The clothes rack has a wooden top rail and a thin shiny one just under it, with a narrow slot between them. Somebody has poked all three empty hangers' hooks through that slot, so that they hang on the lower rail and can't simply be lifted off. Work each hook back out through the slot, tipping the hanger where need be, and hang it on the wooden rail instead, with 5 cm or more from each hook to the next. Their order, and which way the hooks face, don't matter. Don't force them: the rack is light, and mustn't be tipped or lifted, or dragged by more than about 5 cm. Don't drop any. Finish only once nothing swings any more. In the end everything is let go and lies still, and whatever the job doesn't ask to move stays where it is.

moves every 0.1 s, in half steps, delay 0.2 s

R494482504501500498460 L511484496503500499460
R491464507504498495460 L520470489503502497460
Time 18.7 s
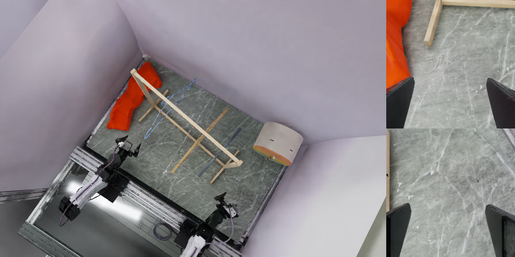C580 R554890214571534561562509422083 L413890298548528583585508448082

R480424515507498488471 L544432478508502492471
R473382521514498482500 L562394472512502488500
R470358524515500480500 L574362471518500484500
R471356516515504480500 L569356476519494482500
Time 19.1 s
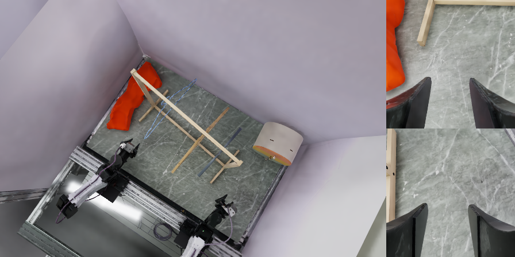C580 R550882217569530566567509426049 L420886294553528580582509443048

R474368509512508483500 L562362477516490483500
R473374506510508482500 L560364478516488483500
R474374504510510482500 L560360476515490480500
R476372505510510482500 L561356474516490479500
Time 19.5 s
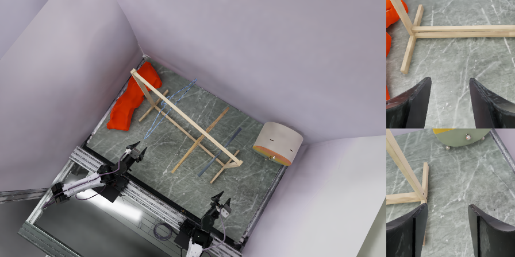C580 R543859222568514572571509431049 L433867288558518579579509440048

R478372506508510482500 L563352475517492477500
R480372506509510480500 L564350473517494477500
R480370506509510480500 L564350473518496477500
R478368506509510480500 L563346471518496477500
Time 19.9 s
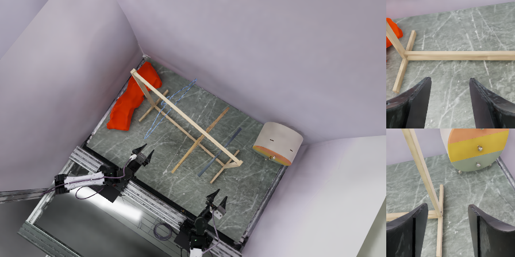C580 R535836226567502574574509433049 L448848282560509579579509439048

R478362506513510480500 L566346470518498477500
R478360506515510480500 L566350468518500479500
R478360506515510480500 L567352466517500481500
R477356508517508481500 L565352465517502481500
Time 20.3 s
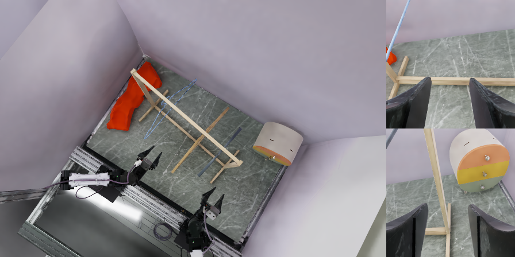C580 R529816230566492575576506435049 L460828277562497579579507438048

R475356507517508481500 L566352463515504480500
R475356507517506481500 L566354463517504481500
R473360506517506481500 L564356462516504483500
R476364505517506481500 L566356459516506483500
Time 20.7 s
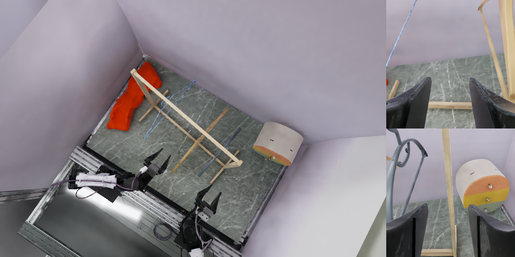C580 R524795234564480574576504435049 L473808272563487577578504437048

R483396499513506486500 L555376465514506487500
R492426492508506491500 L541398470514504489500
R500456489505504493500 L528420475512504492500
R501470492502504494500 L521434476509506493500
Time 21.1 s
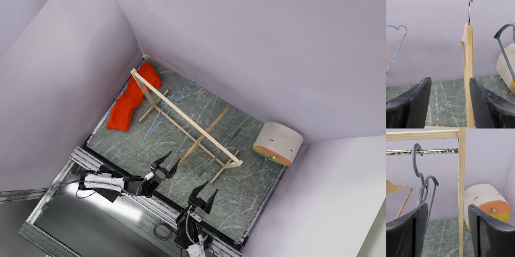C580 R520781236563471572576504435049 L483792268563478575577502436048

R500478496 L516446479509506495500
R497492501497502497500 L511452481506506496500
R496504505495500496500 L511458481507506499500
R495512507493500497500 L513462480507506499500
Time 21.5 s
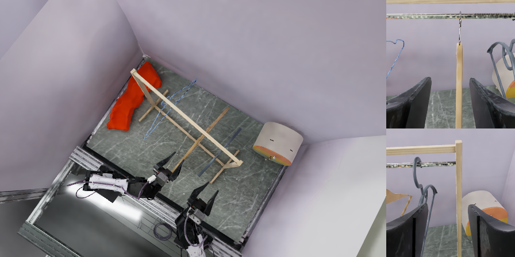C580 R520778235563469571575503434049 L485787267562475574577501436048

R494516508493500497500 L511468479508506501500
R493518510493500497500 L511476481507506503500
R493520510493500497500 L510486482506508502500
R493520510491500496500 L509494484506506501500
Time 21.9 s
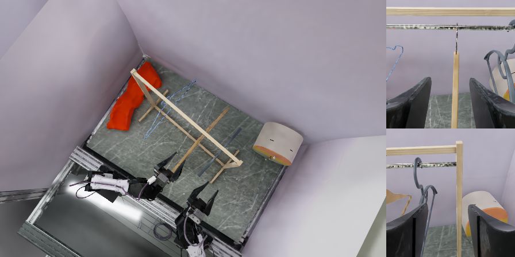C580 R520778235563469571575503434049 L487783266561473574577500436048

R494518508493500497500 L509498484504506500500
R494516508493500497500 L509498484504506500500
R496516509493502497500 L510502482506508502500
R497514507493502497500 L512504483506508502500
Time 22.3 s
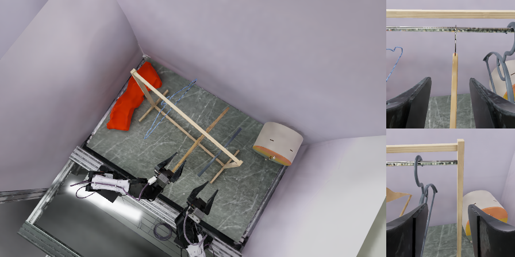C580 R520779236563470571575502434049 L487782266561472574577499436048

R497514507493500497500 L512504483506508502500
R495514507493500497500 L509500484506506502500
R495514507494500498500 L507496483506506502500
R495512507 L506498485504506502500
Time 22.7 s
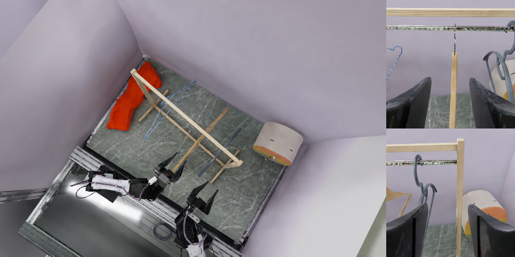C580 R520780236563470572575501434049 L488783266561472574577500436048

R498506504 L507498488504506502500
L505500493
hold
hold
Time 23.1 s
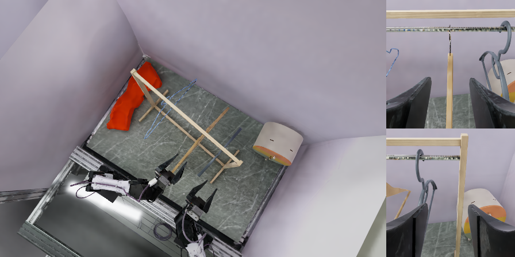C580 R519781237563471572575499434049 L489783264564471572575501434048

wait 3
L510522513499500508500
L520546524496500514500
L533564545494500508500
L539574561489500500500
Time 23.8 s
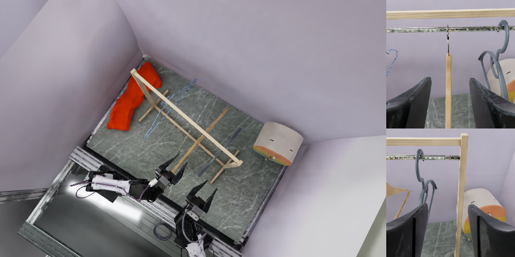C580 R519781237563471572575499434049 L490785264565473571574504433048

L533558556489498495500
L533554545489500491500
L530550537490502487500
L527550533490502487500
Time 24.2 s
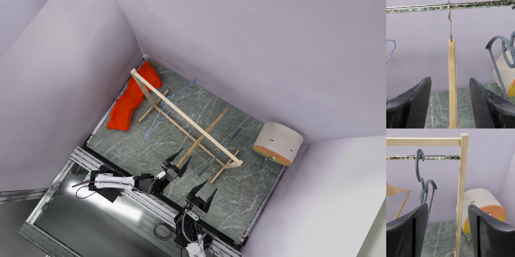C580 R519781237563471572575499434049 L494795272565477573576505435048

L524550535492502488500
L520542535494500489500
L515534526495500487500
L510522522495500487500
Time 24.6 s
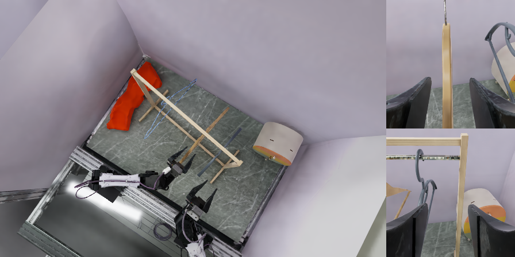C580 R519781237563471572575499434049 L499806276566479572574504433048

L508516521495498487500
L504506517494498489500
L502504516496498489500
L502508516497498492500
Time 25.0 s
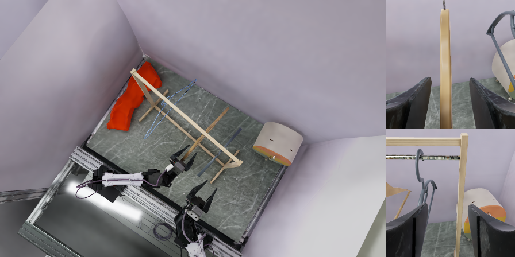C580 R519781237563471572575499434049 L500810277566478572574503433048

L503512519496498494500
L503514519495498496500
L503516519495496496500
L501512518495496496500
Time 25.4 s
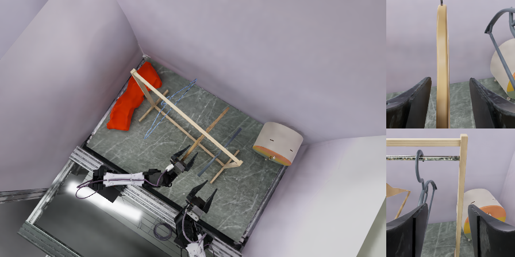C580 R519781237563471572575499434049 L501811277567478571573503432048

L502508516496496494500
L499504517496496494500
L497500516496496494500
L497500516496496494500
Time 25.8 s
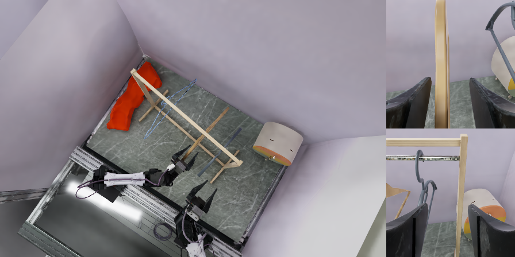C580 R519781237563471572575499434049 L501813277567479571573504432048

L497498516496496494500
L496498514496498494500
L499500508496498494500
hold
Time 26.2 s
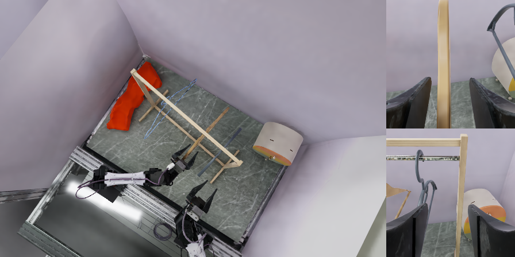C580 R519781237563471572575499434049 L501813279566479572574502433048

hold
hold
hold
hold
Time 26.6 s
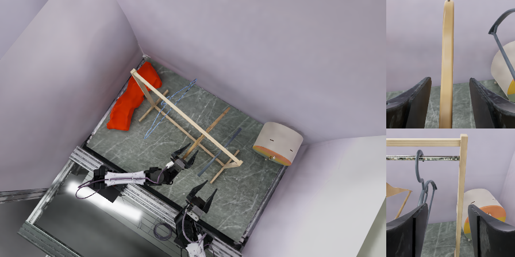C580 R519781237563471572575499434049 L501813279565478573574499433048

L499502502501500503460
L497502501501500503460
L497502501501500503464
L498500499501500503489
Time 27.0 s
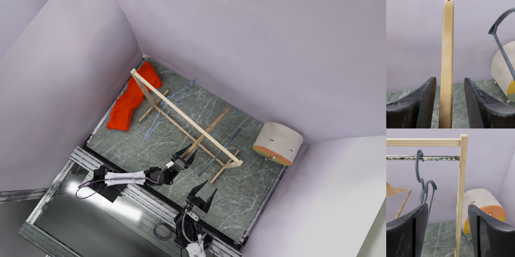C580 R519781237563471572575499434049 L501813279565478573574499433011

L498500499501500503489
L498500499501500503489
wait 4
L497484503504500491490
L496468505507500479490
L502468512515500470490
L506466516523500462490
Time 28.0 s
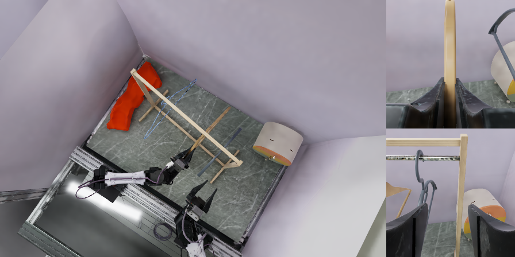C580 R519781237563471572575499434049 L501813280564476573575499433012

L515468522532500457490
L518466519537502455490
L514456517540502454490
L511446516540502452490
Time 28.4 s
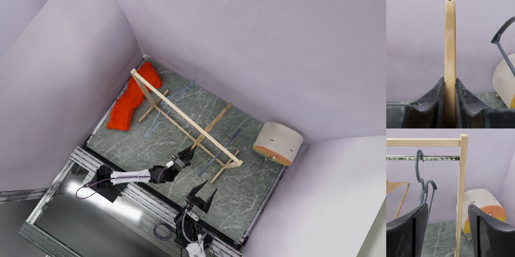C580 R519781237563471572575499434049 L504815284560463571575497434012

L507446509538502458490
L507448505534502462490
L503454499525502474490
L498462495519502482490
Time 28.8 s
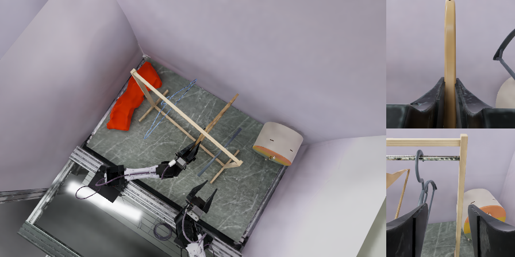C580 R519781237563471572575499434049 L508816289554445564576497435012

L497468492513504486490
L498472490511504490490
L500478491511504490490
L501482492510504491490
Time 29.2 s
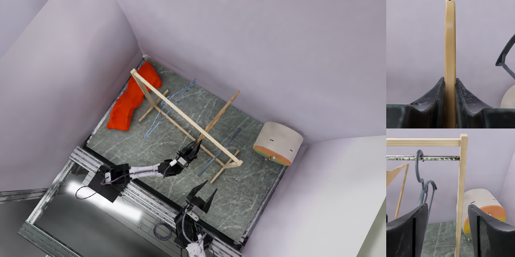C580 R519781237563471572575499434049 L509816290553443563576498435012

L503488493509504493490
L505490493509504495490
L506490492507504494490
L504490491507504494490
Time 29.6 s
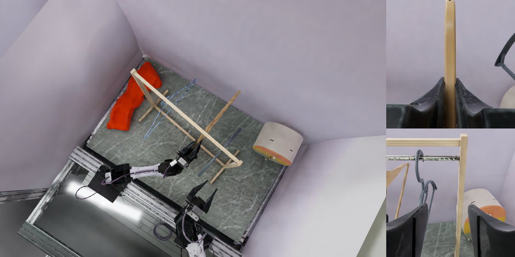C580 R519781237563471572575499434049 L509816290553442562576499435012

L504490491506504496490
L503490493506502496490
L502490494506502496490
L502490494506502496490
L503490493506502496490
L503490493504504495490
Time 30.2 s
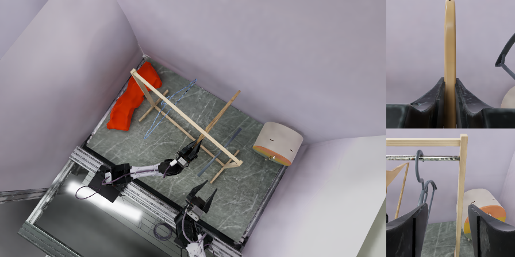C580 R519781237563471572575499434049 L509816290553441562576499435012

L503490493504504495490
L503490493
L503490493
L502490494
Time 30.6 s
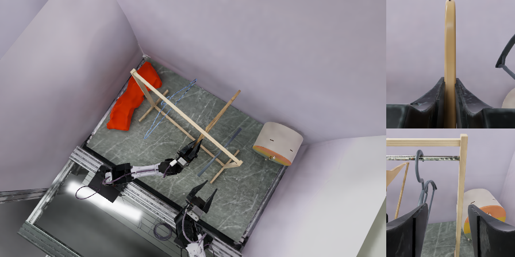C580 R519781237563471572575499434049 L509816290552440561576499434012

L500490496
L496490498
L496490498
L496492498
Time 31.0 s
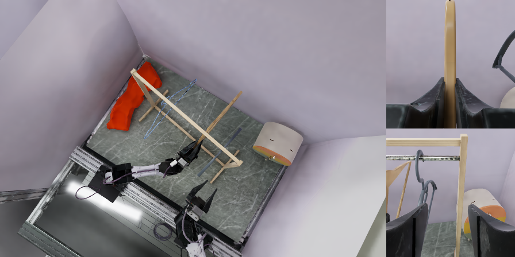C580 R519781237563471572575499434049 L510816289553439559575500433012

L496492498
L496494498
L497496501
L497496501
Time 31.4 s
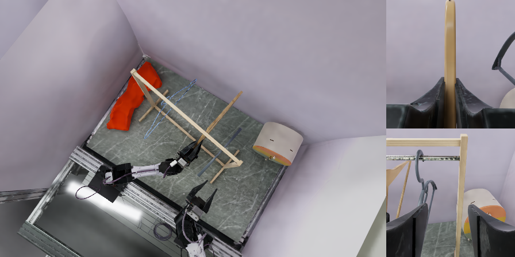C580 R519781237563471572575499434049 L510816289553439559574500433012

L495496502
L495496502
L495496502
L495496502
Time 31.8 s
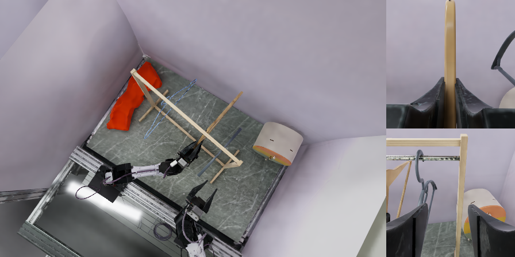C580 R519781237563471572575499434049 L510816289553439559574500433012

L495496502
R500500500500498500500 L497498501496498505490
R498498499500496500500 L498500499493498510490
R498496499500490500500 L495502496489500515490
R494494499502482501500 L489500491486500518490
R491492500502476501500 L481500488482502523490
R490494502503472499500 L476506485479502524490
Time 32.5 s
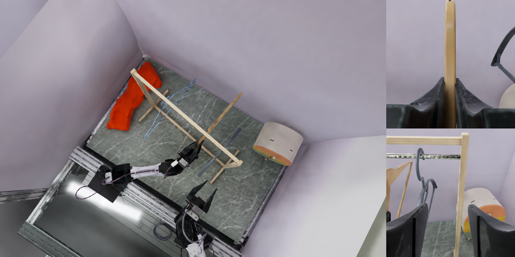C580 R519781236561472574577499437049 L510815288557444561574503433012

R485496509503470499500 L471510487476504525490
R483502514500468500500 L470514489476506525490
R480502515498468499500 L469518491475508526490
R478502515498468499500 L471520492475508526490
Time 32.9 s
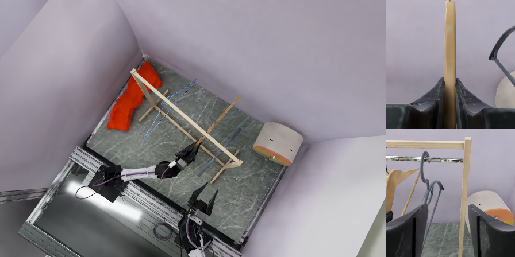C580 R519779235552471580584500445049 L506812285563455564572503431012

R477500512500468500500 L469516491474510526490
R476498509502468501500 L466512492474510524490
R478494506502470501500 L466514492475512526490
R480492502504470502500 L466512494476512525490
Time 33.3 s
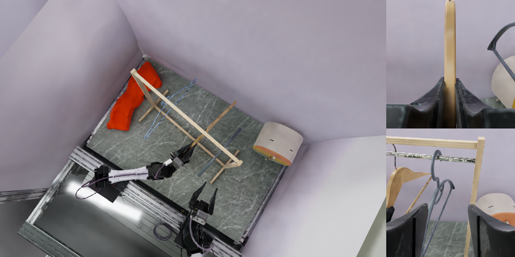C580 R518780236542472586590499456049 L501811284570469565569503428012

R483490499504476502500 L464506497476512525490
R484490497504480502500 L463496499477514523490
R484502513502486501500 L462490501478514521490
R487514529500490500500 L459488504478514521490
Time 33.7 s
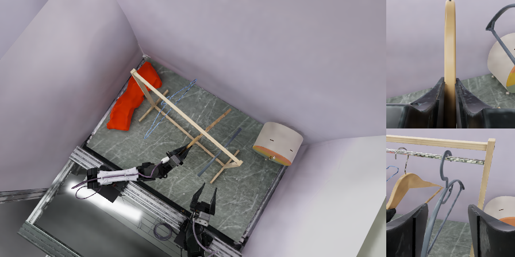C580 R517779235535471589593499463049 L496811282576483563565504424012

R492518534 L461492505477512523490
R495520533 L466500503476512525490
R495514526 L469502502477512527490
R498510521 L467502501477512527490
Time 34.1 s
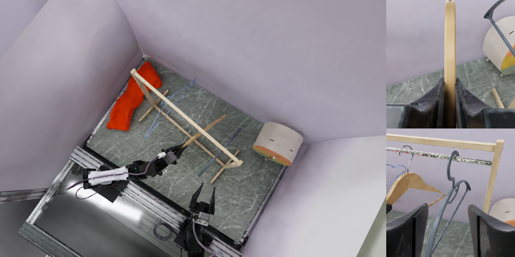C580 R515780238531473591594498467049 L490807282580499559559503420012

R499502513 L467500501477510527490
R499502513 L472504503477508527490
R499502513 L483510504479506528490
R500502511 L495514507481504524490
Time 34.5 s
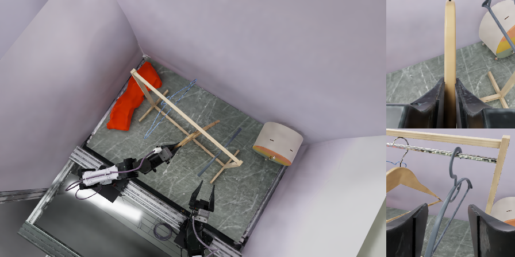C580 R515781238531473591595498467049 L484802281583510555555502417012

R501500507 L499520508485502520490
R500500504 L503518508487500514490
L505516509490498513490
L509510510492498509490
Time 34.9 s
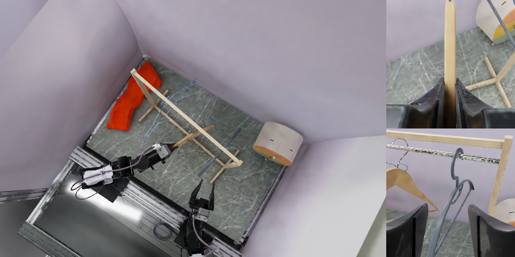C580 R515781240531471591595499468049 L481800281583521552552501415012

L515508515494496504490
L519510517495496502490
L525506517496496498490
L525504517497496497490
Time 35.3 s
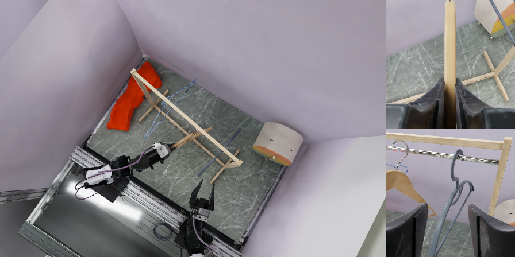C580 R515781240531471591595500468049 L481799280583525550552501414012

L521506518497496497490
L516508518497496497490
L516506518497496497490
L516506518499494497490
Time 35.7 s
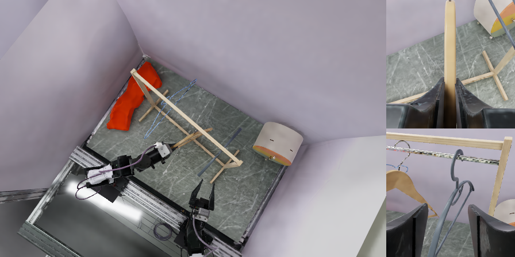C580 R515781240531471591595500468049 L482799280583525550552500414012

L517506516499494497490
L515506515
L514502513
L508496508
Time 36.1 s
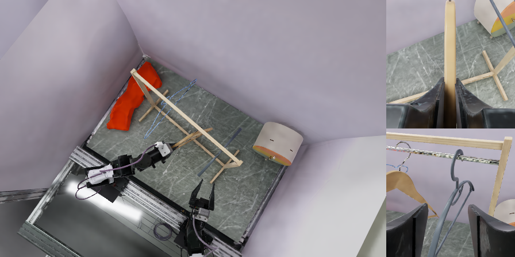C580 R515781240531471591595500468049 L483800281582526550552500415012

L505492504
L502494501
hold
hold
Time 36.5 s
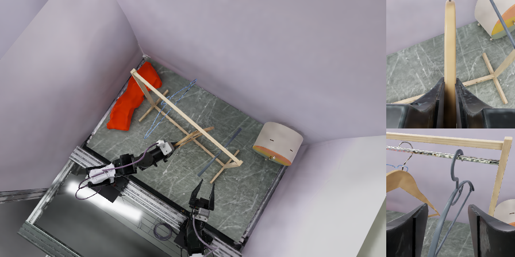C580 R515781240531471591595500468049 L484799282583524551553499415012

L497504503
L497504503
L497504501
L498504499
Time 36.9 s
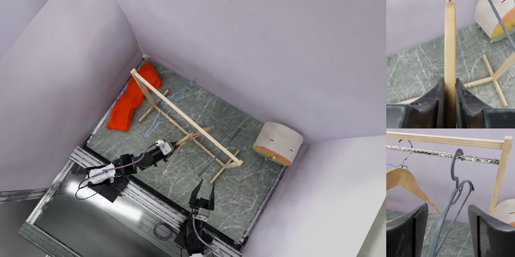C580 R515781240531471591595499468049 L484799282582524552553499415012

L498504499
L498504499
hold
hold
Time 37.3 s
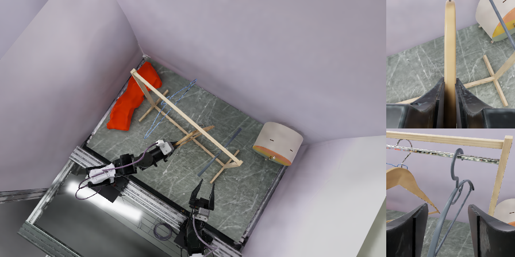C580 R515781240531471591595499468049 L484799283582524552554499416012

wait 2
L496500509500498500490
L492500518500496500490
L486500533500492500490
L481498544500488500490
L479496550501486498490
L476496551501486498490
L474498550500486500490
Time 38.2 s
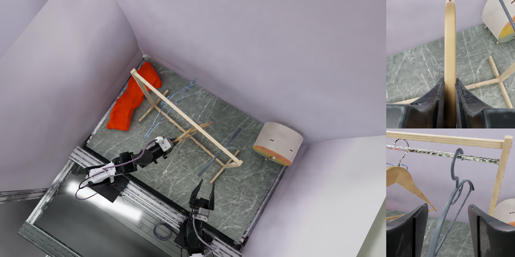C580 R515781240531471591595499468049 L481800290578524557559499419012

L474496550501486498490
L488482547506488485490
L503472543513492475490
L521470537521494468490
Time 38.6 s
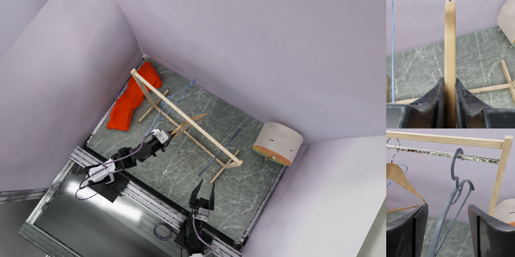C580 R515781240531471591595499468049 L479802299573525563566499425012

L529454530526494459490
L534436523537494451490
L534428523542492444490
L534428521547492442490
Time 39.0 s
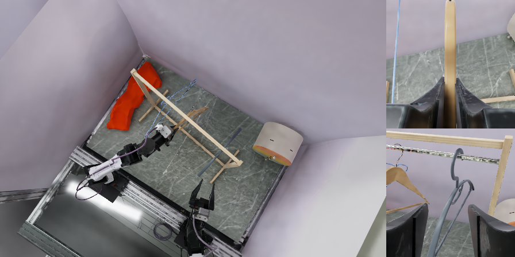C580 R515781240531471591595499468049 L484809305572514568568498427012

L537430520550492441490
L531428514550492445490
L526426509548492449490
L520426500542494457490
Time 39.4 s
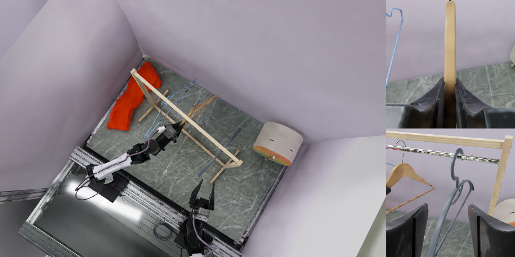C580 R515781240531471591595499468049 L490811310570493571571498430012

L518440495538494467490
L504444480528494480490
L495440467521494487490
L496454470514498493490
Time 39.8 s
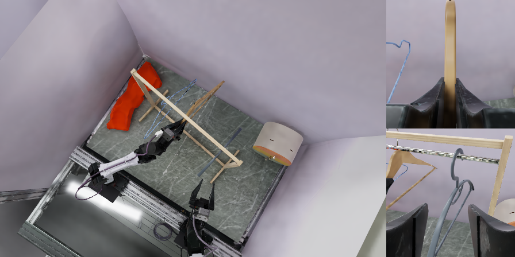C580 R515781240531471591595499468049 L492804311563469572575497434012

L501470477510500498490
L499474487508500497490
L501476487507500499490
L501476487507502499490
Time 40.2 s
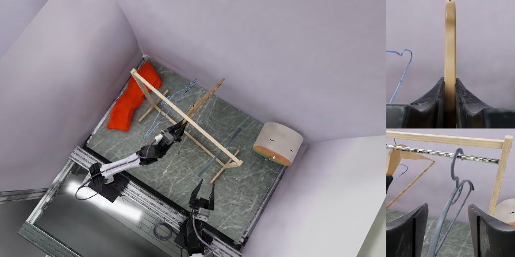C580 R515781240531471591595499468049 L492802310561467572576498435012

L504478486507504499490
L505478485507504499490
L505478485507504499490
L505478485505504498490
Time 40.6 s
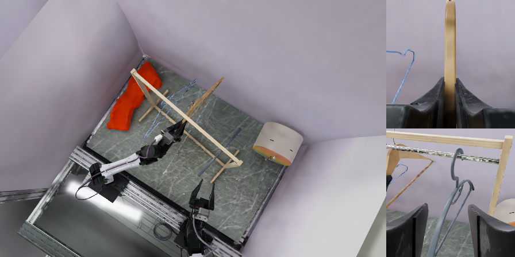C580 R515781240531471591595499468049 L491802310560466572576498436012

L504480486505504498490
L501482492503504497490
L500484496
L501490498
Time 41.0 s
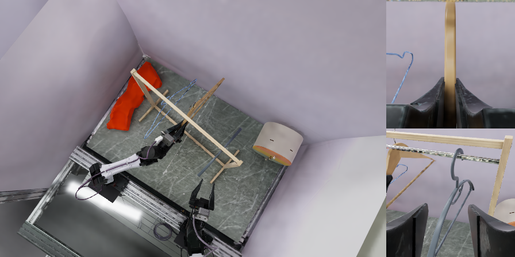C580 R515781240531471591595499468049 L492801309561465571576499435012

L501494498
hold
hold
hold
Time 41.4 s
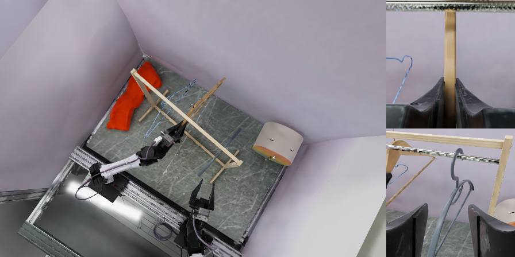C580 R515781240531471591595499468049 L492799308561464570575499434012

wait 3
L503500488
L507500475
L514502452499500502490
L519502432
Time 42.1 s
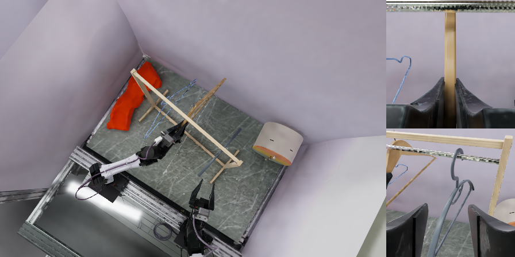C580 R515781240531471591595499468049 L493799306562464569574499433012

L514504432498496504490
L508504442498494504490
L500508461496490505490
L497510471496490505490
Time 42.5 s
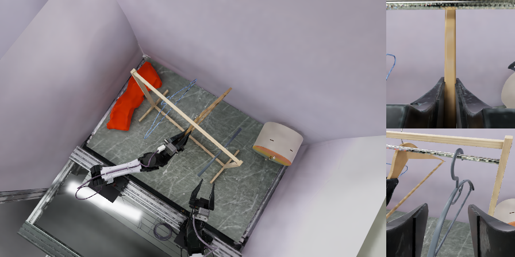C580 R515781240531471591595499468049 L497799295566465567571500430012

L496512474494490504490
L496514474496490505490
L496512485496492505490
L495516487496492505490
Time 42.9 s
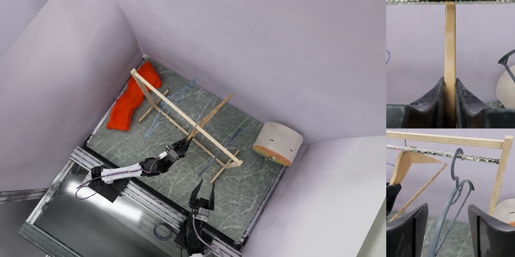C580 R515781240531471591595499468049 L498800289565466568572500431012

L496520489496492505490
L496522489495492507490
L497524488497494507490
L496528489497494507490
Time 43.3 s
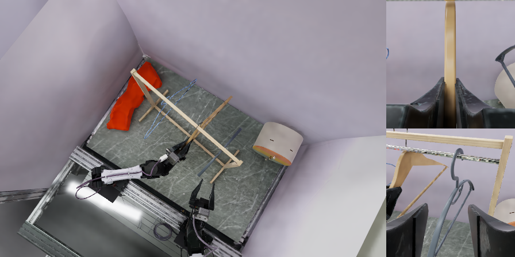C580 R515781240531472591595499468049 L498801287565467569573500431012

L495530491497494507490
L495532491497494507490
L495536491496494509490
L493534495496494509490
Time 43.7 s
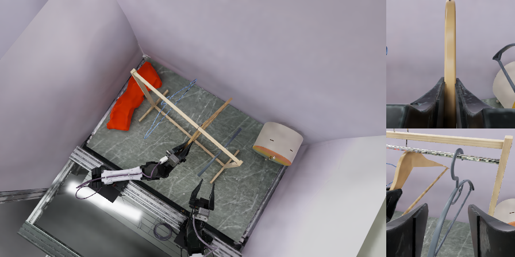C580 R515781240531472591595499468049 L498801285565468569573499431012

L493530497497494507490
L494526499499494508490
L494526499499494508490
L494524499499496508490
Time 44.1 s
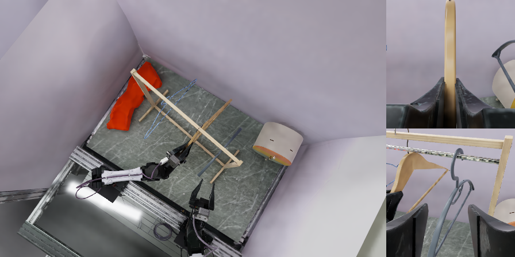C580 R515781240531472591595499468049 L498802285565468570573499432012

L494524499499496508490
L494520499498496506490
L494510499
L494500499
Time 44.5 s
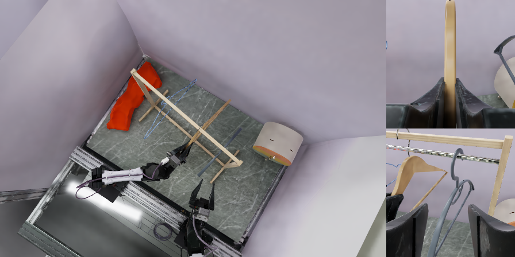C580 R515781240531472591595499468049 L498805285565470570574501433012

L493498501
L497498501
hold
L502504501
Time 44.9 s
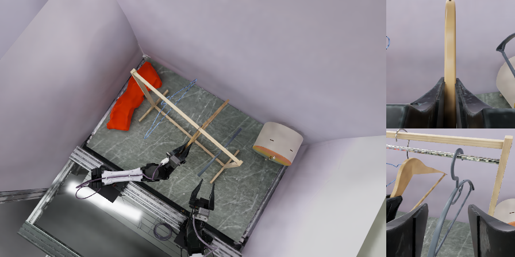C580 R515781240531472591595499468049 L497805285564471571575500434012

L504504502
L504504500
L504504500
L504504500
L504504500
L504504500
L503502499
L504504500
L503504499
L503504499
L502502501
L502502501
R499506497492504503500 L503504499501500503536
R497512497483508504500 L503502499501500503536
R495524502473518506500 L502502501500500500532
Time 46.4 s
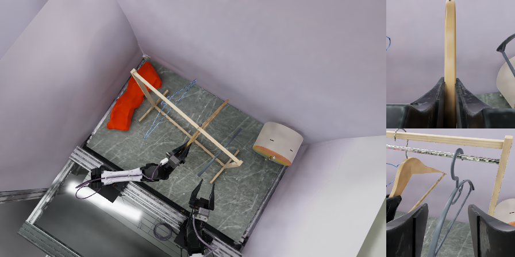C580 R515781240531472591595499467049 L497805285564471571575500434014

R493528506470524509500
R497540507467530512500 L490490493
R506550507462536512500 L475480487
R513548501466536514500 L449466493
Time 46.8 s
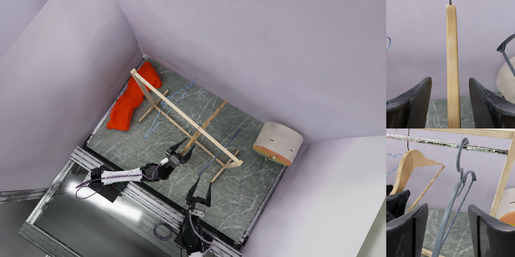C580 R511786243538486591592498461049 L497805285564471571575500434047

R515546496470534513500 L425454502
R515542491474532515500 L408450512
R513542490477530514500 L408456526
R509542495478528515500 L418472534499500508500
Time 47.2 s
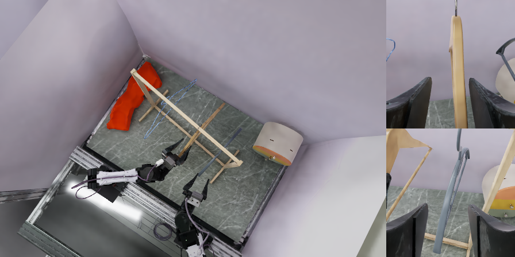C580 R511792246551502586586496450049 L487795283563468571574498433047

R508548497478526515500 L428490541497500512500
R508534492484520511500 L459512528496504514500
R506538501490520513500 L464514523496506514500
R508542508495520515500 L460510526494506513500
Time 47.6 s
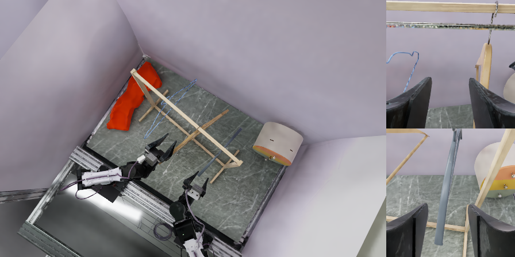C580 R511798248558513581582495442049 L474787289560466572576498435047

R506546520500522520500 L447504532494506513500
R506534516500518515500 L457504525494504508500
R511530509503514512500 L448492519496504505500
R520524500509512510500 L447486516496506505500
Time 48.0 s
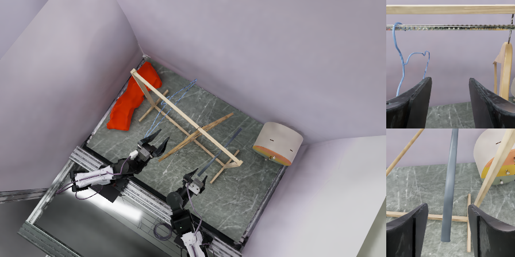C580 R510806252561520577578498438049 L466786294561469572576501436047

R527524499511512509500 L438482523496506505500
R521516496512510507500 L449482522495504502500
R518504495511508505500 L443472515496504500500
R514500493509504504500 L446470509496506500500
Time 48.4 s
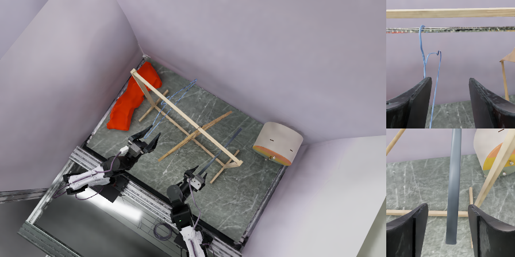C580 R512813254564522574576500435049 L455782298561469573577501436047

R516502489507504503500 L442474514495506502500
R516500489506504502500 L451480513495504502500
R509500495504502502500 L459484504496506500500
R504500500 L471490503496506500500
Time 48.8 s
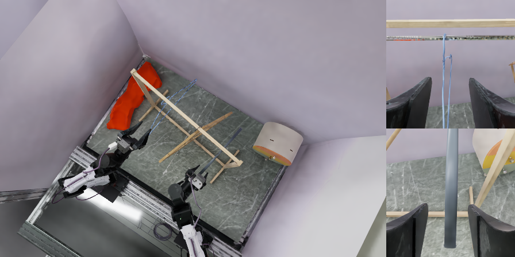C580 R513815254565522573575500434049 L446777300561469573577501436047

R504502502502502501500 L479494504495506502500
R504502500 L492502508493504501500
R504500500 L504506506494504499500
R504500500 L514514508494504499500
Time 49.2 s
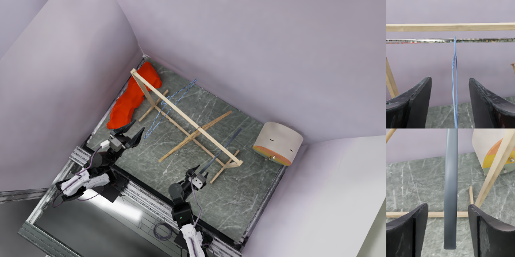C580 R513815255565522573575500434049 L442776301562470572576502435047

R504500500 L518518510494502499500
R504500500 L520522513493502501500
R504502500 L521524516493500501500
R504502500 L523526517493500501500
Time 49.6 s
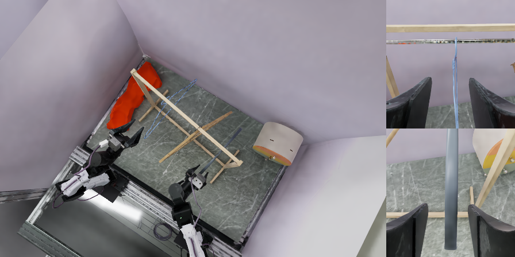C580 R513815255565522573575501434049 L443776301563470571575502434047

R503502499 L524526519495500502500
L521524518
L518520514
L516516513
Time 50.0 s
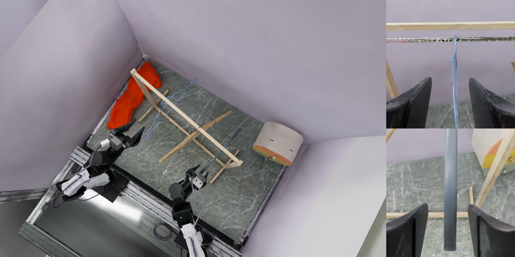C580 R513816255565522573574501433048 L444777301563471572575502434047

L514514513
L514514513
L512514512
L509512508
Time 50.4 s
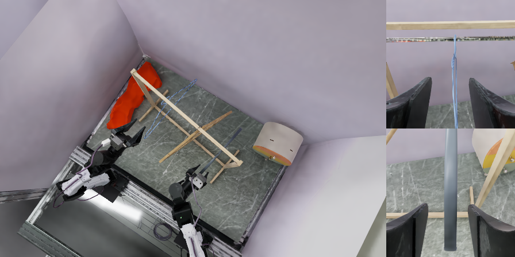C580 R513816255565522573574501433048 L445778302563471572575502434047

L503506503
hold
L496496500
L496496498
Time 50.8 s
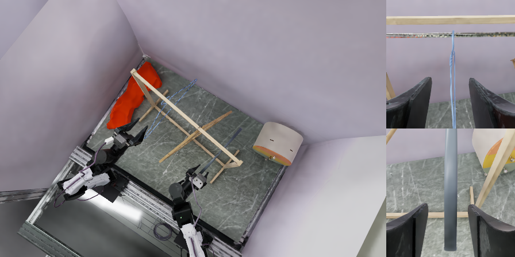C580 R513816255565522573574501433048 L446780303564473572575501434047

L496496498
L496496498
L496498498
L498498499
L498498499
L498498499
L499498497
L499498497
L496498498
L496498500
L496498500
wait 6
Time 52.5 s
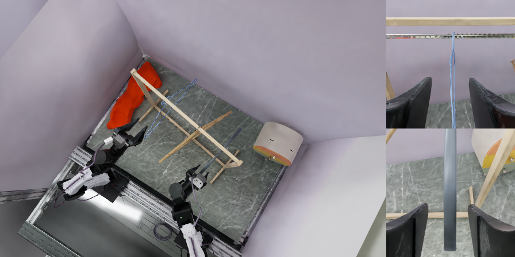C580 R513816255565522573574501433048 L446779303564472572575501434047

R501498498497500501460
R501498498497500501460
R501498498498500499464
R500498500500498500488
R500498500500498500488
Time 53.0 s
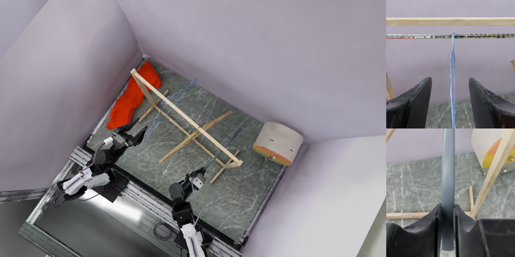C580 R513816255565522572574501433013 L446779303564472572575501434047

R500498500498498499488
hold
hold
hold
hold
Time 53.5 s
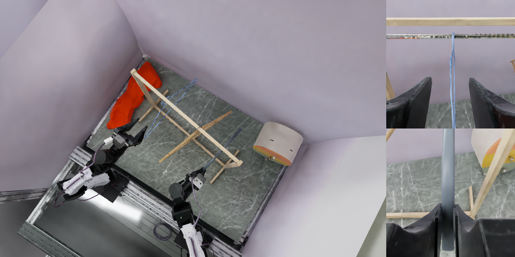C580 R513816254565522572574501433013 L446779303564472572575501434047

R504484506513500499490
R506470511528500501490
R516474522540500493490
R524480530550502485490
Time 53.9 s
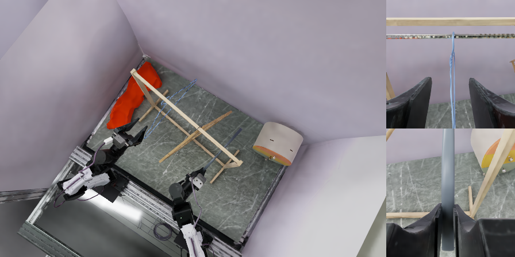C580 R514815255566519573574503433013 L446779303564472572575501434047

R530498541548502475490
R532502553548502471490
R533496554549500467490
R533488549552498466490
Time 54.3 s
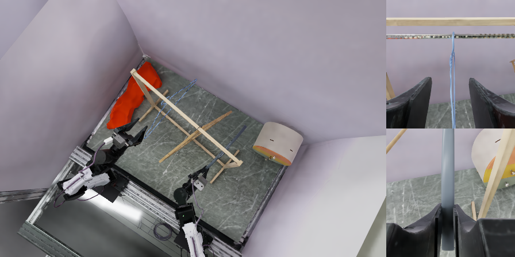C580 R519820258568503573573504432013 L446779303564472572575501434047

R532484547551496463490
R528484547549494462490
R527480544549494462490
R524476541550494461490
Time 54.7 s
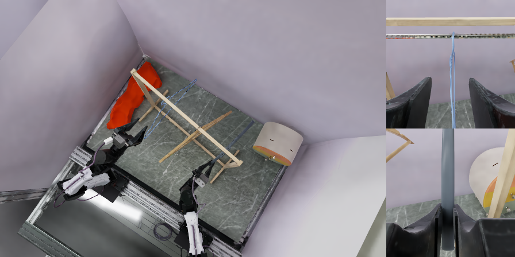C580 R526823265568480570572505431013 L446779303564472572575501434047

R522464540550494461490
R518456534547492462490
R506454520538492468490
R502456516532492470490
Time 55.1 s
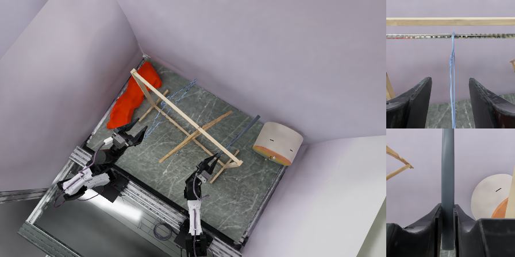C580 R533824274564457564572505431013 L446779303564472572575501434047

R495458515529492473490
R495466515523492477490
R493478512515492480490
R489486506511492485490
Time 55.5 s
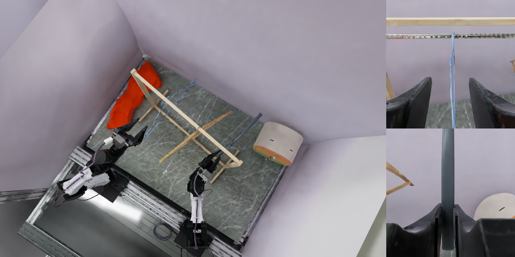C580 R535822276560446559573505432013 L446779303564472572575501434047

R487492505507492488490
R486496507505492489490
R488502508503492488490
R488506508500492489490
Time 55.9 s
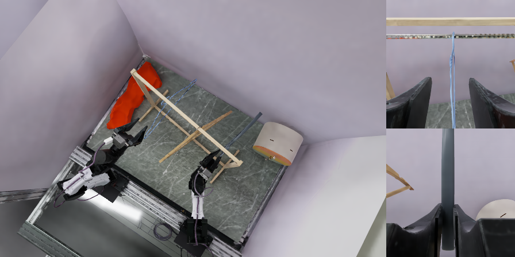C580 R536822277558444559573504432013 L446779303564472572575501434047

R488506508500492489490
R488506508500492491490
R486506507501492492490
R486506507501492492490
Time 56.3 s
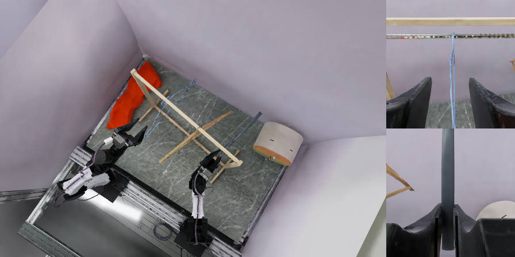C580 R536822277557443559573504432013 L446779303564472572575501434047

R486506507501494492490
R486506507501494492490
R489506506499494493490
R492504503500496496490
R496506500
R498504499
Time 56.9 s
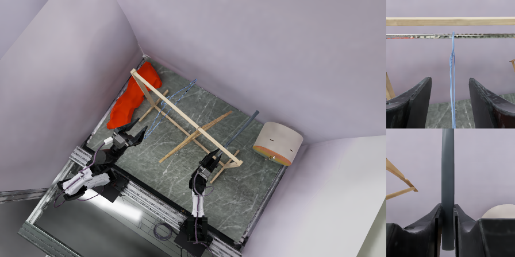C580 R534822278554441560575502434013 L446779303564472572575501434047

R501504498
R503504499
hold
hold
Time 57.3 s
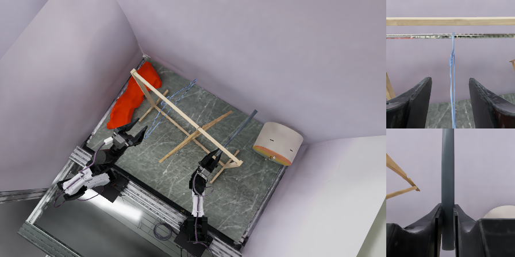C580 R533823278553441561576501435013 L446779303564472572575501434047

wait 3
R488500502499498502490
R476500505499494502490
R448502510499488502490
R423502517499482502490
R433502514499484502490
R441500509500486500490
R452498505502488501490
R449510487487494505490
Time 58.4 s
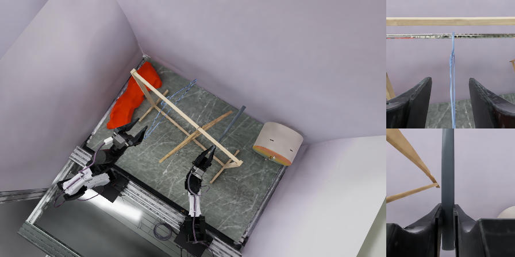C580 R522823281547441566582501442013 L446779303564472572575501434047

R441522470472498510490
R441522446459502515490
R453504427454508520490
R471490416451514522490
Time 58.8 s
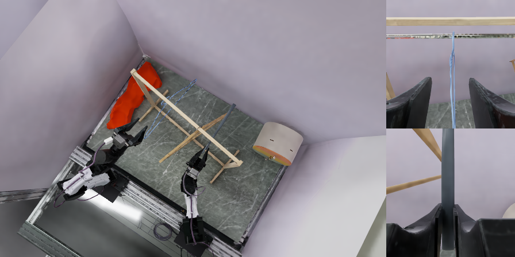C580 R512827277546451574584497446013 L446779303564472572575501434047

R477498416445516522490
R481510422438518521490
R482510427436516522490
R485496428438518521490
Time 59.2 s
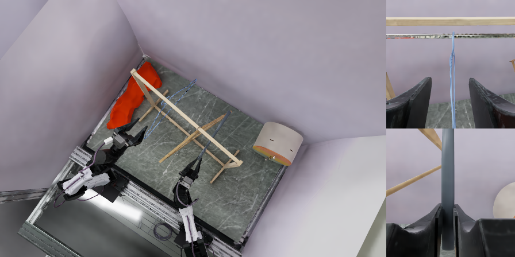C580 R507822265552467579583496444013 L446779303564472572575501434047

R490486424442518523490
R494486423444518519490
R495492426445518517490
R499488428450518515490
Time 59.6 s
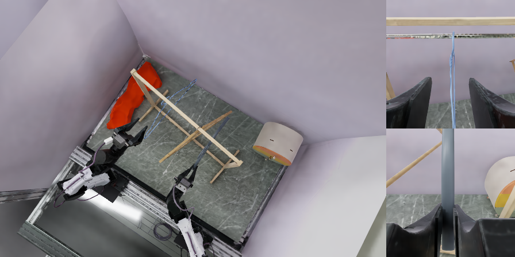C580 R502814256557493582581494442013 L446779303564472572575501434047

R500482430452518516490
R505480439459518515490
R509476443463518515490
R514470454474518515490
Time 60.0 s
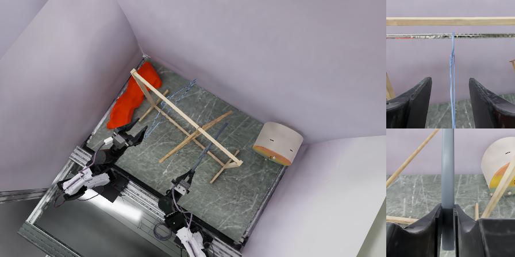C580 R499808252559508580581495441013 L446779303564472572575501434047

R518466464486518513490
R518484469492516508490
R518496473496514505490
R520504474497512501490
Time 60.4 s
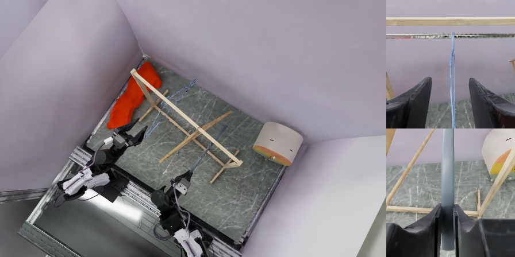C580 R497800251560519577579500438013 L446779303564472572575501434047

R518496477501510498490
R518494477501508498490
R518494477500508496490
R518492477500508496490
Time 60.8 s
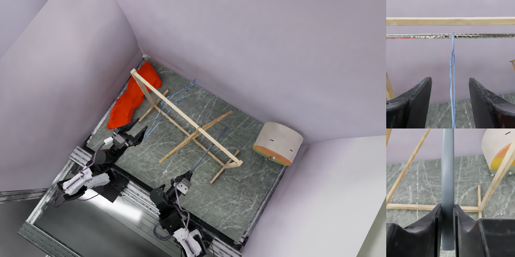C580 R497801251561521576578501437013 L446779303564472572575501434047

R518492477500508496490
R518492479502508496490
R515490480501508498490
R513490484503506499490
R507492488
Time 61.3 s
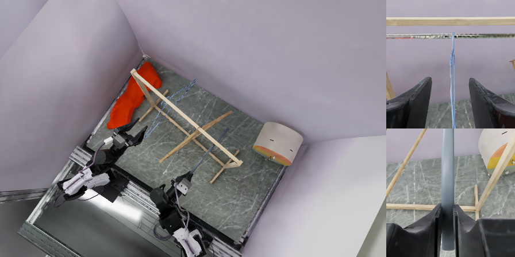C580 R499802249563521575577499436013 L446779303564472572575501434047

R502494494
hold
hold
hold
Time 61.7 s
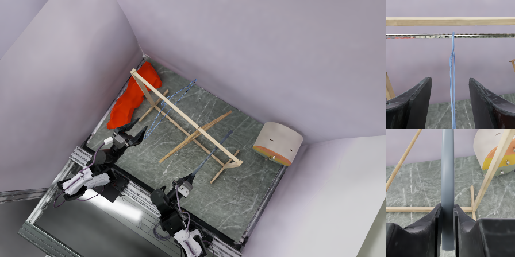C580 R500800248565520574575499434013 L446779303564472572575501434047

R498500504
R498500504
R498500504
hold
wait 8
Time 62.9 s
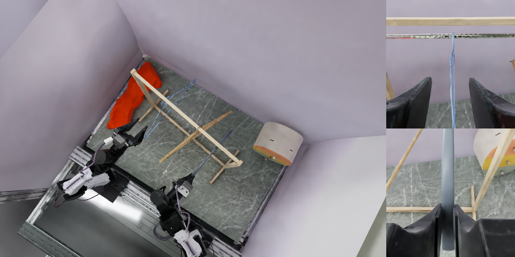C580 R500800248565520574575500434013 L446779303564472572575501434047

hold
R506498501 L509514508496498500500
R514494502 L516528518492496499500
R521492502497498501490 L527552529489494500500
R528490501497498503490 L533572540486490498500
R525488498 L533574540486490498500
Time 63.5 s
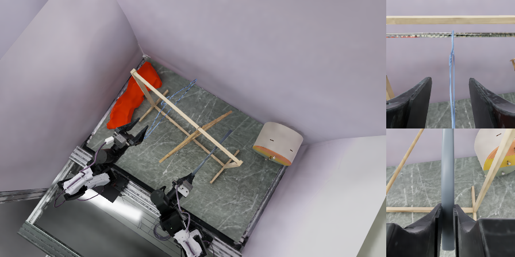C580 R501800248564520574575499434013 L448782304564474572575500433047

R520488498 L530574541489490495500
R517496501495496502490 L524568541492490492500
R514498502495496502490 L518558534494492489500
R516498503 L518560534496492489500
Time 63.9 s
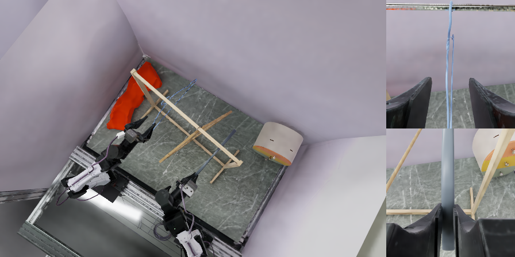C580 R505798248564521574575501434013 L454797310563482576577498436047

R513506506493498501490 L519560532498494490500
R512508507493498501490 L515550526500494491500
R510510511493498501490 L510544522501496494500
R511514516493498501490 L508536517501496494500
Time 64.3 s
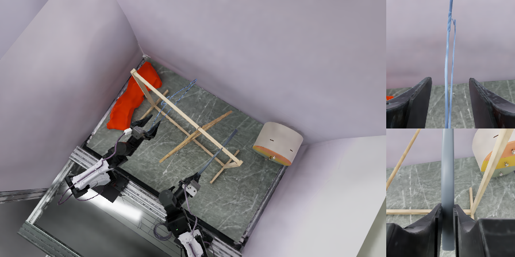C580 R507797248563522574576502435013 L458809314562485577578497437047

R509514515494498499490 L502518512501496494500
R505518519493498501490 L499508506501496494500
R499520523493496501490 L498500506501496492500
R497524527493498501490 L496498505501496492500
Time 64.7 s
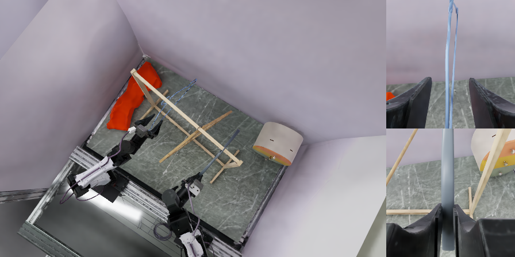C580 R509797249564524574575502434013 L459812315561486578578497438047

R494526528493498501490 L496500505501496494500
R492528529493498501490 L497502503
R493528527492498503490 L497502503
R493530527494500504490 L497502503
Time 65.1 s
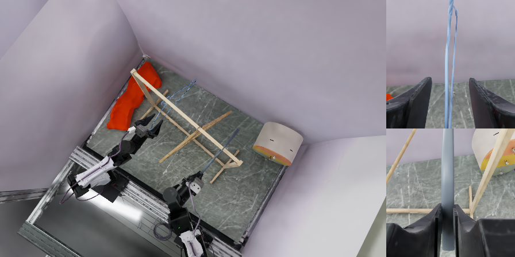C580 R509799250563525574576501435013 L459812315561484578578495438047

R491532526494500504490 L497500503
R491526520
R492526518
R490528522
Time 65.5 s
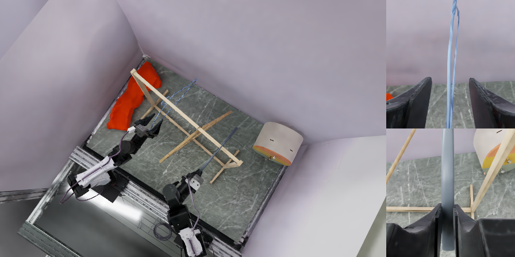C580 R508801252563527573576500435013 L458812316560483579579494439047

R492528523
R493524521496500505490
R493520521
R495518517
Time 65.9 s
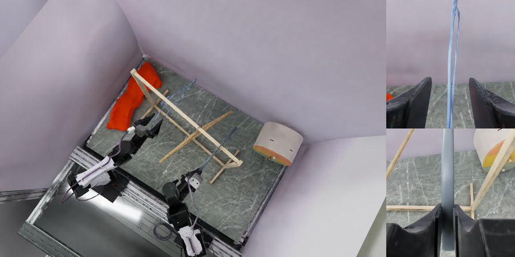C580 R508803254563528573576499435013 L458812316560483579579494439047

R496516514
R499512508
R499510508
R499510508
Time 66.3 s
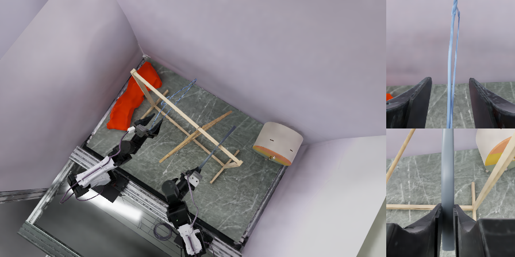C580 R507804255562529573576499435013 L458812316560483579579494439047

R499510506
R500508504
R499504502
hold
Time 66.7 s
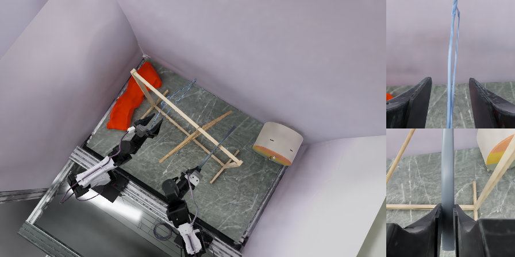C580 R507805256562530573576500435013 L458812316560483579579494439047

hold
hold
hold
R501498498501500498535 L500500500500500500460
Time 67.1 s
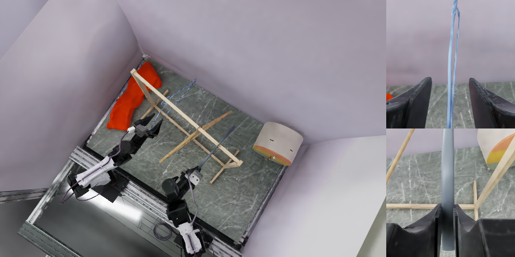C580 R507805256562530572576500435013 L458812316560483579579494439047

R501498498501500498535 L500500500500500500460
R500500500501500498531 L500500500500502500465
L500500500500500500494
hold
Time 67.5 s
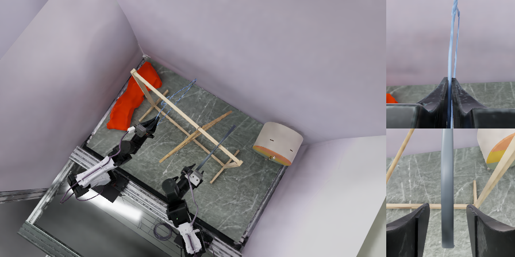C580 R507805256562530572576500435047 L458812316559483579579494439003

hold
R502496496
R502494494
R503494493
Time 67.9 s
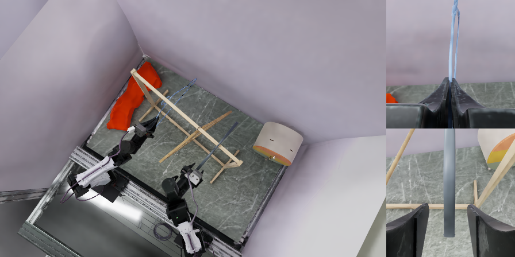C580 R507806257562530572576500435047 L458812316559483579579494439003

R495486482
R485478474
R475464461511502490500 L500488500508500492497
R465456454519502482500 L501474503513500484497
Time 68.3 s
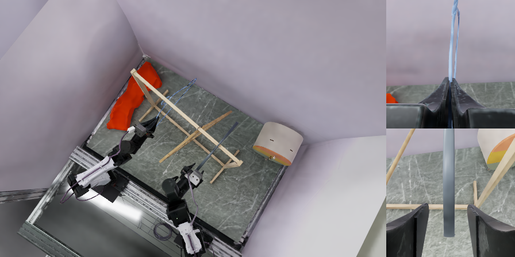C580 R507804255562529573576500435047 L458812316559483579579494439003

R466466457523504473500 L507474509525500474497
R475450463532508470500 L511472516534500467497
R483438464539510471500 L516476522540498463497
R481428468542510474500 L521476522545500463497
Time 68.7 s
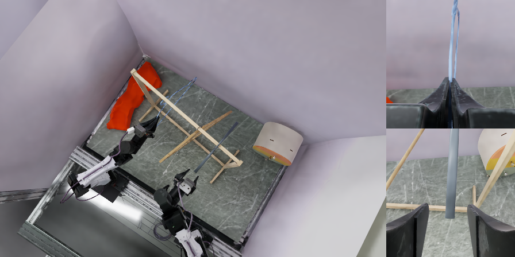C580 R499801247562514577578496438047 L459813318557473578579491439003

R482434477537510481500 L519466517547500462497
R487440484530508487500 L516460513550500461497
R491458492520506494500 L513452510550500461497
R494468498512504497500 L510446507550500461497
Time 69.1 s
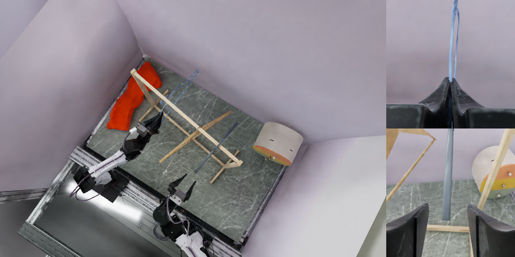C580 R497794243565495576576497435047 L464816324550454573579489439003

R496476500507502499500 L507446503546502465497
R494488504 L506448501541502472497
R490498509498496495500 L502448494533502479497
R486504511496494494500 L498456488525502487497
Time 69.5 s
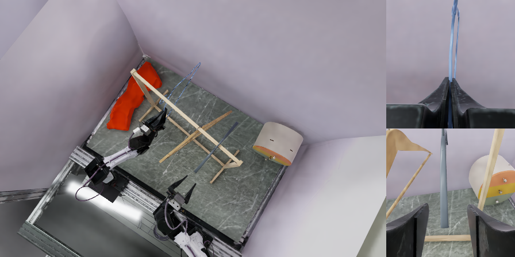C580 R498790242568492573573502432047 L467816328543438566577488438003

R486506513496494494500 L498462484519502491497
R486506513496494494500 L501470487515502496497
R488506512496496494500 L506484492512502498497
R488506512498496495500 L511494496510502502497
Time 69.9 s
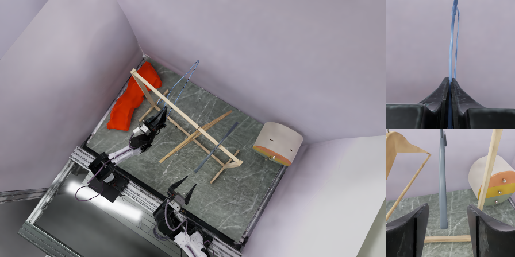C580 R498790242568492573574502432047 L466814328540433563577487438003

R492504509497496497500 L512500498509502504497
R495502507 L512500498507502505497
L511496496507502503497
R500496500 L509492493507502503497
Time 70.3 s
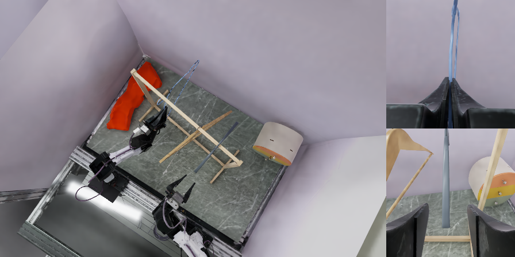C580 R497791243566491575575497434047 L467816328540433563577487437003

R503494499 L509492495507502503497
R503494497 L507490494507502503497
R503492497 L507490494507500503497
R503494497 L509492495507502503497
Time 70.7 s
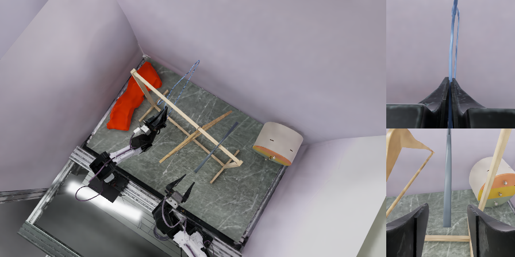C580 R496792243565492575575497434047 L467816328540433563577487437003

R503494497 L506492496507500503497
L505492498506502501497
L502488496
L499486497
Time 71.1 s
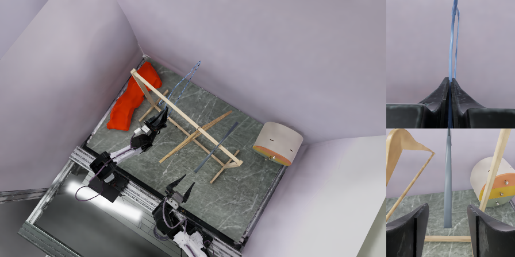C580 R497791243565491575575499434047 L468816328542433561577491437003

L497488497
L498492499
L497498501
hold
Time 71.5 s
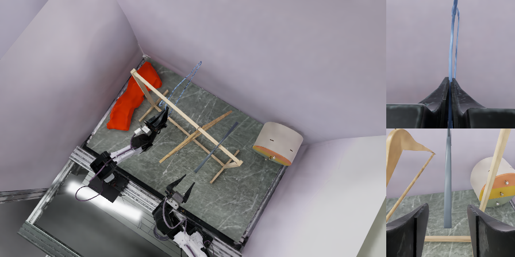C580 R497791243565491575575499434047 L468815328542432560576491436003

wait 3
L509500489500502500497
L518498479500506500497
L534496456501512498497
L551494433501518498497
L548494436501518498497
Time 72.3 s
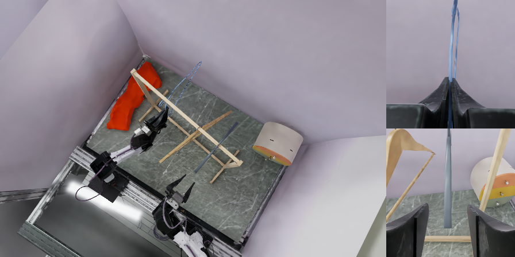C580 R497791243565491575575499434047 L470814325543431559575491434003

L539488434502518494497
L528480436506516492497
L511492435497510503497
L498508434487504516497
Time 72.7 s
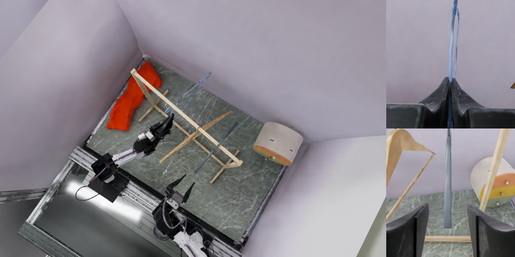C580 R497791243565491575575499434047 L476814317547430555569491429003

L476520446480498526497
L455524459476492531497
L447524472472490534497
L451538481470488539497
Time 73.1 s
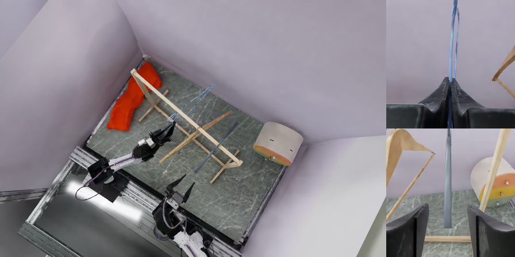C580 R497791243565491575575499434047 L473812307553437556568492427003

L456544481465488546497
L459546480463488551497
L458536475460490552497
L458524475461488551497
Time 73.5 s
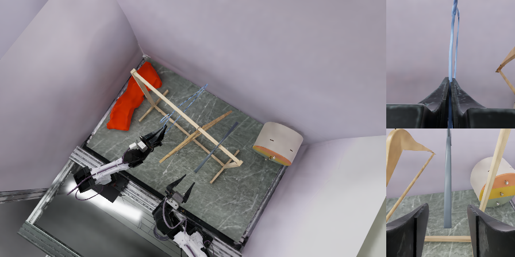C580 R497791243566491575575499434047 L464809303558451565572493431003

L462502477463488545497
L463492480465488541497
L475496487466488538497
L486502492468488534497
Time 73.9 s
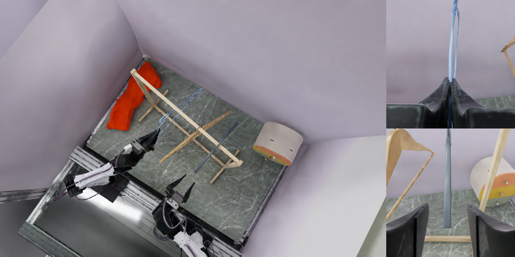C580 R497791243566491575575499434047 L458802299562469572575497434003

L494500498474488526497
L504498502479490519497
L505506504484492511497
L502506501490494502497
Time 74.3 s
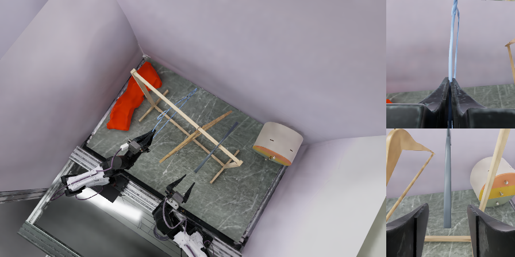C580 R497791243566491575575499434047 L457795298561481577578498437003

L499510497494496499497
L499506497494496498497
L500506496494498498497
L502506496494498498497
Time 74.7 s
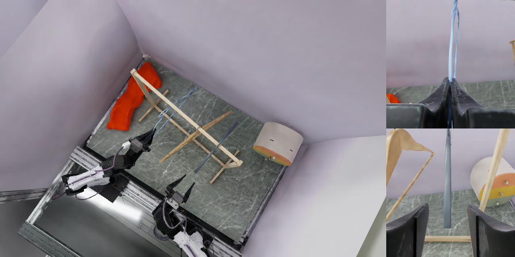C580 R497791243566491575575499434047 L457795298560483578579498439003

L502506496
L502506496
L502504496
L501504498
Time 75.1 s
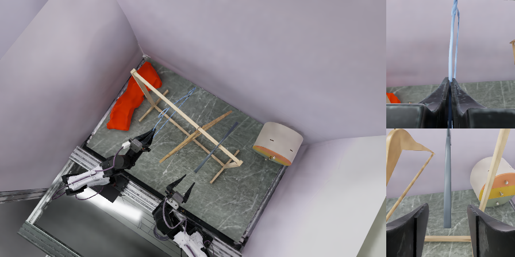C580 R497791243566491575575499434047 L457796298560483578579496439003

hold
hold
hold
hold
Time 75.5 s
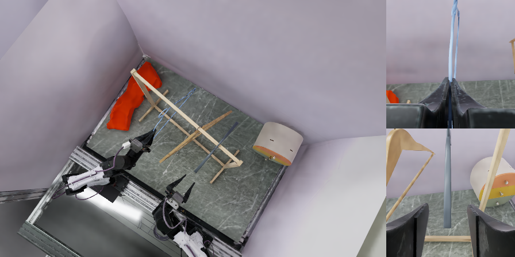C580 R497791243566491575575499434047 L457796298559484579580495440003

hold
L497498512
L494500524
L490502548
L487506566
L488506567
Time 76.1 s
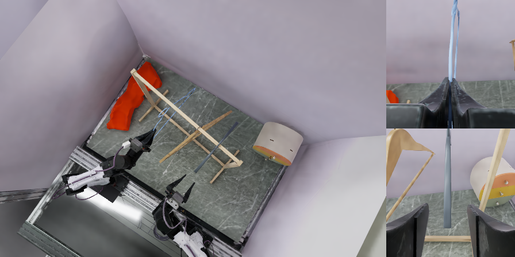C580 R497791243566491575575499434047 L456796302557484580581495441003

L494506554503510499497
L499506537503512499497
L503504528501512498497
L504506526500512500497
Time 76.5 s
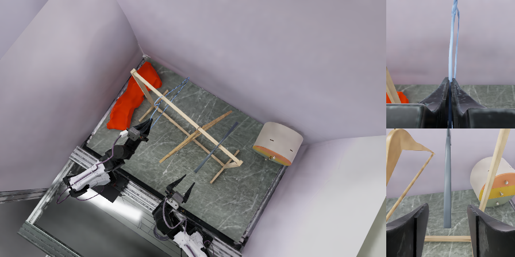C580 R497791243566491575575499434047 L452798312556485581582495443003

L503512528500510500497
L503508519500508500497
L500506515500506500497
L499508513
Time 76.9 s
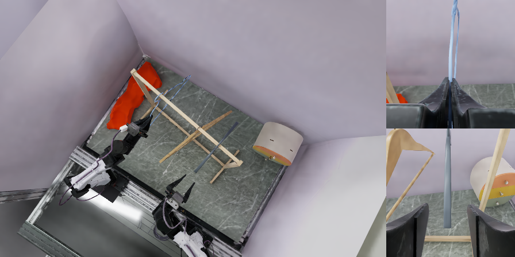C580 R497791243566491575575499434047 L452799316558486581581495441003

L501510513
L500514515499506502497
L499518517
L502518516498504504497
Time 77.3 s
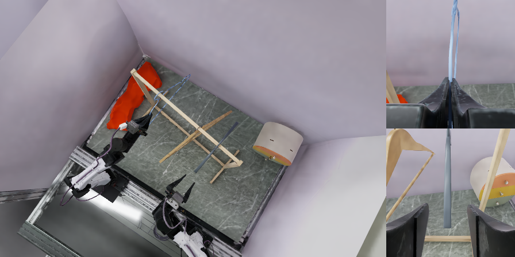C580 R497791243566491575575499434047 L451800318558486580580494440003

L502520512
L502520510
L503518508
L502516505
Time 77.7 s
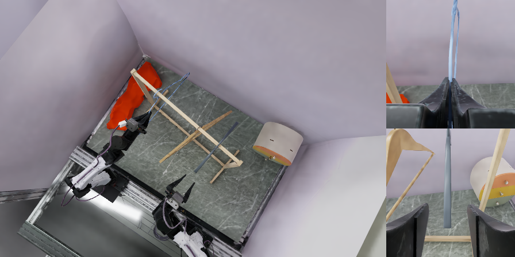C580 R497791243566491575575499434047 L451800320558487580580495441003

L502516505
L502516505
L502516505
L502516505
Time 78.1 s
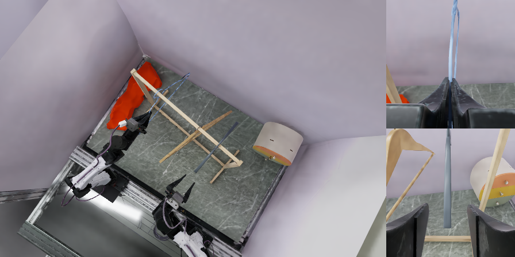C580 R497791243566491575575499434047 L451801319559487580580495440003

L503512503
hold
L500496500
L499496502
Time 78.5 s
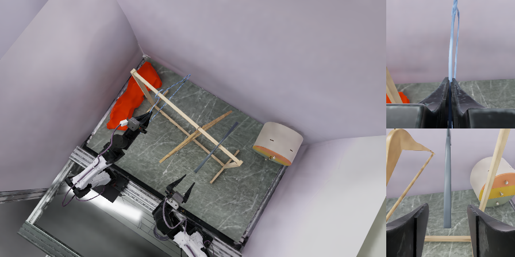C580 R497791243566491575575499434047 L451803320560489579579495439003

L499496502
L500496500
L498496499
hold
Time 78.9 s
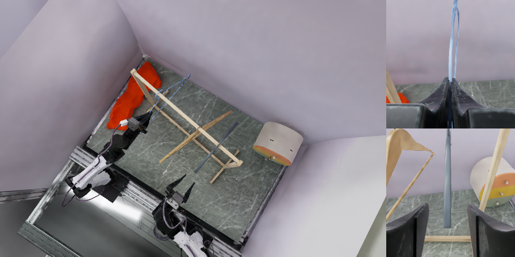C580 R497791243566491575575499434047 L451803320560488579579495439003

hold
hold
L498500499498500499540
L498498499498500499540
L498500499498500499538
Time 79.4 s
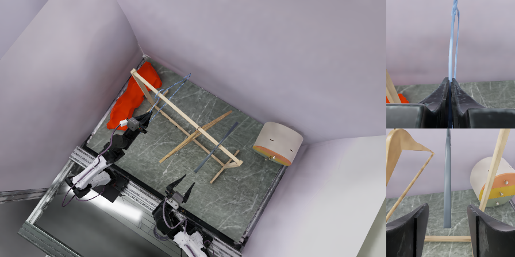C580 R497791243566491575575499434047 L451803320560488579579495439025

L500500500499500502507
hold
hold
hold
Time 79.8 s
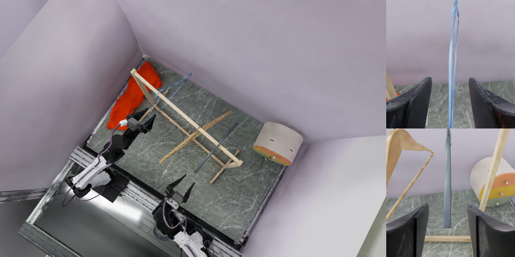C580 R497791243566491575575499434047 L451803320560488579579494439047

hold
hold
hold
L490490487
L478480475
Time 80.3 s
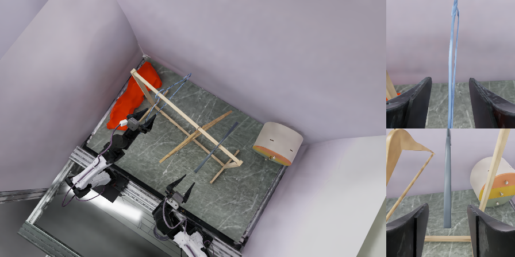C580 R497791243566491575575499434047 L451803320560489579579495439047

L461470455501502503500
L442460438501504503500
L432448425503504503500
L435450424505506504500
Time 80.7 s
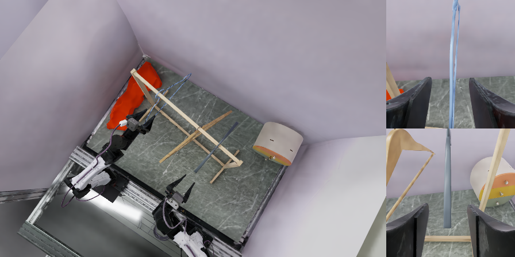C580 R497791243566491575575499434047 L448803317560492579579495439047

L449466432504508506500
L465490445500508511500
L480504456499508513500
L487506464497508512500
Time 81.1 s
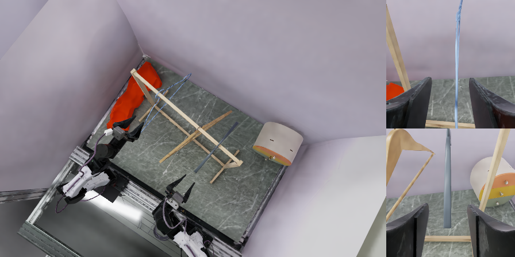C580 R497791243566491575575499434047 L437793307561489578578496438047

L489504469500506511500
L487496470501506507500
L487492470502506505500
L486490472503506503500
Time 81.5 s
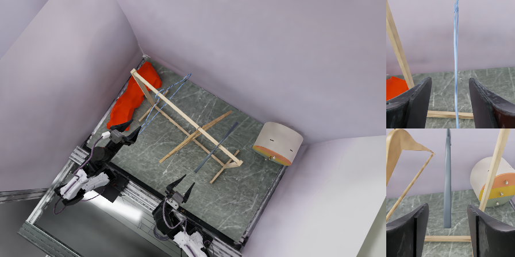C580 R497791243566491575575499434047 L436794304563493577577497437047

L488488473505506504500
L490490474505506504500
L492492477505504504500
L497494481503504503500
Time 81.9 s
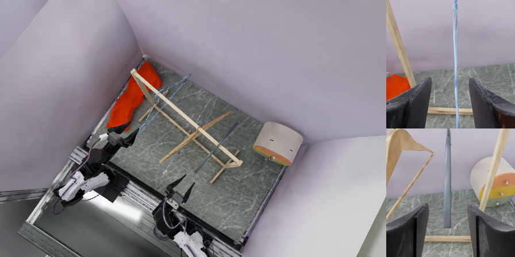C580 R497791243566491575575499434047 L434793302564493577577498436047

L497494486
L498494490
L499496493
L499496493
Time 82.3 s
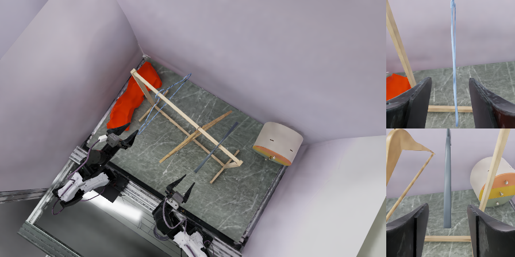C580 R497791243566491575575499434047 L433793300565494576576499435047

L499496493
L499496493
L498496495
L498496499
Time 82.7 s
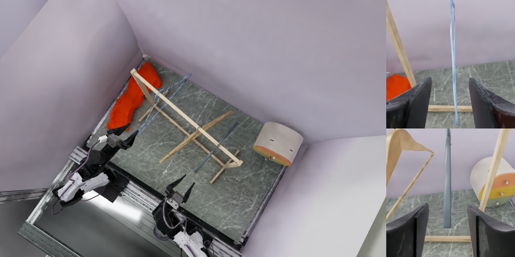C580 R497791243566491575575499434047 L434793300565494575575500434047

hold
hold
hold
hold
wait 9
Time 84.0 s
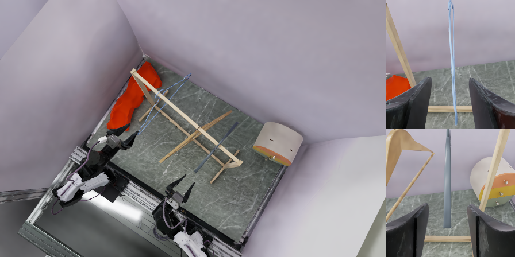C580 R497791243566491575575499434047 L434792299566494575575500434047

done
